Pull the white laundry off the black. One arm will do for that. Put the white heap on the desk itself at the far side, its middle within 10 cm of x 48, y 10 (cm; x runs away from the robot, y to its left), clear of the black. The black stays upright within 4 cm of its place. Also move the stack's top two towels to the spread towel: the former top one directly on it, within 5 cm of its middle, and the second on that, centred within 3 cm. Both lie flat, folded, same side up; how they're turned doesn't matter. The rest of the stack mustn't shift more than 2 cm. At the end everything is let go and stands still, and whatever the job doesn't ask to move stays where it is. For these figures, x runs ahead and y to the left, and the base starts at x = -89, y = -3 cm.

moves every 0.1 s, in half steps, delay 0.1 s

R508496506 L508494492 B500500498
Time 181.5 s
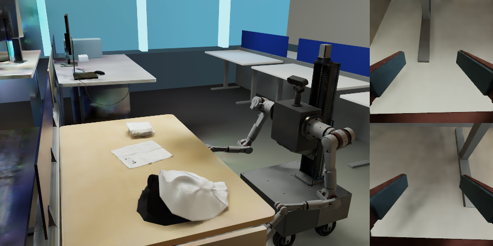C520 R496822797433569472462501592079e629779858 L588836624433569473463499593078e726781672 E500521

R513490512 L521492487
R514488512 L521490485
R515488515 L521492485500502496500
R515488515 L521490485
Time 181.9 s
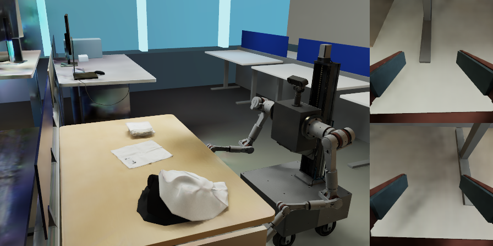C520 R500819799433569472461500592079e632779859 L591833622433569474462499593078e728780670 E500521

R514488514 L521490485
R514488514 L523490486
R515490515 L523492486499500497500
R507494509 L515496491
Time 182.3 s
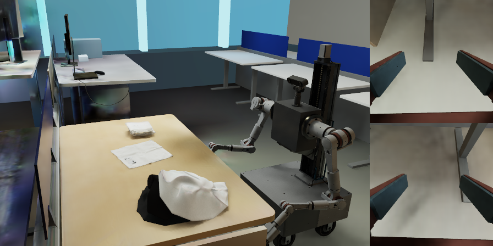C520 R504817801433569472461500592079e636780862 L594830619433570474462499593078e731780667 E500521

R507492509 L514496493
R512486513 L518492488502502496500
R514486514 L521488485
R514486514 L519486484
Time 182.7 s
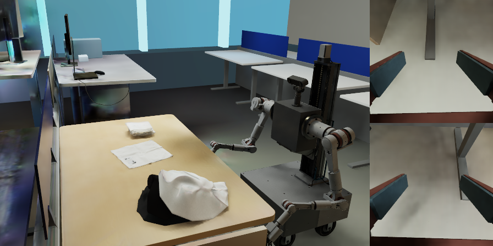C520 R507816803433569472461501592079e638780864 L597828616434571474462499593078e733779664 E500521

R514488514 L521488487
R514488514 L521490485499500497500
R514486514 L521490485
R514486514 L521488487502502496500
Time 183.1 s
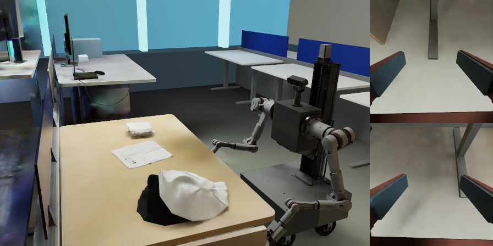C520 R512813806433569472461501592079e642780866 L601824612435571474462499592078e736778660 E500521

R505492509501502498500 L514496493
R505490509 L513492490
R511484511 L518488488
R512484513 L521488487
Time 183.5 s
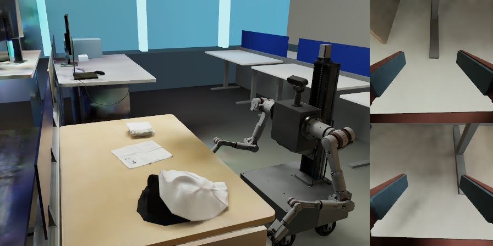C520 R514811807434570472462501592079e643780867 L603821611435572475462498593078e738777657 E500521

R512486513 L520488489499500497500
R512484513 L521486487
R512484513 L518486488499502497500
R513484512 L519486486
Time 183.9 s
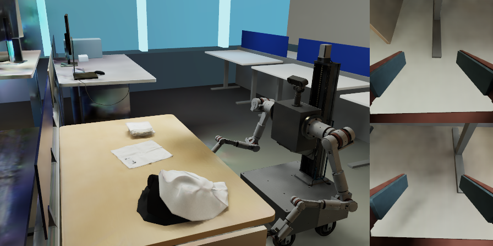C520 R518807810434570472462501592079e646780870 L607817607436573474462499592078e741775654 E500521

R513484512 L519486486500502496500
R505490509 L514494493
R504488510 L511492494
R509484510 L516486492
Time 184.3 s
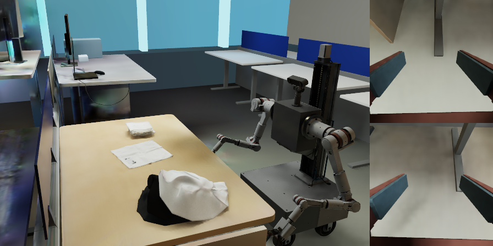C520 R521805812434570472462501592079e649780871 L610814605437573475462499593078e742773650 E500521

R511482511 L518484488501500498500
R511482511 L518484488
R510482513 L518482488499502497500
R510482513 L518484488
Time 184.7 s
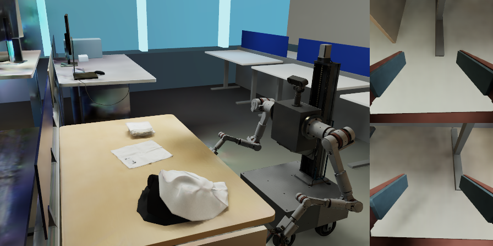C520 R525801814434570472462501592079e650779873 L613810602438574475462499592078e744772647 E500521

R510482513 L518484488500500496500
R510480513 L518484488
R505488509 L509490493
R501488507503500499500 L510490496
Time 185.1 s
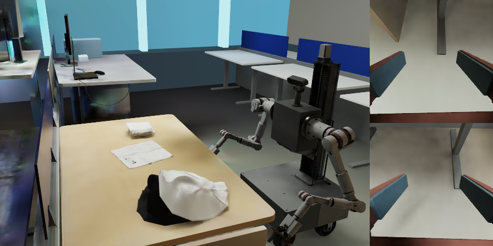C520 R528798815434570472462501592079e652779875 L616807600439575475462500592078e746770644 E500521

R506480507 L514484493
R505476509 L515482491502502496500
R507478509 L515482491
R509476510 L515476491e506476502
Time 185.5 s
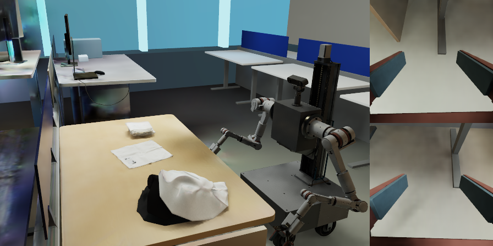C520 R530794816435571473462500592079e652777876 L618803599439576476462499592078e747768642 E500521

R507476509 L516478492e504476506
R507476509 L516480492500500496500
R509476510 L516480492
R503486508 L508486497
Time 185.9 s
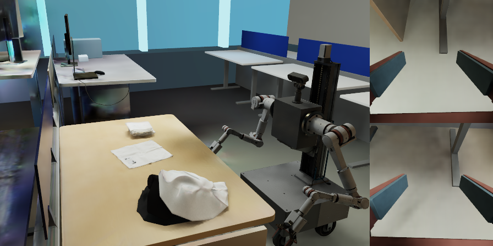C520 R533790818435571473462500592079e655772878 L622797596441577476461500592078e743765648 E500521

R500484506 L508486497
R502476505 L510480497e317588704
R502474505 L501472503506496502500e304548672
R500474506 L498472504506496502500e345504599
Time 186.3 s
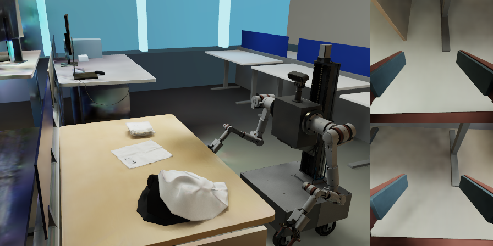C520 R535786819435571473462500592079e655771878 L624794596443578476463501593078e721771670 E500521

R500472506 L502472496
R501472507 L503474497502500501500e392480542
R501474507 L506472496e406476524
R500474504 L507472494501500498500
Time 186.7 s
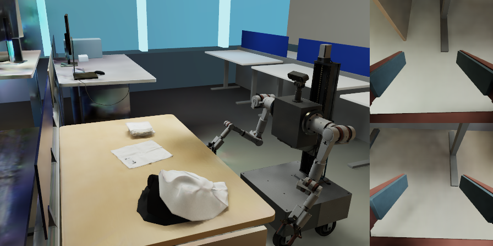C520 R536781820435571473462500592079e654771879 L626789594443579476462501593078e697770683 E500521

R497482503 L499482497e455484503
R497482503 L499482497
R498476504 L504476500
R497472503e469498507 L502470501
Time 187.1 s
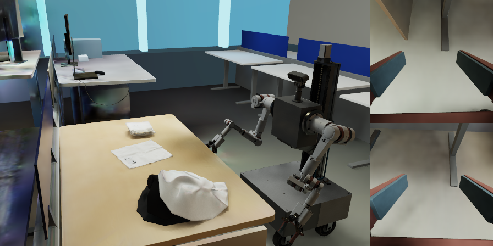C520 R537777820435571473462500592079e652771879 L627785594444580476462501593078e681764687 E500521

R497472503e469498507 L502470501502498501500
R496472505 L500470500e435458501
R497470503 L501470498
R497470503 L503472499500502500500
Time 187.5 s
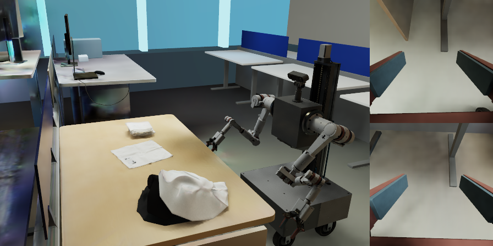C520 R538771821435571473462500592079e647770879 L628778594445580476461500592078e663753689 E500521

R497472503 L503472499
R495482502 L502482496
R495480502e470494509 L498480499
R497474503e476482512 L504476500
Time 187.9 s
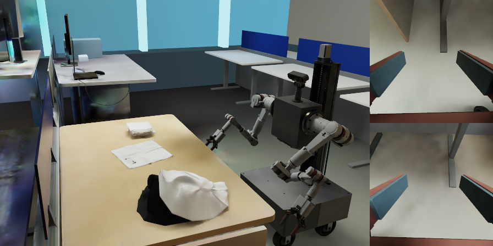C520 R538767821435571473462501593079e644769880 L630774594445580477461500592078e654745688 E500521

R493470506e496474494 L501470498
R497470501e497470497 L504470500
R497472503 L504472500
R498472504 L503470499
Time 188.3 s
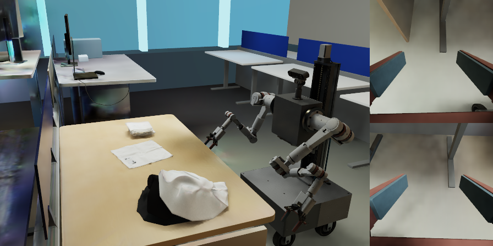C520 R538762822435571473462500593079e643764882 L629768595444580477462500592078e652737689 E500521

R498470504 L503470499
R497470503 L504472500
R495482502 L504484500
R497482503 L503482499
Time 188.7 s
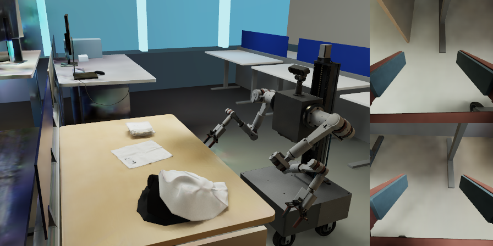C520 R539757822435571473462500593079e644758882 L630763595444580477462500593078e651730689 E500521

R497476503 L503476499
R497470501 L503470499
R496470500e464458550 L503470499e487462499
R495470502e462458549 L503470499e485460500
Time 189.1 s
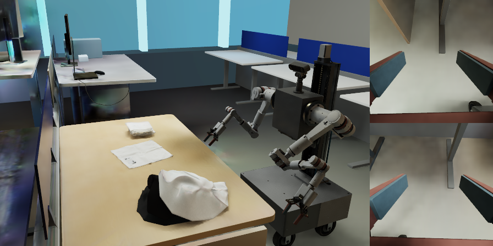C520 R539752821436571472462502593079e644752884 L631757595445580477462500592078e650724689 E500521

R492470510e491470507 L501470498
R497470501 L503472499
R497472503 L503470499
R495482502 L503482499e489474500
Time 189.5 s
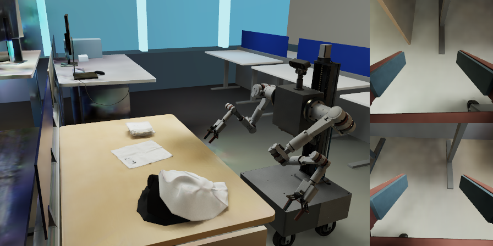C520 R539747822435571473462500593079e641745890 L631751595445580477462500592078e648717689 E500521

R495480502501502498485e487484501 L501482498
R495474502500502500485e486476503 L501476498
R493468501499500502490 L501470498
R495472502 L503470499
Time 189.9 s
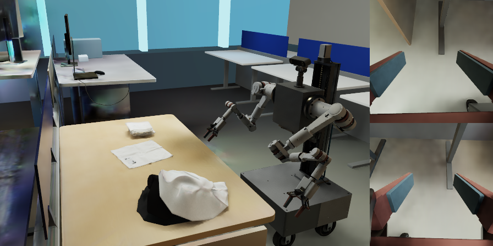C520 R539742822435571473462500593063e640741890 L631747595444580477462500592078e647712689 E500521

R495470502 L503472497
R495470502 L502470496
R495470502 L501472498
R495470502 L501472498
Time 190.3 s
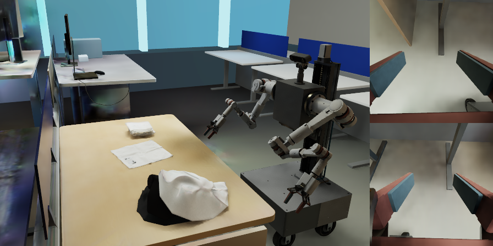C520 R539737822435571473462500593063e640736890 L631741595444580477462500592078e646706689 E500521

R495480502 L501482498
R495480502500502500488 L501482498
R494476504500502500488 L501476498
R493470501499500502492 L501470498
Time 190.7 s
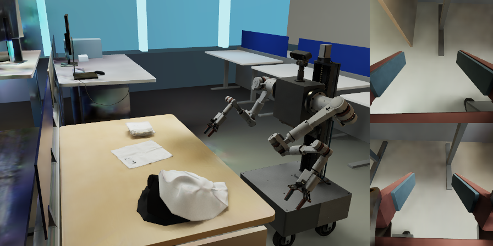C520 R539733822435571473462501593056e639731891 L631737595444580477462500592078e645701689 E500521

R495470502 L501470498
R495472502 L501470498
R495470502 L503472497
R495470502 L503472497
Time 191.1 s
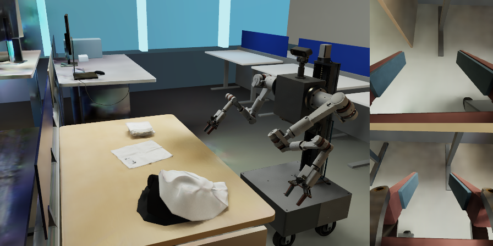C520 R539727822435571473462500593051e639725892 L631730595444580477462500592078e645694689 E500521

R495470502 L501470498
R495480502 L501482498
R495480502500502500486 L501482498
R495476502500502500486 L501476498
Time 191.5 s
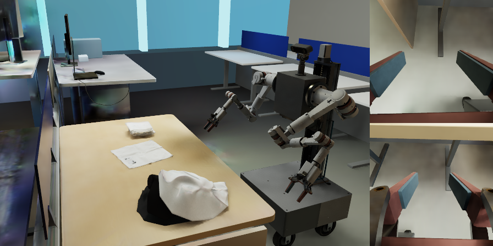C520 R539723822435571473462500593046e639720893 L631725595444580477462500592078e644689689 E500521

R493470501500500500491 L501470498
R495470502 L501470498
R491468505e510472491 L499470497e504474502
R497470501e513476484 L503472497
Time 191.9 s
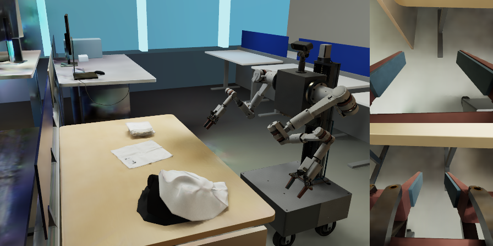C520 R539718822435572474462500593037e636715895 L631720595444580477462500592078e642683688 E500521

R496472498 L503472497
R495472502 L503472499
R492480503e509482495 L499482497e504484502
R494482504e486486503 L501482498
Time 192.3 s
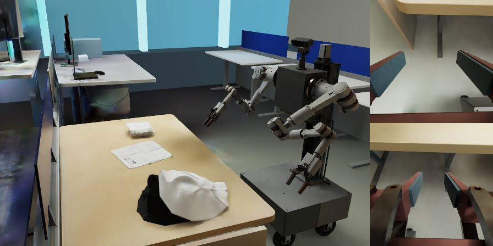C520 R539713822435572474462500593037e636710894 L631714595444580477462500592078e641676688 E500521

R491476505501500498500 L498476499
R489470511 L496470498
R488470508501502498500e433466542 L496470498
R490472509e420464547 L498472499e466450495
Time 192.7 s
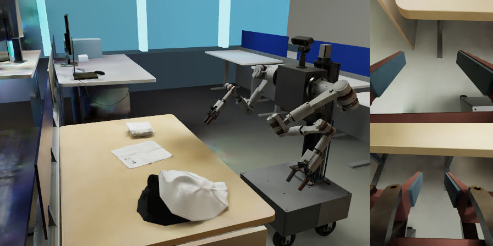C520 R539708823438573473463502593037e630706896 L630709596445580477462500592078e638670688 E500521

R484470513504500500500 L494472500
R487472510e454496492 L496472498
R487470505501500498500 L496472498
R490482504e470498494 L499484497
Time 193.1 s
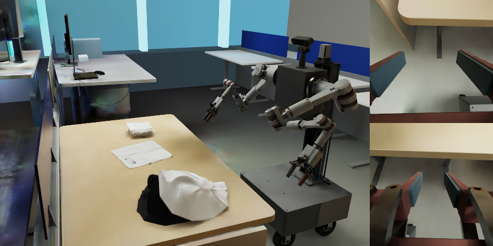C520 R538703824440576475462500593037e621702900 L629703596445580477462500592078e633661687 E500521

R484482507 L494486500
R486482514500502500500 L492480503
R484478517501502498500 L488476504
R482478517 L486474503
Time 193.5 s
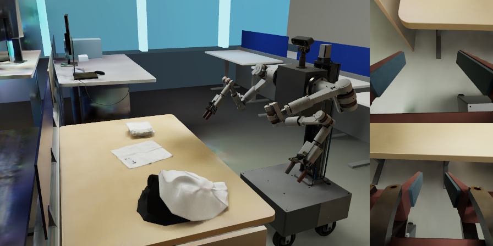C520 R536700826440576475462500593037e616700900 L628699597444580478462500593078e631656688 E500521

R481478514501500498500 L488476502
R483478515e455494499 L488474502
R482476517501502498500 L490476503
R484478517e418516484 L490476503
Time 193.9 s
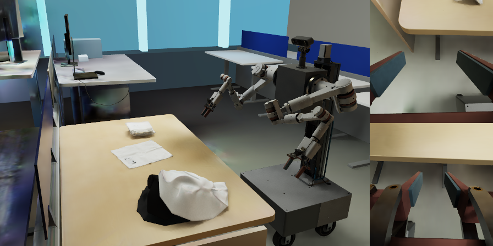C520 R534696830442578476462500593037e609699899 L625693598444580478463499593078e629653688 E500521

R486484507e415530481 L493488501e482518486
R484488508500500500500e414526482 L490490503e486532488
R481484516e411518485 L487484505e490544487
R478480517500500500500e431506496 L483482504e496542490
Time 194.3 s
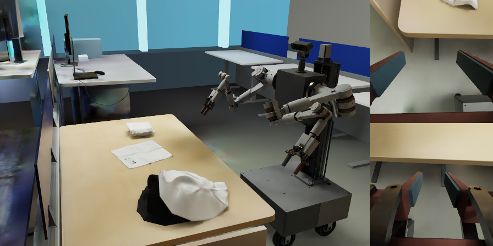C520 R532694832443579477462500593037e598701896 L623689600445581479463499593078e627655686 E500521

R480482518e451494504 L484482502e499538491
R479480520500502500500 L485482505
R482482518 L487482505
R481482516498500499500e492480514 L486484503
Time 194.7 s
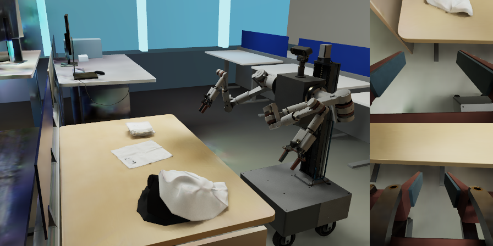C520 R528691836444580478462500593037e590700895 L619685601444580478462499593078e627660685 E500521

R484482517502500496500e496474516 L485480505
R488488514 L492490503
R487488512e505490504 L492492503
R484486517e504486506 L485486505
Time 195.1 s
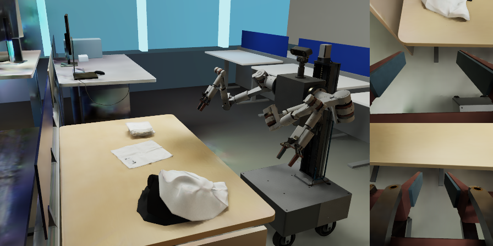C520 R526688839446581478462500593037e587697897 L617681602444580477462500592078e627663685 E500521

R483486521499502497500e502484505 L483484506
R483486521 L483484506e512528487
R482484518501500498500 L484484507e513530484
R482484518 L485484505
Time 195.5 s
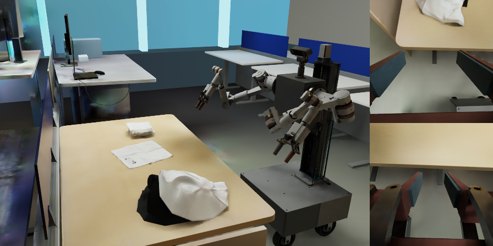C520 R523686843448582478462500593037e586695899 L613677605444579477462499592078e628666683 E500521

R482484518e500484504 L483484506
R484486519501502498500 L484484507e513522484
R488490513 L490492503e518538471
R489490511e505490504 L492494499
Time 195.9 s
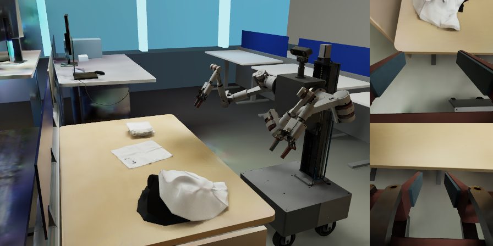C520 R521684846449583479463500593037e584692900 L609674606444580478462499593078e629668681 E500521

R488490514e504488506 L490492504
R487490516501500498500 L488490504e515524478
R488490514 L488492504e519532469
R487490512 L494496500
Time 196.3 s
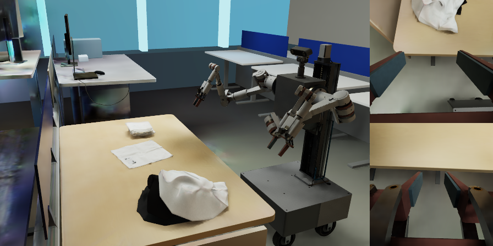C520 R519683848449584480463500593037e584691901 L606671608443579478462499593078e630671678 E500521

R489492511 L493494501
R491492511 L492494503e515518478
R490492509 L492496503e518526471
R490492509499502497500 L496498498
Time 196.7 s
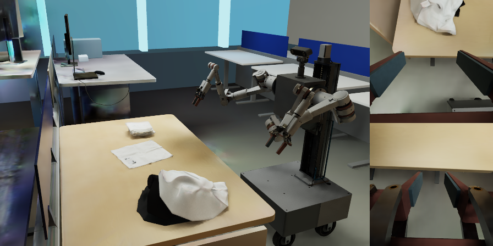C520 R517682851450584480463500593037e583689902 L604669609444579478462499593078e631674674 E500521

R493492508 L496498500
R493492508e506494500 L496498500e514514482
R493494508 L495498502e517518474
R493494508 L496498498
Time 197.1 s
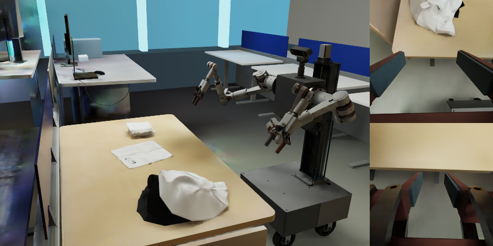C520 R516681852451585480463501593037e582688902 L603668609443579478462499593078e632675672 E500521

R493494508 L496498500
R493494508 L495496502
R493492508 L495496502e515512480
R493492508500500500500 L494498500e517516474
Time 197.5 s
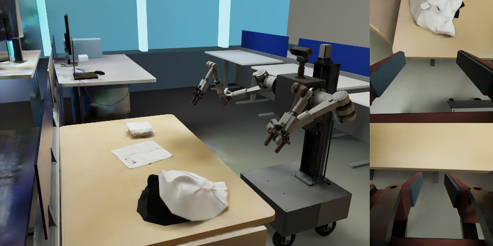C520 R515681853451585480463500593037e582688903 L601666611443579478462499593078e633676670 E500521

R493494508 L497500497
R493494508 L497498501
R494494504
R495496502 Le513508490
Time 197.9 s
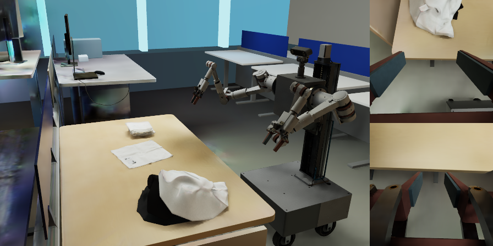C520 R515680855451585480463500593037e582687903 L601666610443579477462500593078e633677667 E500521

R497496503 Le513508490
R497496501 L502504496
R497496501 L501504498
R497496501 L501504498
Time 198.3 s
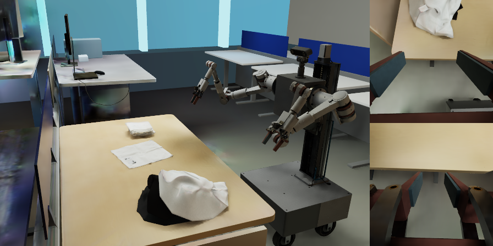C520 R514680855451585480463501593037e582687903 L600666610444579477462500593078e633678666 E500521

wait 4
B505500500
B510500500
B514500500
B518500500
B519500500
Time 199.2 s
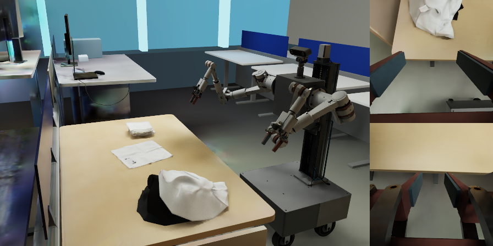C520 R513680854451585480463500593037e580687902 L599666610444579477462500593078e632678666 E500521

B519500500
B519500500
B519500500
B519500500
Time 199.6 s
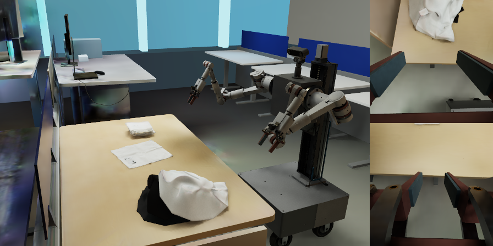C520 R507680852451585480463500593037e575687900 L593666607444579477462500593078e627678663 E500521

B519500500
B519500500
B519500500
B520500500
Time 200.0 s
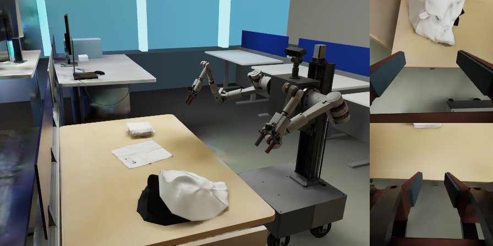C520 R503680850451585480463500593037e571687899 L589666606444579477462500593078e623678662 E500521

B520500500
B520500500
B519500500
B519500500
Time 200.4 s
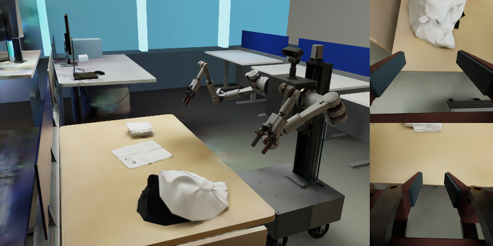C520 R498680848451585480463500593037e566687896 L584666604444579477462500593078e617678660 E500521

B519500500
B519500500
B519500500
B519500500
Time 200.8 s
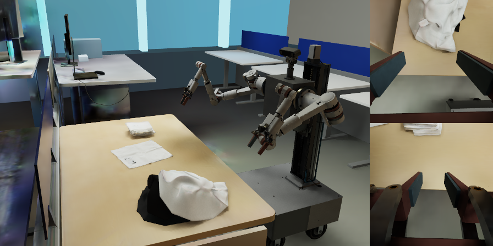C520 R494680846451585480463500593037e561687895 L580666602444579477462500593078e613678658 E500521

B519500500
B519500500
B520500500
B520500500
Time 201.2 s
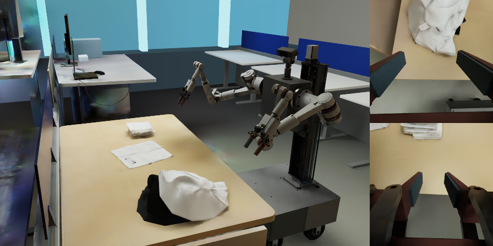C520 R489680844451585480463500593037e556687893 L575666600444579477462500593078e608678656 E500521

B520500500
B519500500
B519500500
B519500500
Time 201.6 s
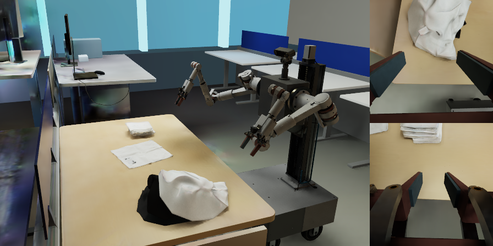C520 R484680842451585480463500593037e551687891 L570666598444579477462500593078e603678654 E500521

B519500500
B519500500
B519500500
B519500500
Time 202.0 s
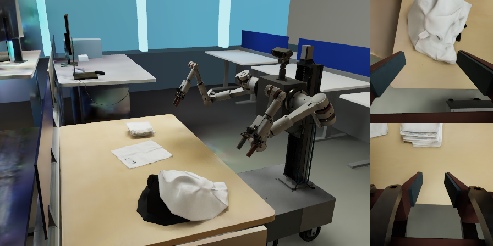C520 R480680840451585480463500593037e547687889 L566666596444579477462500593078e599678652 E500521

B519500500
B519500500
B519500500
B520500500
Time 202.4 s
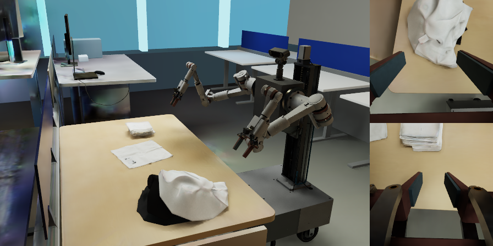C520 R475680838451585480463500593037e542687887 L561666594444579477462500593078e594678650 E500521

B520500500
B520500500
B519500500
B519500500
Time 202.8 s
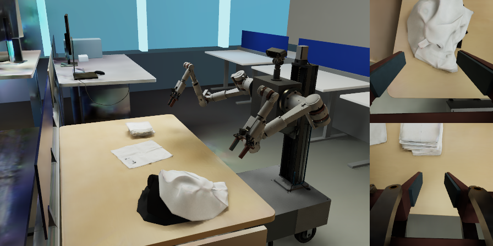C520 R470680837451585480463500593037e538687885 L556666592444579477462500593078e590678648 E500521

B519500500
B519500500
B519500500
B519500500
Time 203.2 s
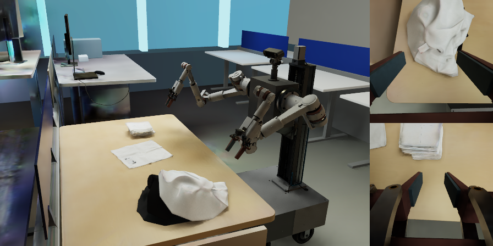C520 R466680835451585480463500593037e533687883 L552666590444579477462500593078e585678646 E500521

B519500500
B519500500
B520500500
B520500500
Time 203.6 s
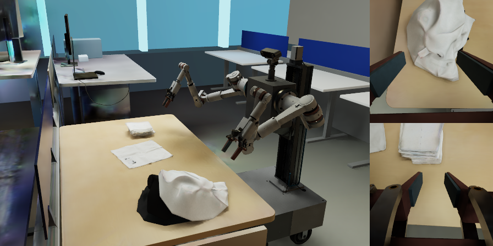C520 R461680833451585480463500593037e529687881 L547666588444579477462500593078e581678644 E500521

B520500500
B519500500
B519500500
B519500500
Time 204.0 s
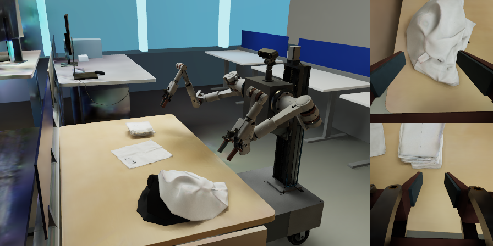C520 R456680831451585480463500593037e523687879 L542666586444579477462500593078e575678642 E500521

B519500500
B519500500
B519500500
B519500500
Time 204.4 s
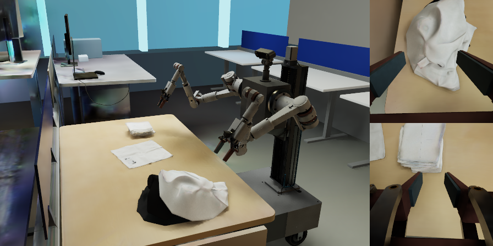C520 R452680829451585480463500593037e519687877 L538666585444579477462500593078e571678641 E500521

B519500500
B519500500
B520500500
B520500500
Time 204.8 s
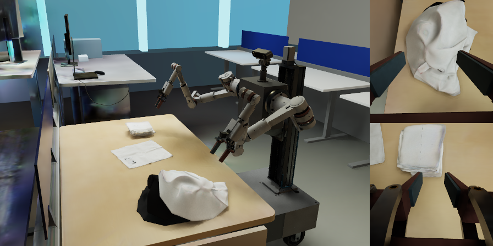C520 R447680827451585480463500593037e515687875 L533666583444579477462500593078e567678639 E500521

B515500500
B510500500
hold
hold
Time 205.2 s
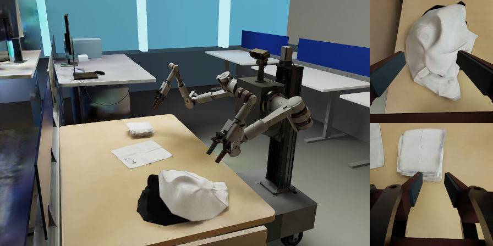C520 R443680825451585480463500593037e511687874 L529666581444579477462500593078e563678637 E500521

hold
hold
E500616
E500616
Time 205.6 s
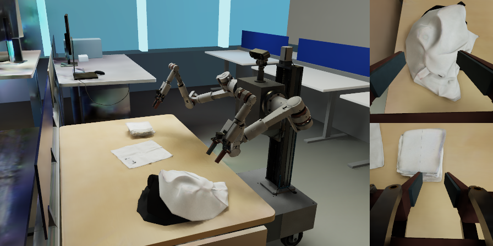C520 R443680825451585480463500593037e511687874 L529666581444579477462500593078e563678637 E500527

E500569
E500516
hold
hold
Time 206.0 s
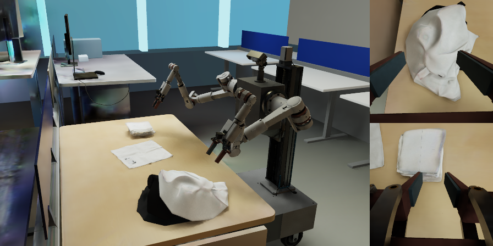C520 R443680825451585480463500593037e510687873 L529666581444579477462500593078e563678637 E500544

R491510490503500499500e493502491
R473530461507502499500e483508467
R454550423513504501500e472514441
R440564392517502505500e464518419
R439564374524500510500e463516405
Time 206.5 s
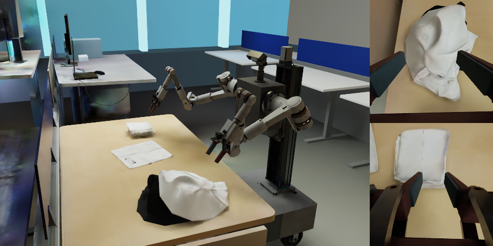C520 R433689812449585490466491594037e506689863 L529666581444579478462500593078e563678637 E500544

R447554371527498513500e464510401
R456538379526496517500e470504408
R470522399521496517500e480502427
R485510436513496512500e488500454
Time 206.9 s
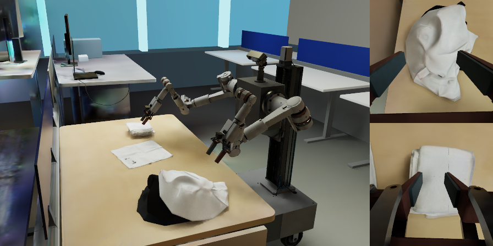C520 R423698787439579505467469589037e500691846 L529666581444579477462500593078e563678637 E500544

R496504472505498504500e496500483
R500500496
hold
hold
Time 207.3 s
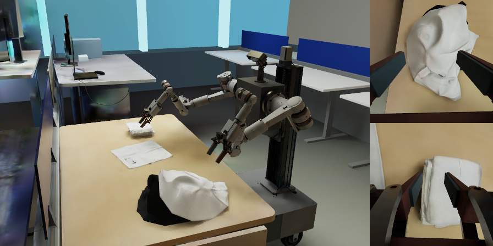C520 R422698782437578505466467588037e498691841 L530666581444579477462500592078e563678637 E500544

hold
R502512505498498499500
R507520509
R510526513500498500500
R508526512500496500500e527532509
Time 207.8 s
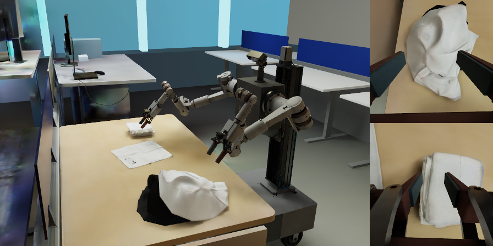C520 R423701784437578504465467588037e501693843 L530666581444579477462500592078e563678637 E500544

R504528510e526534500
R503530503
R501518503500500500488
R500506504500500500488
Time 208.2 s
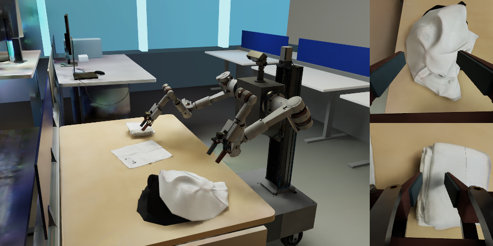C520 R424706786438578503465468588032e504697845 L530666581444579477462500593078e563678637 E500544

R500502504500500500481
R500504504500500500488
R500504504500500500480e508514490
R501502503500500500483e509514489
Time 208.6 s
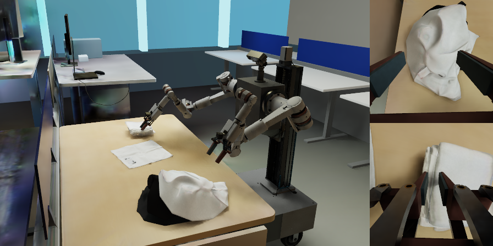C520 R423706787436577503464467587015e505698845 L530666581444579477462500592078e563678637 E500544

R503504499498500499487
R499502502500500500488
R500502500500502500488
R500502500500502500488
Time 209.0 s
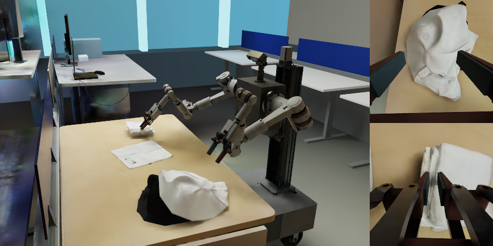C520 R423705787436577503464467588013e506699844 L530666581444579477462500592078e563678637 E500544

R500494500493500497490
R499486502485500494490
R498478506476500490493
R497472507469500487493
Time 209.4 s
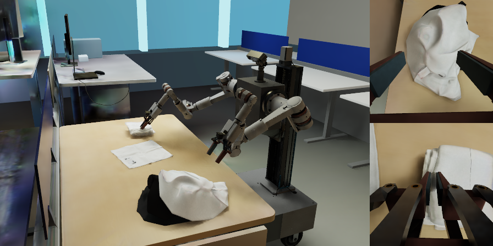C520 R424704786441580494463480590009e506699845 L530666581444579477462500592078e563678637 E500544

R496472509467500486493
R495474507469500487493
R496484505483502493493e504504495
R498496504e503506493
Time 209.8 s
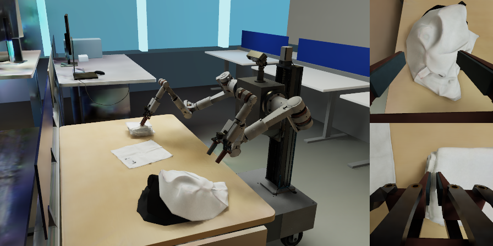C520 R423699788448582478463501593009e506698846 L530666581444579477462500592078e563678637 E500544

hold
hold
hold
hold
R501494498484498496493
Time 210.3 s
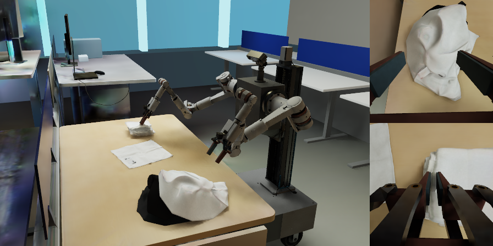C520 R423698788447582478464502593009e507699846 L530666581444579477462500593078e563678637 E500544

R499484497468498489493
R499482502465500486493
R500480500467500486493
R500478500467500486493
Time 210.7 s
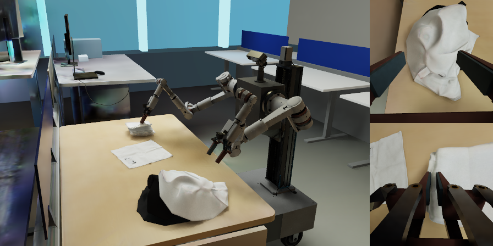C520 R423695787456579457463528589009e508700846 L530666581444579477462500592078e563678637 E500544

R501478498465500486493
R507476483465500486493
R514472467465500486493
R514476450474500489493
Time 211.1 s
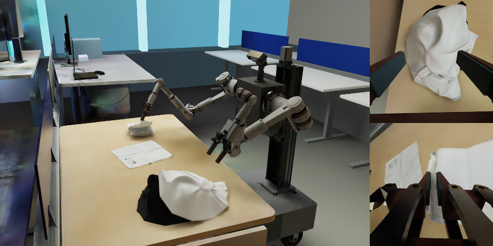C520 R425690785463570439467551579008e509701844 L530666581444579477462500593078e563678637 E500544

R514482439481500492493
R512486444485500494493
R504494441493500497493
R499496435
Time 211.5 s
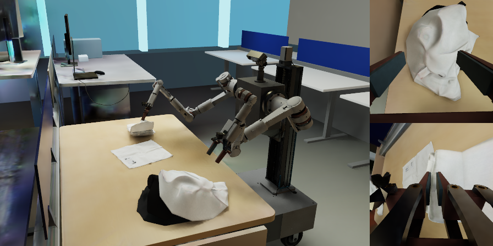C520 R427687772467563430472564571008e509703836 L530666581444579477462500593078e563678637 E500544

R500494431496498498493
R500496452
R498500452
R495500438
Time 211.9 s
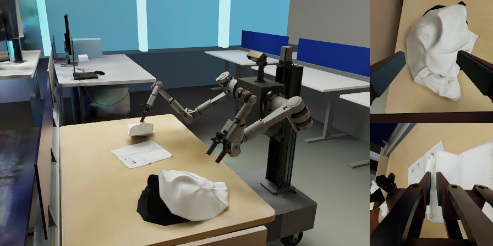C520 R426686760467562429472565570008e508703828 L530666581444579477462500593078e563678637 E500544

R496498429
R497498454
R497500454
R495500438
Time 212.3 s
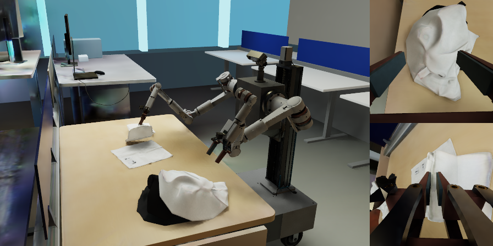C520 R425686748467562429472565570008e507702821 L530666581444579477462500593078e563678637 E500544

R496498429
R500500452
R506500453
R508500438
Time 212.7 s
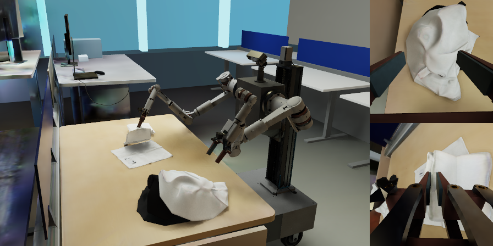C520 R425686736467562429472565570008e507700814 L530666581444579477462500593078e563678637 E500544

R512500429
R508500454
R514504456504500502493
R522506442507500503493
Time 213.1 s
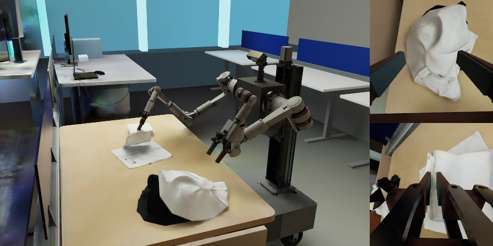C520 R427687724467563430472565571008e507700807 L530666581444579477462500593078e563678637 E500544

R529506434509498504493
R518504456507500503493
R517512459513500505493
R522524446520500508493
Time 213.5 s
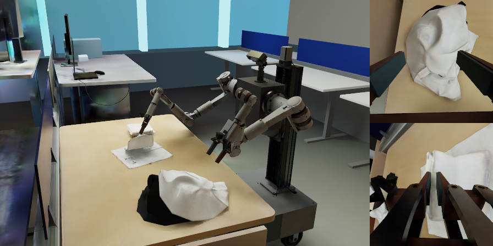C520 R431688714466567434470559575008e508699801 L530666581444579477462500593078e563678637 E500544

R521518454516498509493
R515522467522498509493e507490462
R512532470531500513493e506484453
R513532468533498515493
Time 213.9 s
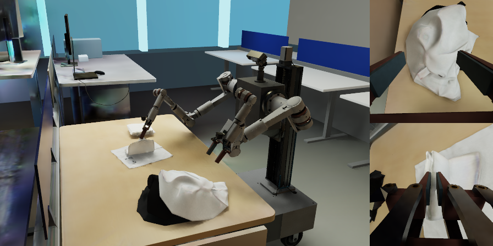C520 R434694705459575448467541585008e509696793 L529666581444579477462500593078e563678637 E500544

R513536473535498514493
R510534476535500514493
R509534478535500514493
R509536478535498514493e520488450
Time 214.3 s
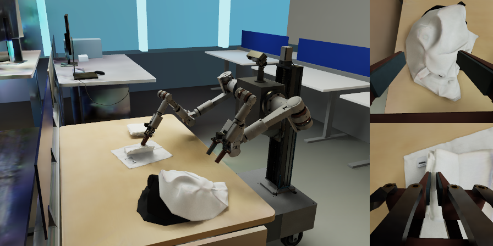C520 R436701701452581467463516592008e509692786 L529666581444579477462500593078e563678637 E500544

R508536480533498514493e526492448
R513540479533500514493
R509540484535500514493
R506540485535498514493
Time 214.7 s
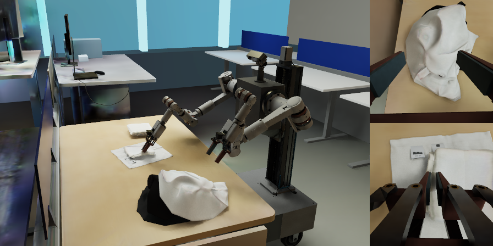C520 R438711697442581491463484592008e513689775 L529666581444579477462500593078e563678637 E500544

R505538487535498514493
R505522493519500508514
R502502494504500502509e517506485
R502496496500500500520e516506487
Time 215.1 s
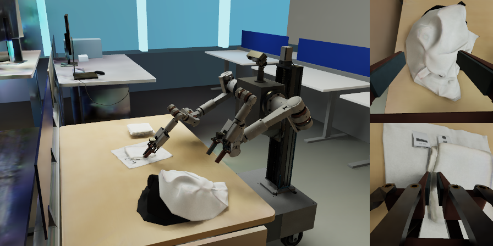C520 R438715696437577504465467588014e516686769 L529666581444579477462500593078e563678637 E500544

R508496490498500499513
R505488489500500500514
R505480489500500500507
R502458494
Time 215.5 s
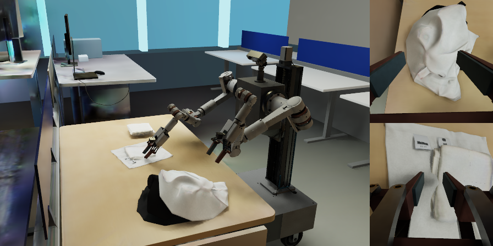C520 R439713693437577503465468588035e517685767 L530666581444579477462500593078e563678637 E500544

R499444502
R497464501
R498490499e507500494
Re509504495
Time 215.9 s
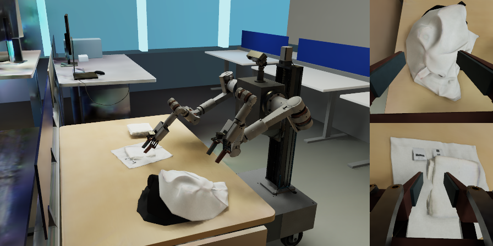C520 R439705694437577503465468588035e516682765 L530666581444579477462500593078e563678637 E500544

hold
hold
hold
R494502510e495504507
R476502542497502497500e480512533
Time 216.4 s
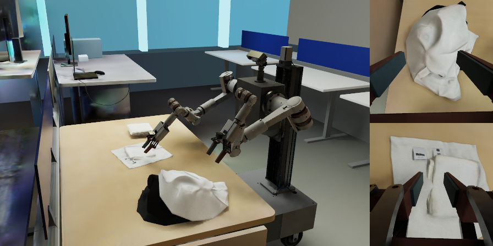C520 R439706694437578503464468588035e515683768 L530666581444579477462500593078e563678637 E500544

R455502585493504495500e461522564
R438502624493506495500e450532596
R436500657493506495500e445536622
R442494684493504497500e449538646
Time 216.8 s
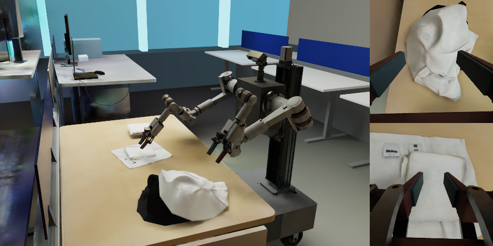C520 R428705717440580500465474590035e507688786 L530666581444579477462500592078e563678637 E500544

R452488701e460534661
R470484704501502503500e471526665
R489480695504500506500e485520663
R503480676508500506500e499512651
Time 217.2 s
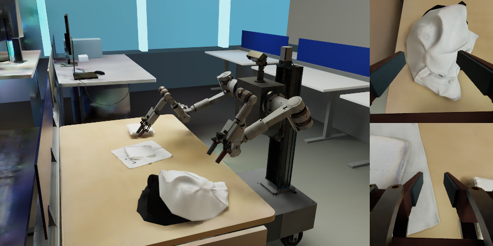C520 R423702759440580499465474590035e501694818 L530666581444579477462500592078e563678637 E500544

R512484650510498506500e506504628
R516486610508498506500e510502597
R512492565506500502500e507500557
R503498525e504500521
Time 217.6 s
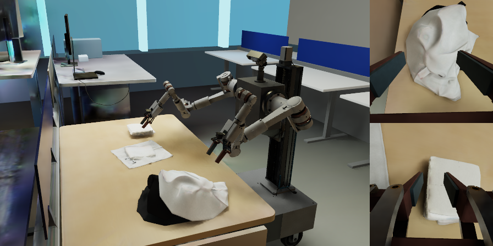C520 R426699783437578504465468588035e501695839 L529666581444579477462500593078e563678637 E500544

R500500506
hold
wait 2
Re491482522
Re481464542
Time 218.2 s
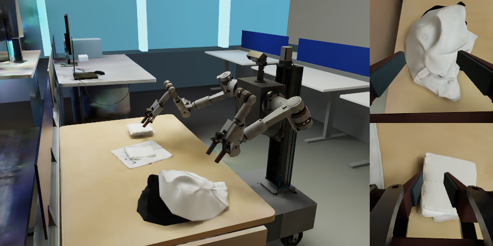C520 R427700784438578503465468588035e501693843 L529666581444579477462500593078e563678637 E500544

R498498506e479454547
Re482460540
hold
R502504501
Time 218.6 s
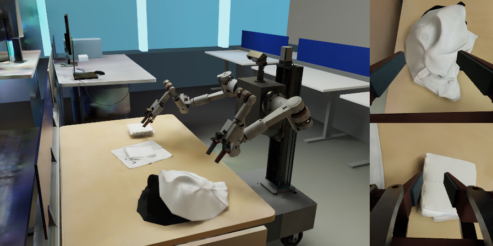C520 R426699785437578504465467588035e499689848 L529666581444579477462500593078e563678637 E500544

R502506501
R502504501
hold
hold
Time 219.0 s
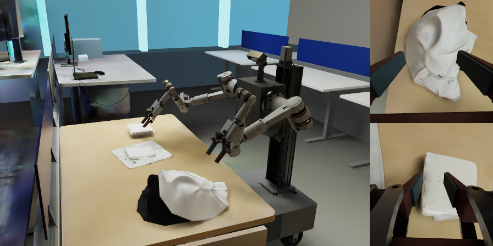C520 R426699785438578504465468588035e498687849 L529666581444579477462500593078e563678637 E500544

hold
R498516499
R496532499
R498538499e522536494
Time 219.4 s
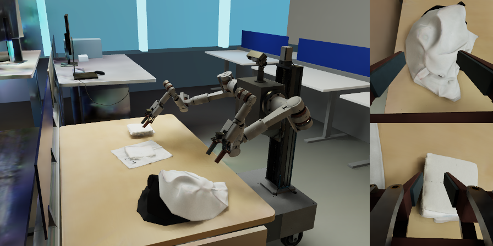C520 R426702784437578503465468588035e499688850 L529666581444579477462500593078e563678637 E500544

R500538500e526540489
R503536497
R502532501
R500518504500498500490
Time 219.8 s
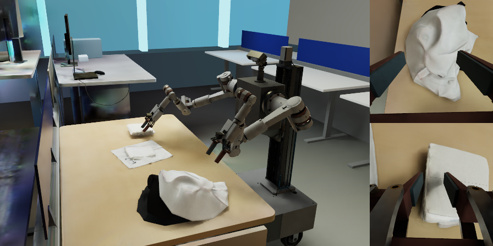C520 R426708785437578504465468588035e503694850 L529666581444579477462500593078e563678637 E500544

R500506506500498500490e513518494
R499502508500500500482e511518489
R502506505500500500488
R501504503500500500480
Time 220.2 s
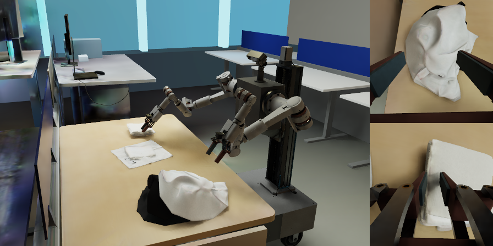C520 R425709786436577503464467587018e505696850 L529666581444579477462500593078e563678637 E500544

R499504502500500500483
R500502500500500500485
R502502501501500498486e504508491
R500502500500500500486e504508491
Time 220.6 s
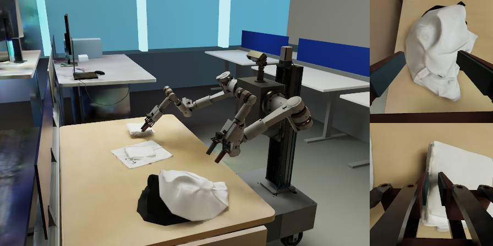C520 R425709786436577503464467587015e505697849 L529666581444579477462500593078e563678637 E500544

hold
R502496501493500495492
R499484502486500492493
R498478506476500490493
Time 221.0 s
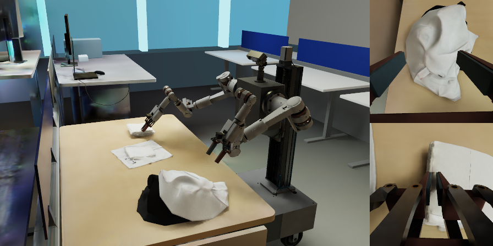C520 R425709785438579500463471588008e506697849 L529666581444579477462500593078e563678637 E500544

R498474506468500489493
R494474509467502486493
R494474509467502486493
R497484507483500495493
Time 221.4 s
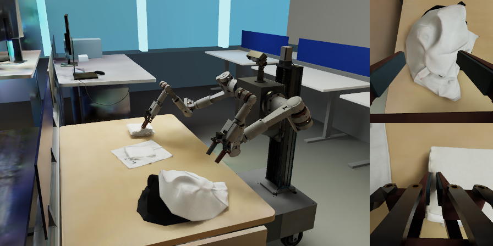C520 R425703786448582478462500592008e507697852 L529666581444579477462500593078e563678637 E500544

R498498506e506508491
Re503508488
hold
hold
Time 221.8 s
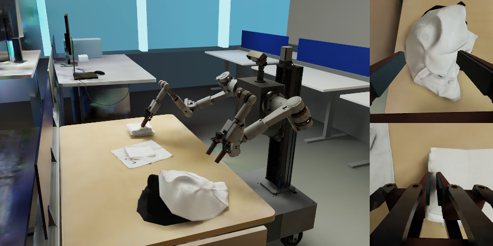C520 R425703787448582478463501593008e508698853 L529666581444579477462500593078e563678637 E500544

hold
hold
hold
hold
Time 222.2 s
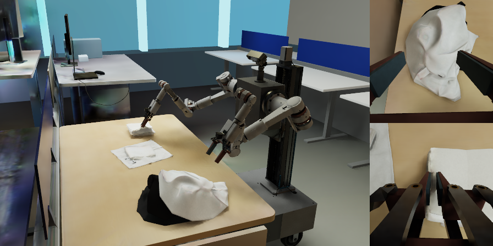C520 R425703787447582478463501593008e508698853 L529666581444579477462500593078e563678637 E500544

R500496500483500493493
R500492500469500485493
R501486503467502485493
R500480500465502486493
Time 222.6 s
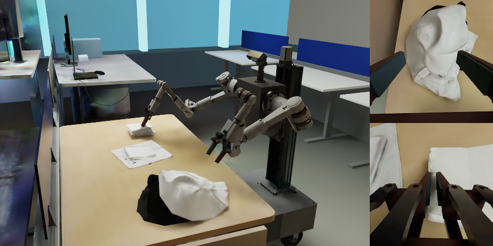C520 R425701786454581463463521590008e509699853 L529666581444579477462500593078e563678637 E500544

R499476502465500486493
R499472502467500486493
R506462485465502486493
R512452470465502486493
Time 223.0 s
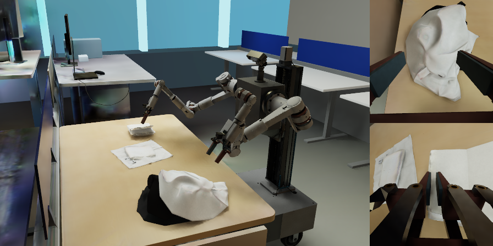C520 R426694786462572442467548581000e511701852 L529666581444579477462500593078e563678637 E500544

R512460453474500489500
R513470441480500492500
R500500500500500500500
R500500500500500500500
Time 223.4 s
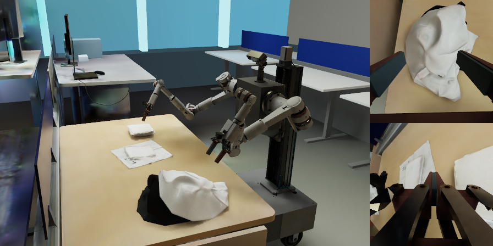C520 R428689778466566433470559574000e510701847 L529666581444579477462500593078e563678637 E500544

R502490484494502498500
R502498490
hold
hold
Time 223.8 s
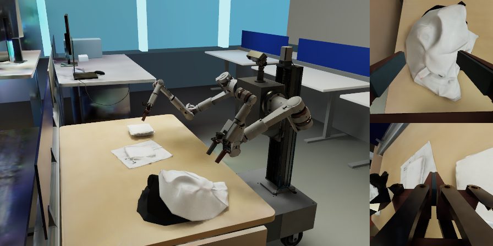C520 R428688777466565432471562573000e509701847 L529666581444579477462500593078e563678637 E500544

hold
R501504498504500500500e498498499
R506516491516498504500e492492499
R509528484531496508500e485486500
R509536484545496512500e475476498
R506536490553496517500e472470499
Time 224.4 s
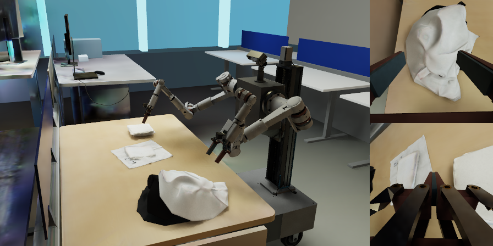C520 R429694774463577447466542584000e507698847 L529666581444579477462500593078e563678637 E500544

R504534500557496523500e471468501
R500528511559498526500e471466501
R496518520557500525500e471462503
R494506526550502525500e472464504
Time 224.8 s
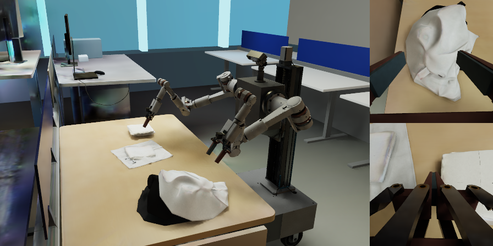C520 R429699776451585479462501592000e501692847 L529666581444579477462500593078e563678637 E500544

R491498527542502524500e479470504
R494496521531500519500e485476505
R497496512517500511500e491486505
R498498506507500505500e497494501
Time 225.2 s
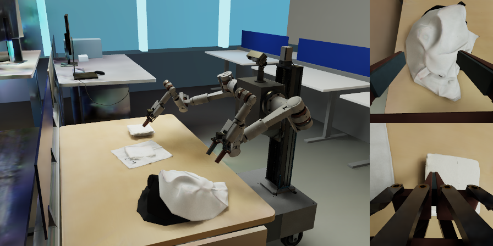C520 R428699781438578503465468588000e497686848 L529666581444579477462500593078e563678637 E500544

hold
hold
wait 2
R503512499500500500536
R503522497500500500536
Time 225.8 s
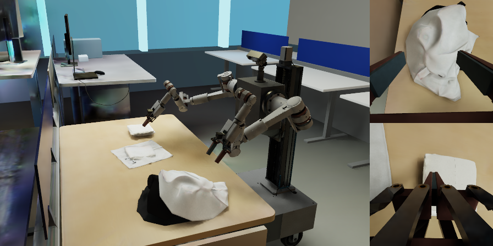C520 R428699781437578504465468588004e497686848 L529666581444579477462500593078e563678637 E500544

R503524499501500498528e519534486
R503524499501500498509e522540483
R505526493
R503526497
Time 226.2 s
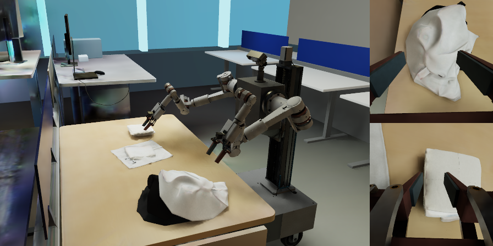C520 R429705782438578505466467588035e501692846 L529666581444579477462500593078e563678637 E500544

R502528501
R501530503e523532496
R500518504500500500489e521530491
R504508502498498499489
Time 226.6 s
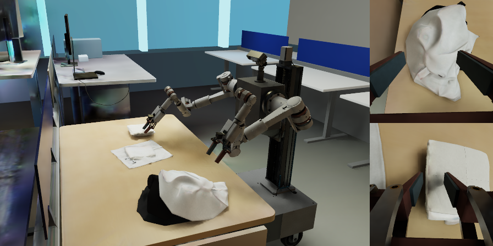C520 R429710782437578505466467588034e503695846 L529666581444579477462500593078e563678637 E500544

R500502504500500500481
R499502508500500500488
R498502504500500500480
R499504502500500500486e509516489
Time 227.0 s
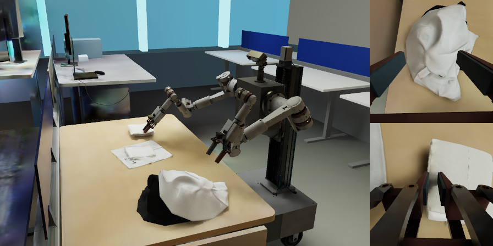C520 R429710782437578503465468588008e505697846 L529666581444579477462500593078e563678637 E500544

R500502500500500500493e509516489
R503504499498500499493
R500502500500500500493
hold
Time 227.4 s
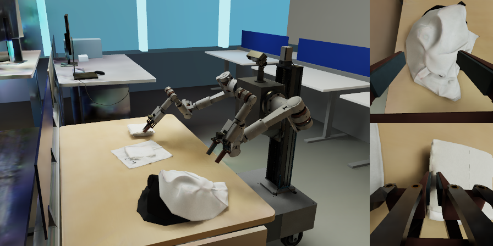C520 R428710782437577504465468588008e506698845 L529666581444579477462500593078e563678637 E500544

R500490500494500498493
R499480502489500495493
R498474504481500492493
R498470504476500490493
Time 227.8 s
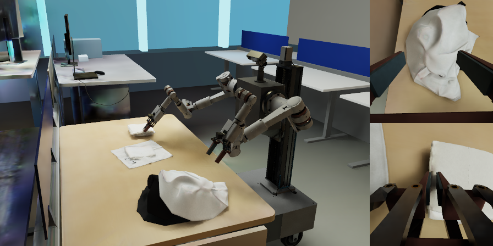C520 R429708782439580499464474590008e505698846 L529666581444579477462500593078e563678637 E500544

R495468507473502491493e506506500
R495468507471502491493e507508499
R498484504483500493493
R498496504
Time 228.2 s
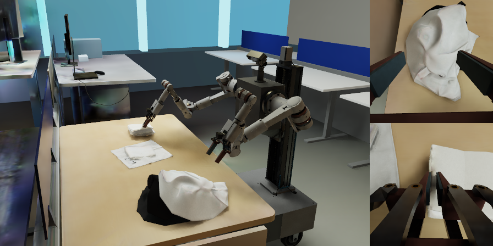C520 R428700784445582483464495593008e506698847 L529666581444579477462500593078e563678637 E500544

hold
hold
hold
R500492500487500495493
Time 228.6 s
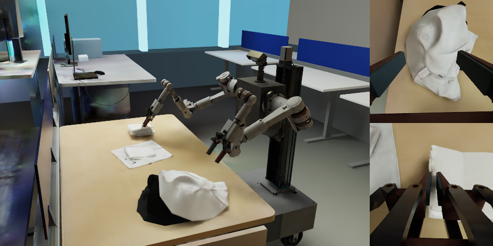C520 R428700783445582483464495593008e506698847 L529666581444579477462500593078e563678637 E500544

R500480500472500489493
R499476502469500487493
R499478502470500490493
R500478500470502490493
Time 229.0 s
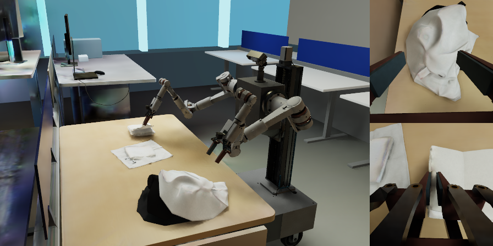C520 R429697783452581467463515591008e507699847 L529666581444579477462500593078e563678637 E500544

R500478500469502487493
R502476496469500487493
R504476491470500488493
R511476474470500488493
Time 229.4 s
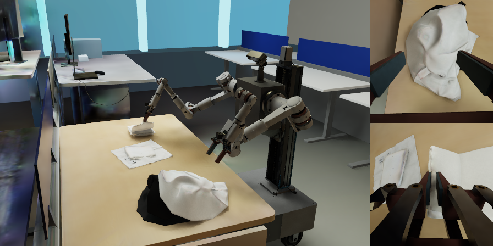C520 R429692782459576449466539585008e509700847 L529666581444579477462500593078e563678637 E500544

R516476461469500487493
R511482446476500490493
R505486435481500492493
R503490450487500495493
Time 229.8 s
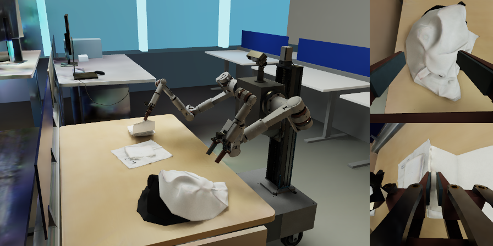C520 R431687771465566433471560575008e510703841 L529666581444579477462500593078e563678637 E500544

R497494449491500496493
R491496436493500497493
R493496432493500497493
R491498432
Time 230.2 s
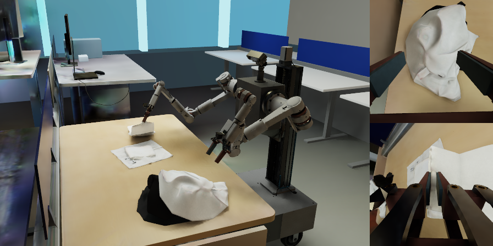C520 R430686759466562429472565571008e509703833 L529666581444579477462500593078e563678637 E500544

R488500433
R490498433
R490498433
R489500431
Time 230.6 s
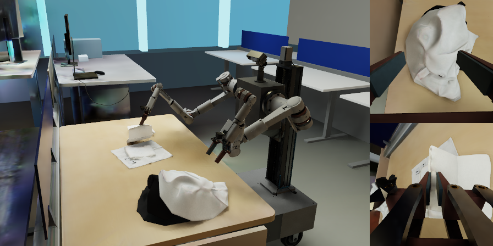C520 R427686747467562429472566570008e507702825 L529666581444579477462500593078e563678637 E500544

R490500433
R497498434
R504498431
R508500432
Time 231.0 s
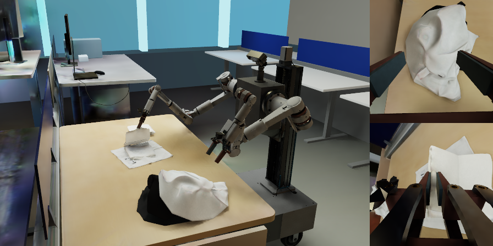C520 R426686732467562429473566570008e506700816 L529666581444579477462500593078e563678637 E500544

R516500435504498502493
R524500436509498504493
R526498437509500504493
R526500437513500505493
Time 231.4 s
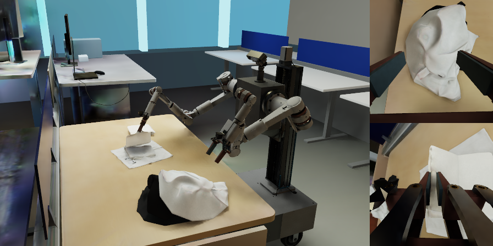C520 R430687717466565432471561574008e506698806 L529666581444579477462500593078e563678637 E500544

R526504437520500508493
R518500456515498506493
R514510471517498507493e503488460
R511528474526500511493e507488455
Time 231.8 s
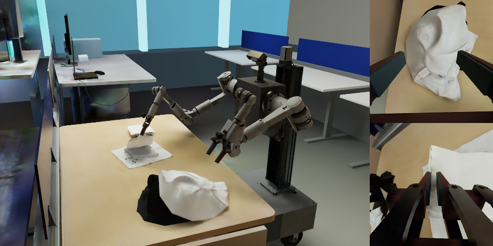C520 R433688708461572442469549581008e505694797 L529666581444579477462500593078e563678637 E500544

R515532469530498512493
R510536476532500513493
R509534478530500512493
R509530478530500512493e515488452
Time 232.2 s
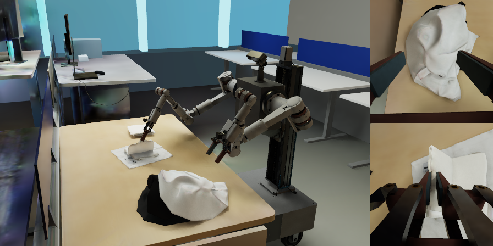C520 R435694702455579457465529589008e506691790 L529666581444579477462500593078e563678637 E500544

R508530480530500512493e519490447
R513532477530498512493
R509532482530498512493
R507534483530500512493
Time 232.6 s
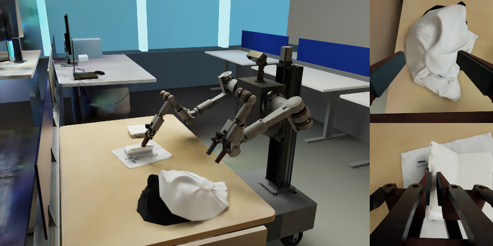C520 R437702699448582476463504593008e509688781 L529666581444579477462500593078e563678637 E500544

R506534485530500512493e525492454
R505534487530500512493e530494452
R510538487530500510493
R507538488530498510493
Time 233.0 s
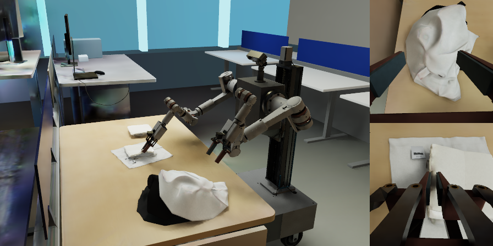C520 R438711696440580498465476590008e513686772 L529666581444579477462500593078e563678637 E500544

R503518493517498507514
R503502497504500502509
R502496494500500500520e514504486
R504492491500500500513e518502483
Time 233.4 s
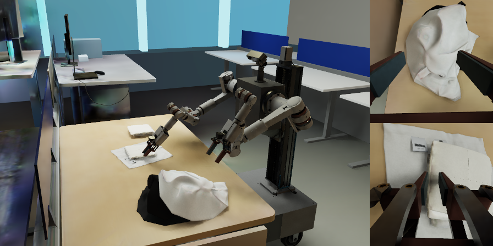C520 R438712695437577504465467588019e515684768 L529666581444579477462500593078e563678637 E500544

R507488488498500499514
R505480487500500500507
R502462494
R499444502
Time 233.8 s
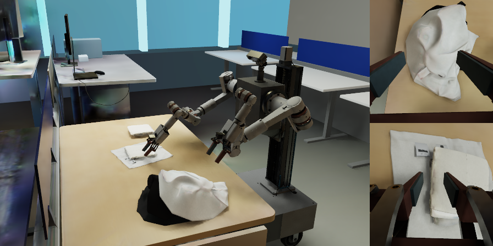C520 R439708693437578504465467588035e516682765 L529666581444579477462500593078e563678637 E500544

R497464501
R498490499
hold
hold
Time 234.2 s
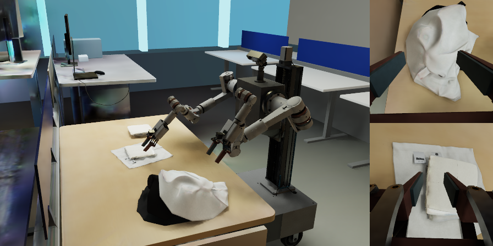C520 R439702693437577504465467588035e515679765 L529666581444579477462500593078e563678637 E500544

R497500507498500499500e495504507
R491496527491502494500e483510526
R481490557484506487500e467514549
R473478586478506485500e455520574
R471466613474506485500e449524598
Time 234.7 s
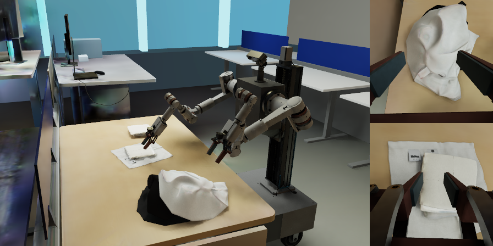C520 R437701700442582497465478591035e510681772 L530666581444579477462500592078e563678637 E500544

R471454639473506487500e448526617
R478442660473504491500e451524629
R491434676476502496500e459522641
R507432684481502503500e470518648
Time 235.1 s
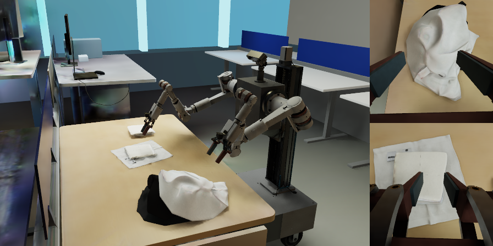C520 R434688735450584480465502594035e500687801 L530666581444579477462500592078e563678637 E500544

R523434682488500508500e481512646
R533442671495498513500e493506640
R541454653500498515500e500502626
R544466626504500512500e507500604
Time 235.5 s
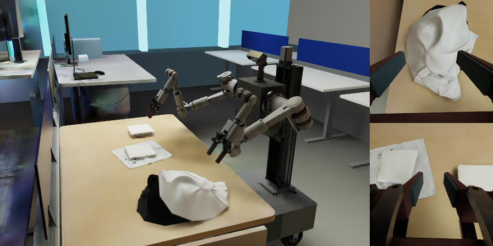C520 R442675771445579474463504593035e497688828 L530666581444579477462500593078e563678637 E500544

R534478592504500510500e508496577
R519488553503500508500e507500546
R507496520e502500516
R500500504
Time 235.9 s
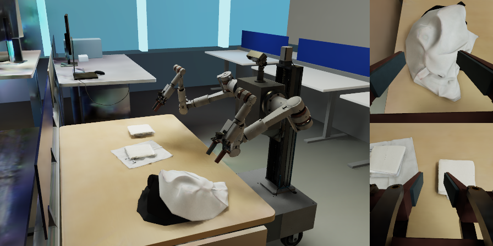C520 R447672785441577476463500593035e498688841 L529666581444579477462500593078e563678637 E500544

hold
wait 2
L495506502501500496500e503506493
L485524505504500489500e513518477
L477544508506500481500e526532463
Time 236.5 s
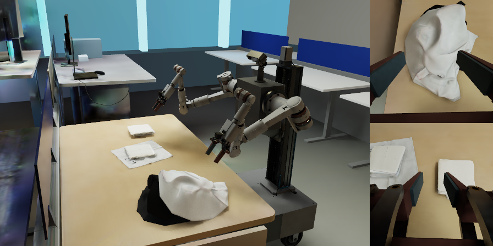C520 R447672785440577476463500593035e498688842 L527668582446582479463499593078e564680634 E500544

L480560511507500477500e531538456
L488564513507500477500e532536459
L497546507505500483500e522522472
L502518501501500492500e509508489
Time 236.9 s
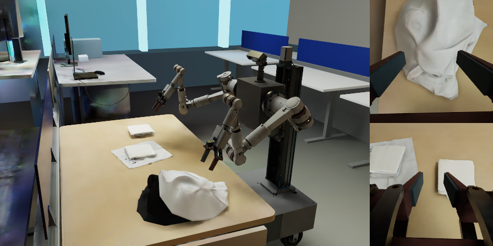C520 R447672785440577476463500593035e498688842 L524680584460590484463500593078e569686628 E500544

hold
hold
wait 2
L492510499
L486520497
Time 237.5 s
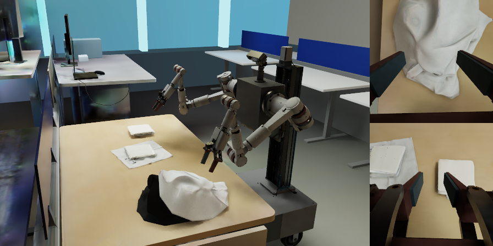C520 R447672785440577476463500593035e498688842 L524681584460590483462501593078e570687627 E500544

L486526497
L490520498
L493520497
L491524496
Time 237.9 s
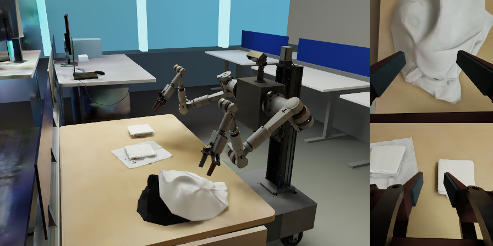C520 R447672785440577476463500593035e498688842 L521685583461590483462501593078e572690628 E500544

L490528498
L494522500
L497522501e516518493
L496526499e520522493
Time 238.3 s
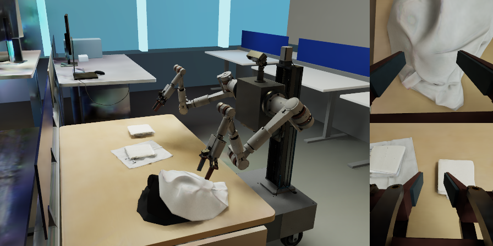C520 R447672785440577476463500593035e498688842 L519690583461590483462501593078e573693629 E500544

L499530497
L500524500
L500524500
L500526500
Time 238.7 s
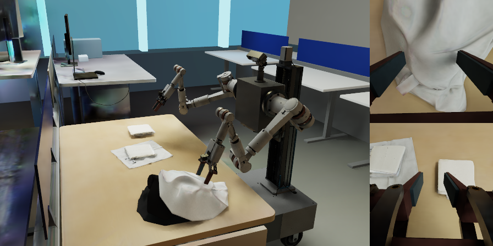C520 R447672785440577476463500593035e498688842 L519696583461591484463500593078e577697629 E500544

L499528502
L500524500
L504504501500500500480
L507490503500500500478e501496487
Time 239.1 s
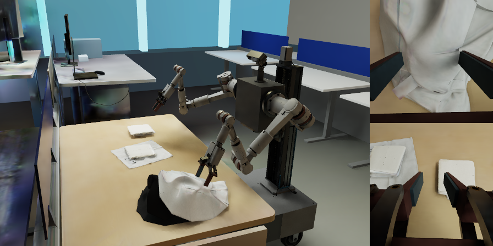C520 R447672784441577476463500593035e498688842 L518697582458589483461500592080e578699629 E500544

L512490503502502496463e500494485
L506488500501502498473
L505490498498500499465
L511494494498502495478
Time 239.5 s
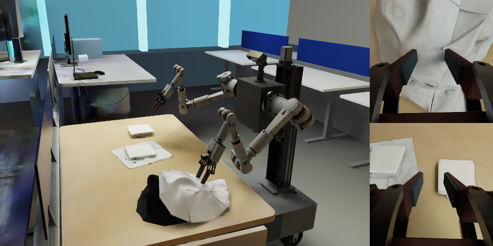C520 R447672785440577476463500593035e498688842 L518694585458589484463499593038e578698628 E500544

L504492500499502497472
L506498496500500496482
L501496498500502500479
L500498500500502500481
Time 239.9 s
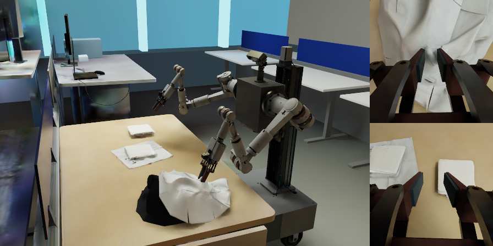C520 R447672785440577476463500593035e498688842 L520693584460590484461499592017e577697627 E500544

L502500501498502499483
L500500500498502499484
L500500500500502500484
hold
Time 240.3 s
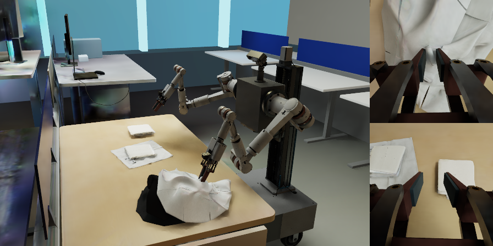C520 R447672785440577476463500593035e498688842 L520693584460590484461499592016e577697627 E500544

L502488501
L502476501
L502478501
L502478501500500500488
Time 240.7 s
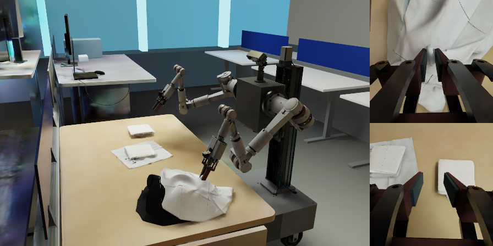C520 R447672785440577476463500593035e498688842 L521691584461591484462500592013e576695626 E500544

L504474501500500500488
L504472501499500502488
L504472501499500502489
L504472501500498500492
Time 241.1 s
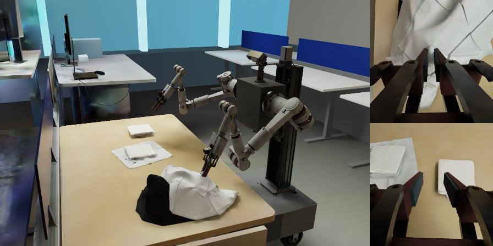C520 R447672785440577476463500593035e498688842 L522686585461591484463500593009e574691625 E500544

L502482501500498500492
L500494500502498501492
hold
hold
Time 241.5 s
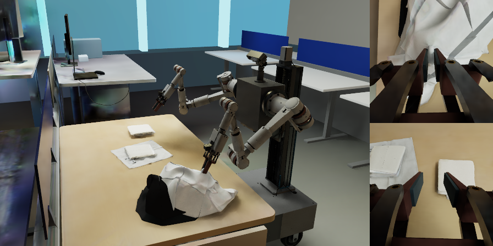C520 R447672785440577476463500593035e498688842 L522683585461591484463500593009e572689624 E500544

hold
hold
L493472501499498504492e491484496
L477404508495500513492e467440487
L467336519492502520492e448392479
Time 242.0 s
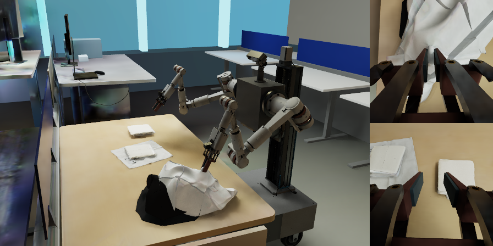C520 R447672785441577476463500593035e498688842 L521674586458589483462500593009e569681623 E500544

L472300526490500524492e444366477
L488316525490500524492e457372483
L498376516491500516492e475414492
L500450506496500505492e491464496
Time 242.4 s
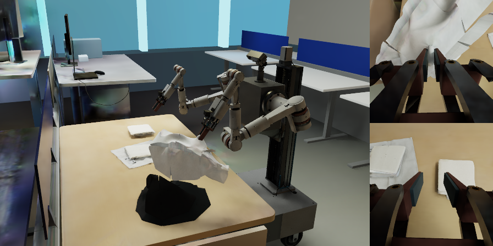C520 R447672785441577476463500593035e498688842 L517638590444580477463500593009e561661620 E500544

L499490502
hold
hold
hold
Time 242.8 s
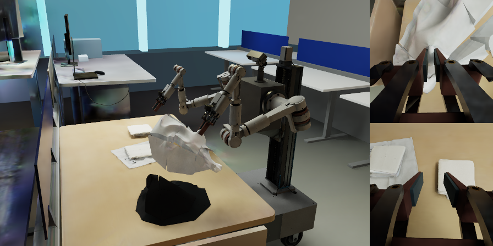C520 R447672785441577476463500593035e498688842 L517637591445580477463501593009e560658619 E500544

hold
hold
hold
L494500500e499502502
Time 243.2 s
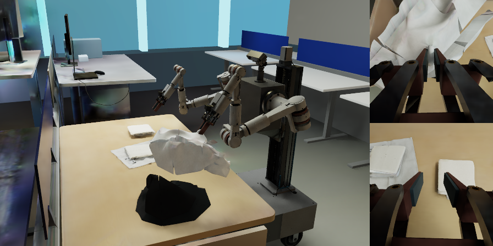C520 R447672785441577476463500593035e498688842 L517637591445580477462500593009e560658619 E500544

L474498500501500503492e497502507
L450498501500502504492e497504514
L429498506500504506492e494504519
L408500508500504506492e492502525
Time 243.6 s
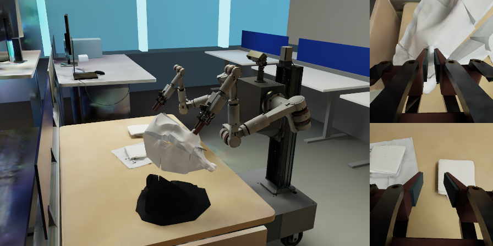C520 R447672785441577476463500593035e498688842 L507636591441578477464500593009e559658622 E500544

L391504512500506506492e490502530
L378508518497508507492e490502535
L367514524497508507492e489502539
L362522532499508508492e490502541
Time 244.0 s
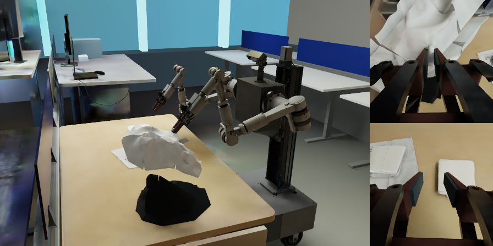C520 R447672785441577476463500593035e498688842 L480637593435573479468499595009e557658629 E500544

L360528542498510510492e491502544
L361536549496510509492e491502544
L365542557496510509492e493502545
L372546567496512509492e493500545
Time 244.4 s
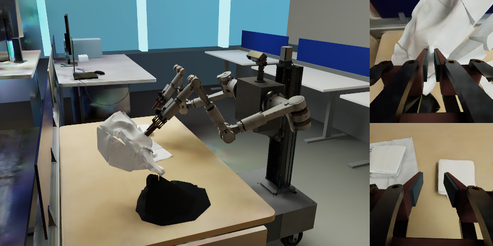C520 R447672785441577476463500593035e498688842 L452643602429568482474499597009e555658637 E500544

L382550573496512509492e493500543
L395550574498512510492e494500541
L409550575499512508492e496498537
L422544574497510507492e497496533
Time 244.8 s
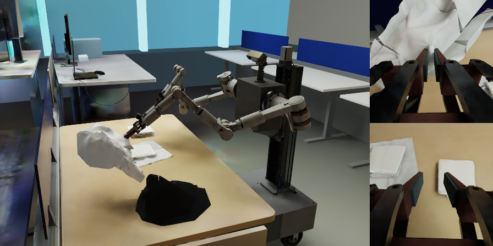C520 R447672785441577476463500593035e498688842 L424654619422561488484500599009e554658646 E500544

L436540567498510506492e497498529
L451534558500510506492e499498523
L467522543498506504492e500500517
L484514524e499498508
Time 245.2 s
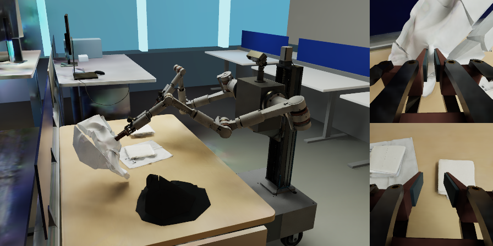C520 R447672785441577476463500593035e498688842 L413661630418557492490500599009e554658651 E500544

L494504509e500500504
hold
hold
hold
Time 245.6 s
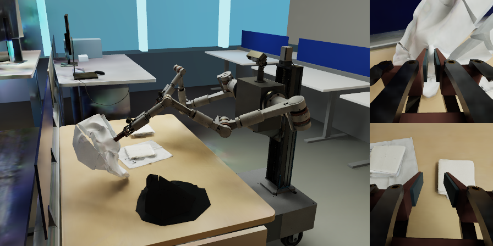C520 R447672785441577476463500593035e498688842 L412662633418557492490500600009e553657652 E500544

hold
L498512499
L498524499
L498528499e507528473
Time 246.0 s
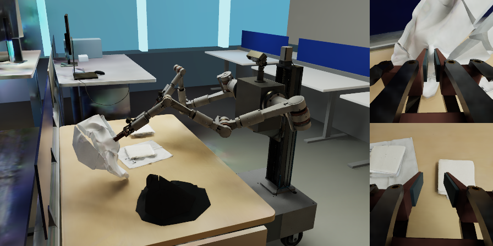C520 R447672785441577476463500593035e498688842 L412662632418557492490500600009e554658652 E500544

L498530499e507528462
L499532493497500501492
L498532495
L498532499
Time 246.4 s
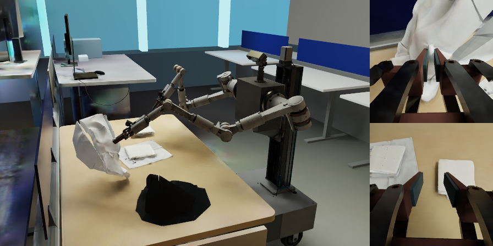C520 R447672785440577476463500593035e498688842 L410666633416554492491500600009e555663646 E500544

L500532500e508518460
L501536498e509518450
L501536492
L500540496
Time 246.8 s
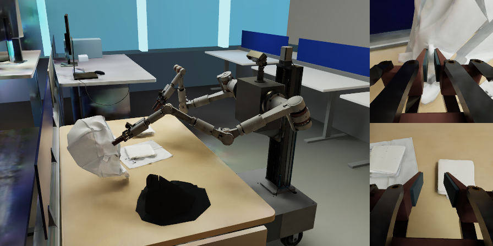C520 R447672785440577476463500593035e498688842 L409669634415552492491500600009e556665641 E500544

L501542498
L503544499e508512469
L501546498e509512461
L504550491
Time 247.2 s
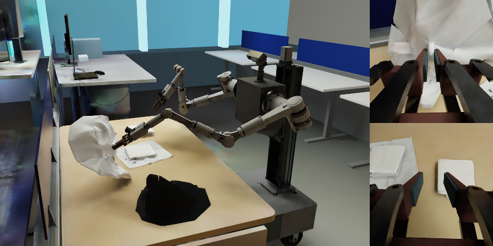C520 R447672785440577476463500593035e498688842 L410683633418557493491500600009e557668639 E500544

L500530496
L498530499
L498530499e507508477
L498530499e507506473
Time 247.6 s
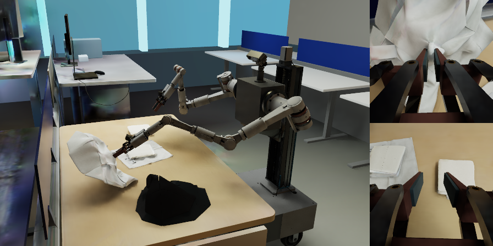C520 R447672785440577476463500593035e498688842 L409687633417556493491500600009e558670636 E500544

L498528495500502500492
L499528497
L501518498
L500506500500498500517
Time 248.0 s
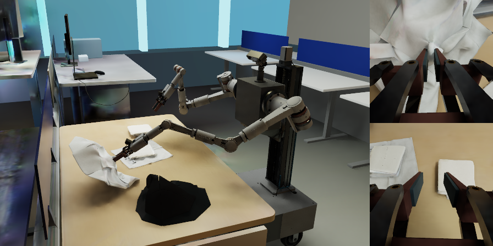C520 R447672785440577476463500593035e498688842 L409691633417556493492500600009e559671633 E500544

L500502500500498500517e501498487
L500502500500500500513e501498487
hold
hold
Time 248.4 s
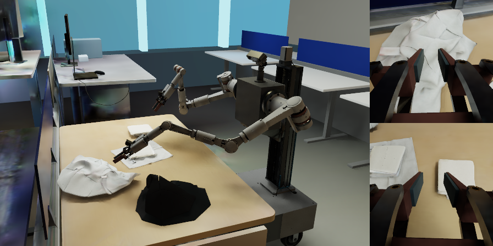C520 R447672785440577476463500593035e498688842 L409692632417556493491500600024e560671632 E500544

hold
hold
L504492501500500500526
L507484503500500500526
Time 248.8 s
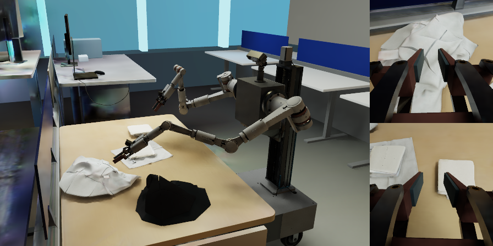C520 R447672785440577476463500593035e498688842 L409692632417556493491500600034e560672632 E500544

L511480504500500500526
L513480505500500500513
L513478505502500501507e505498476
L515478506e505496472
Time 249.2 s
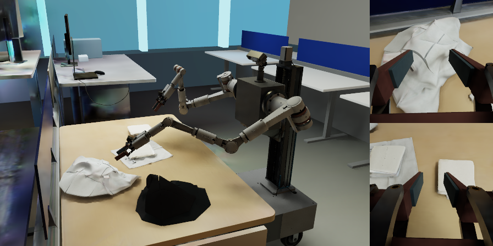C520 R447672785440577476463500593035e498688842 L412687634417556493491499600059e560672631 E500544

L514478502
L514476503
L509484504
L504494501
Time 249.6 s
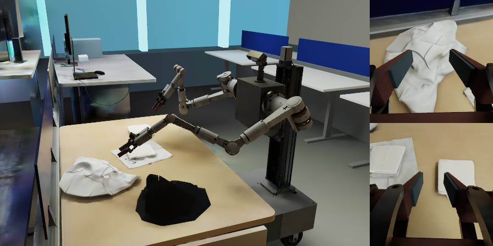C520 R447672785440577476463500593035e498688842 L414682635417555493492500600059e561672628 E500544

hold
hold
hold
L502496501e500500500
L510480497496500500500e500502504
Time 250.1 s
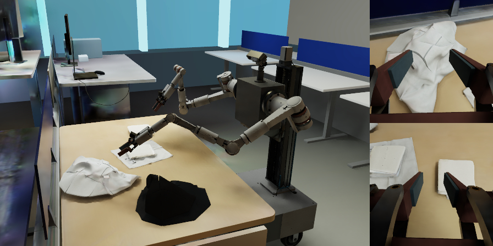C520 R447672785440577476463500593035e498688842 L415682635417556493491500600059e561672628 E500544

L522460494494500500500e500506506
L534442490494500500500e500506511
L548426483491498501500e501510513
L563418472491494501500e500510515
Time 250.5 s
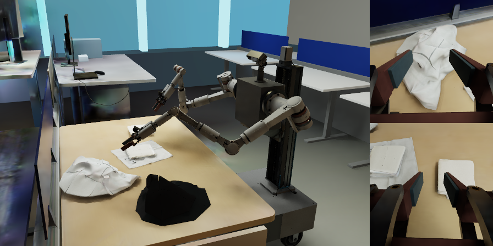C520 R447672785440577476463500593035e498688842 L423669631418555488490506599059e561673629 E500544

L579414461494492500500e501512520
L595416448494490500500e500512522
L612424437496488499500e502514522
L627440432500486496500e502512522
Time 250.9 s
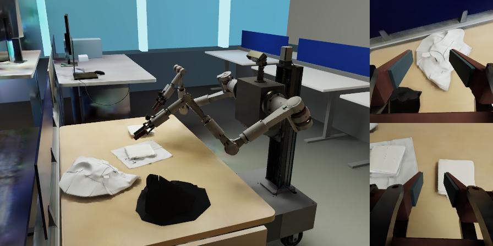C520 R447672785440577476463500593035e498688842 L441654621420556480484512598059e561675633 E500544

L636456430502484494500e502512522
L644474433507484494500e502512522
L647492441511484494500e504512523
L642508452511486494500e504512523
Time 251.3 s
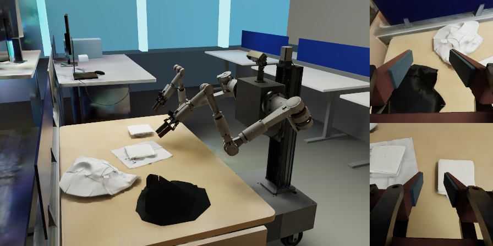C520 R447672785440577476463500593035e498688842 L472646606426561472472510596059e561677638 E500544

L631520464513488494500e503512520
L613526477513488494500e502508516
L592524485513490494500e501506513
L568520493510494496500e501502509
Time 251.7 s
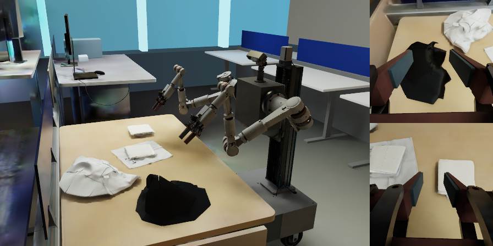C520 R447672785440577476463500593035e498688842 L499651599432568471464503593059e562680642 E500544

L538512498e501504507
L513506501e501504503
hold
hold
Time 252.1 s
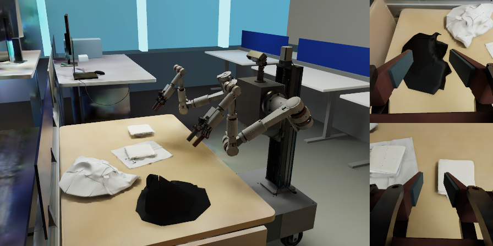C520 R447672785440577476463500593035e498688842 L507653598434569472462501592059e562680643 E500544

hold
hold
hold
hold
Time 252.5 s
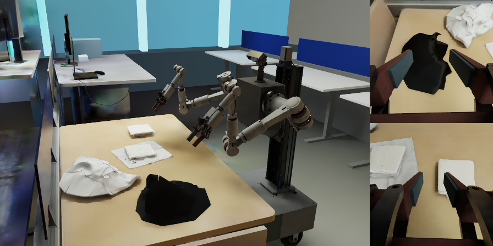C520 R447672785440577476463500593035e498688842 L507653598434569472462501592059e562680643 E500544

hold
hold
hold
hold
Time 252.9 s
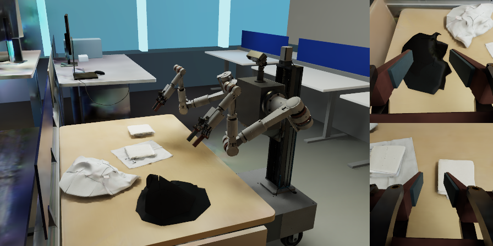C520 R447672785440577476463500593035e498688842 L507653598434569472462501592059e562680643 E500544

hold
hold
hold
hold
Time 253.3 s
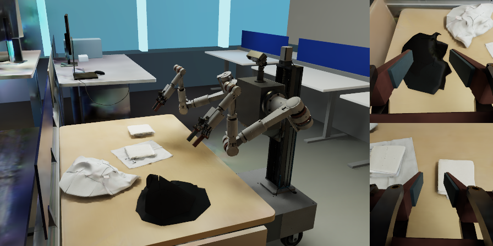C520 R447672785440577476463500593035e498688842 L507653598434569472462501592059e562680643 E500544

done
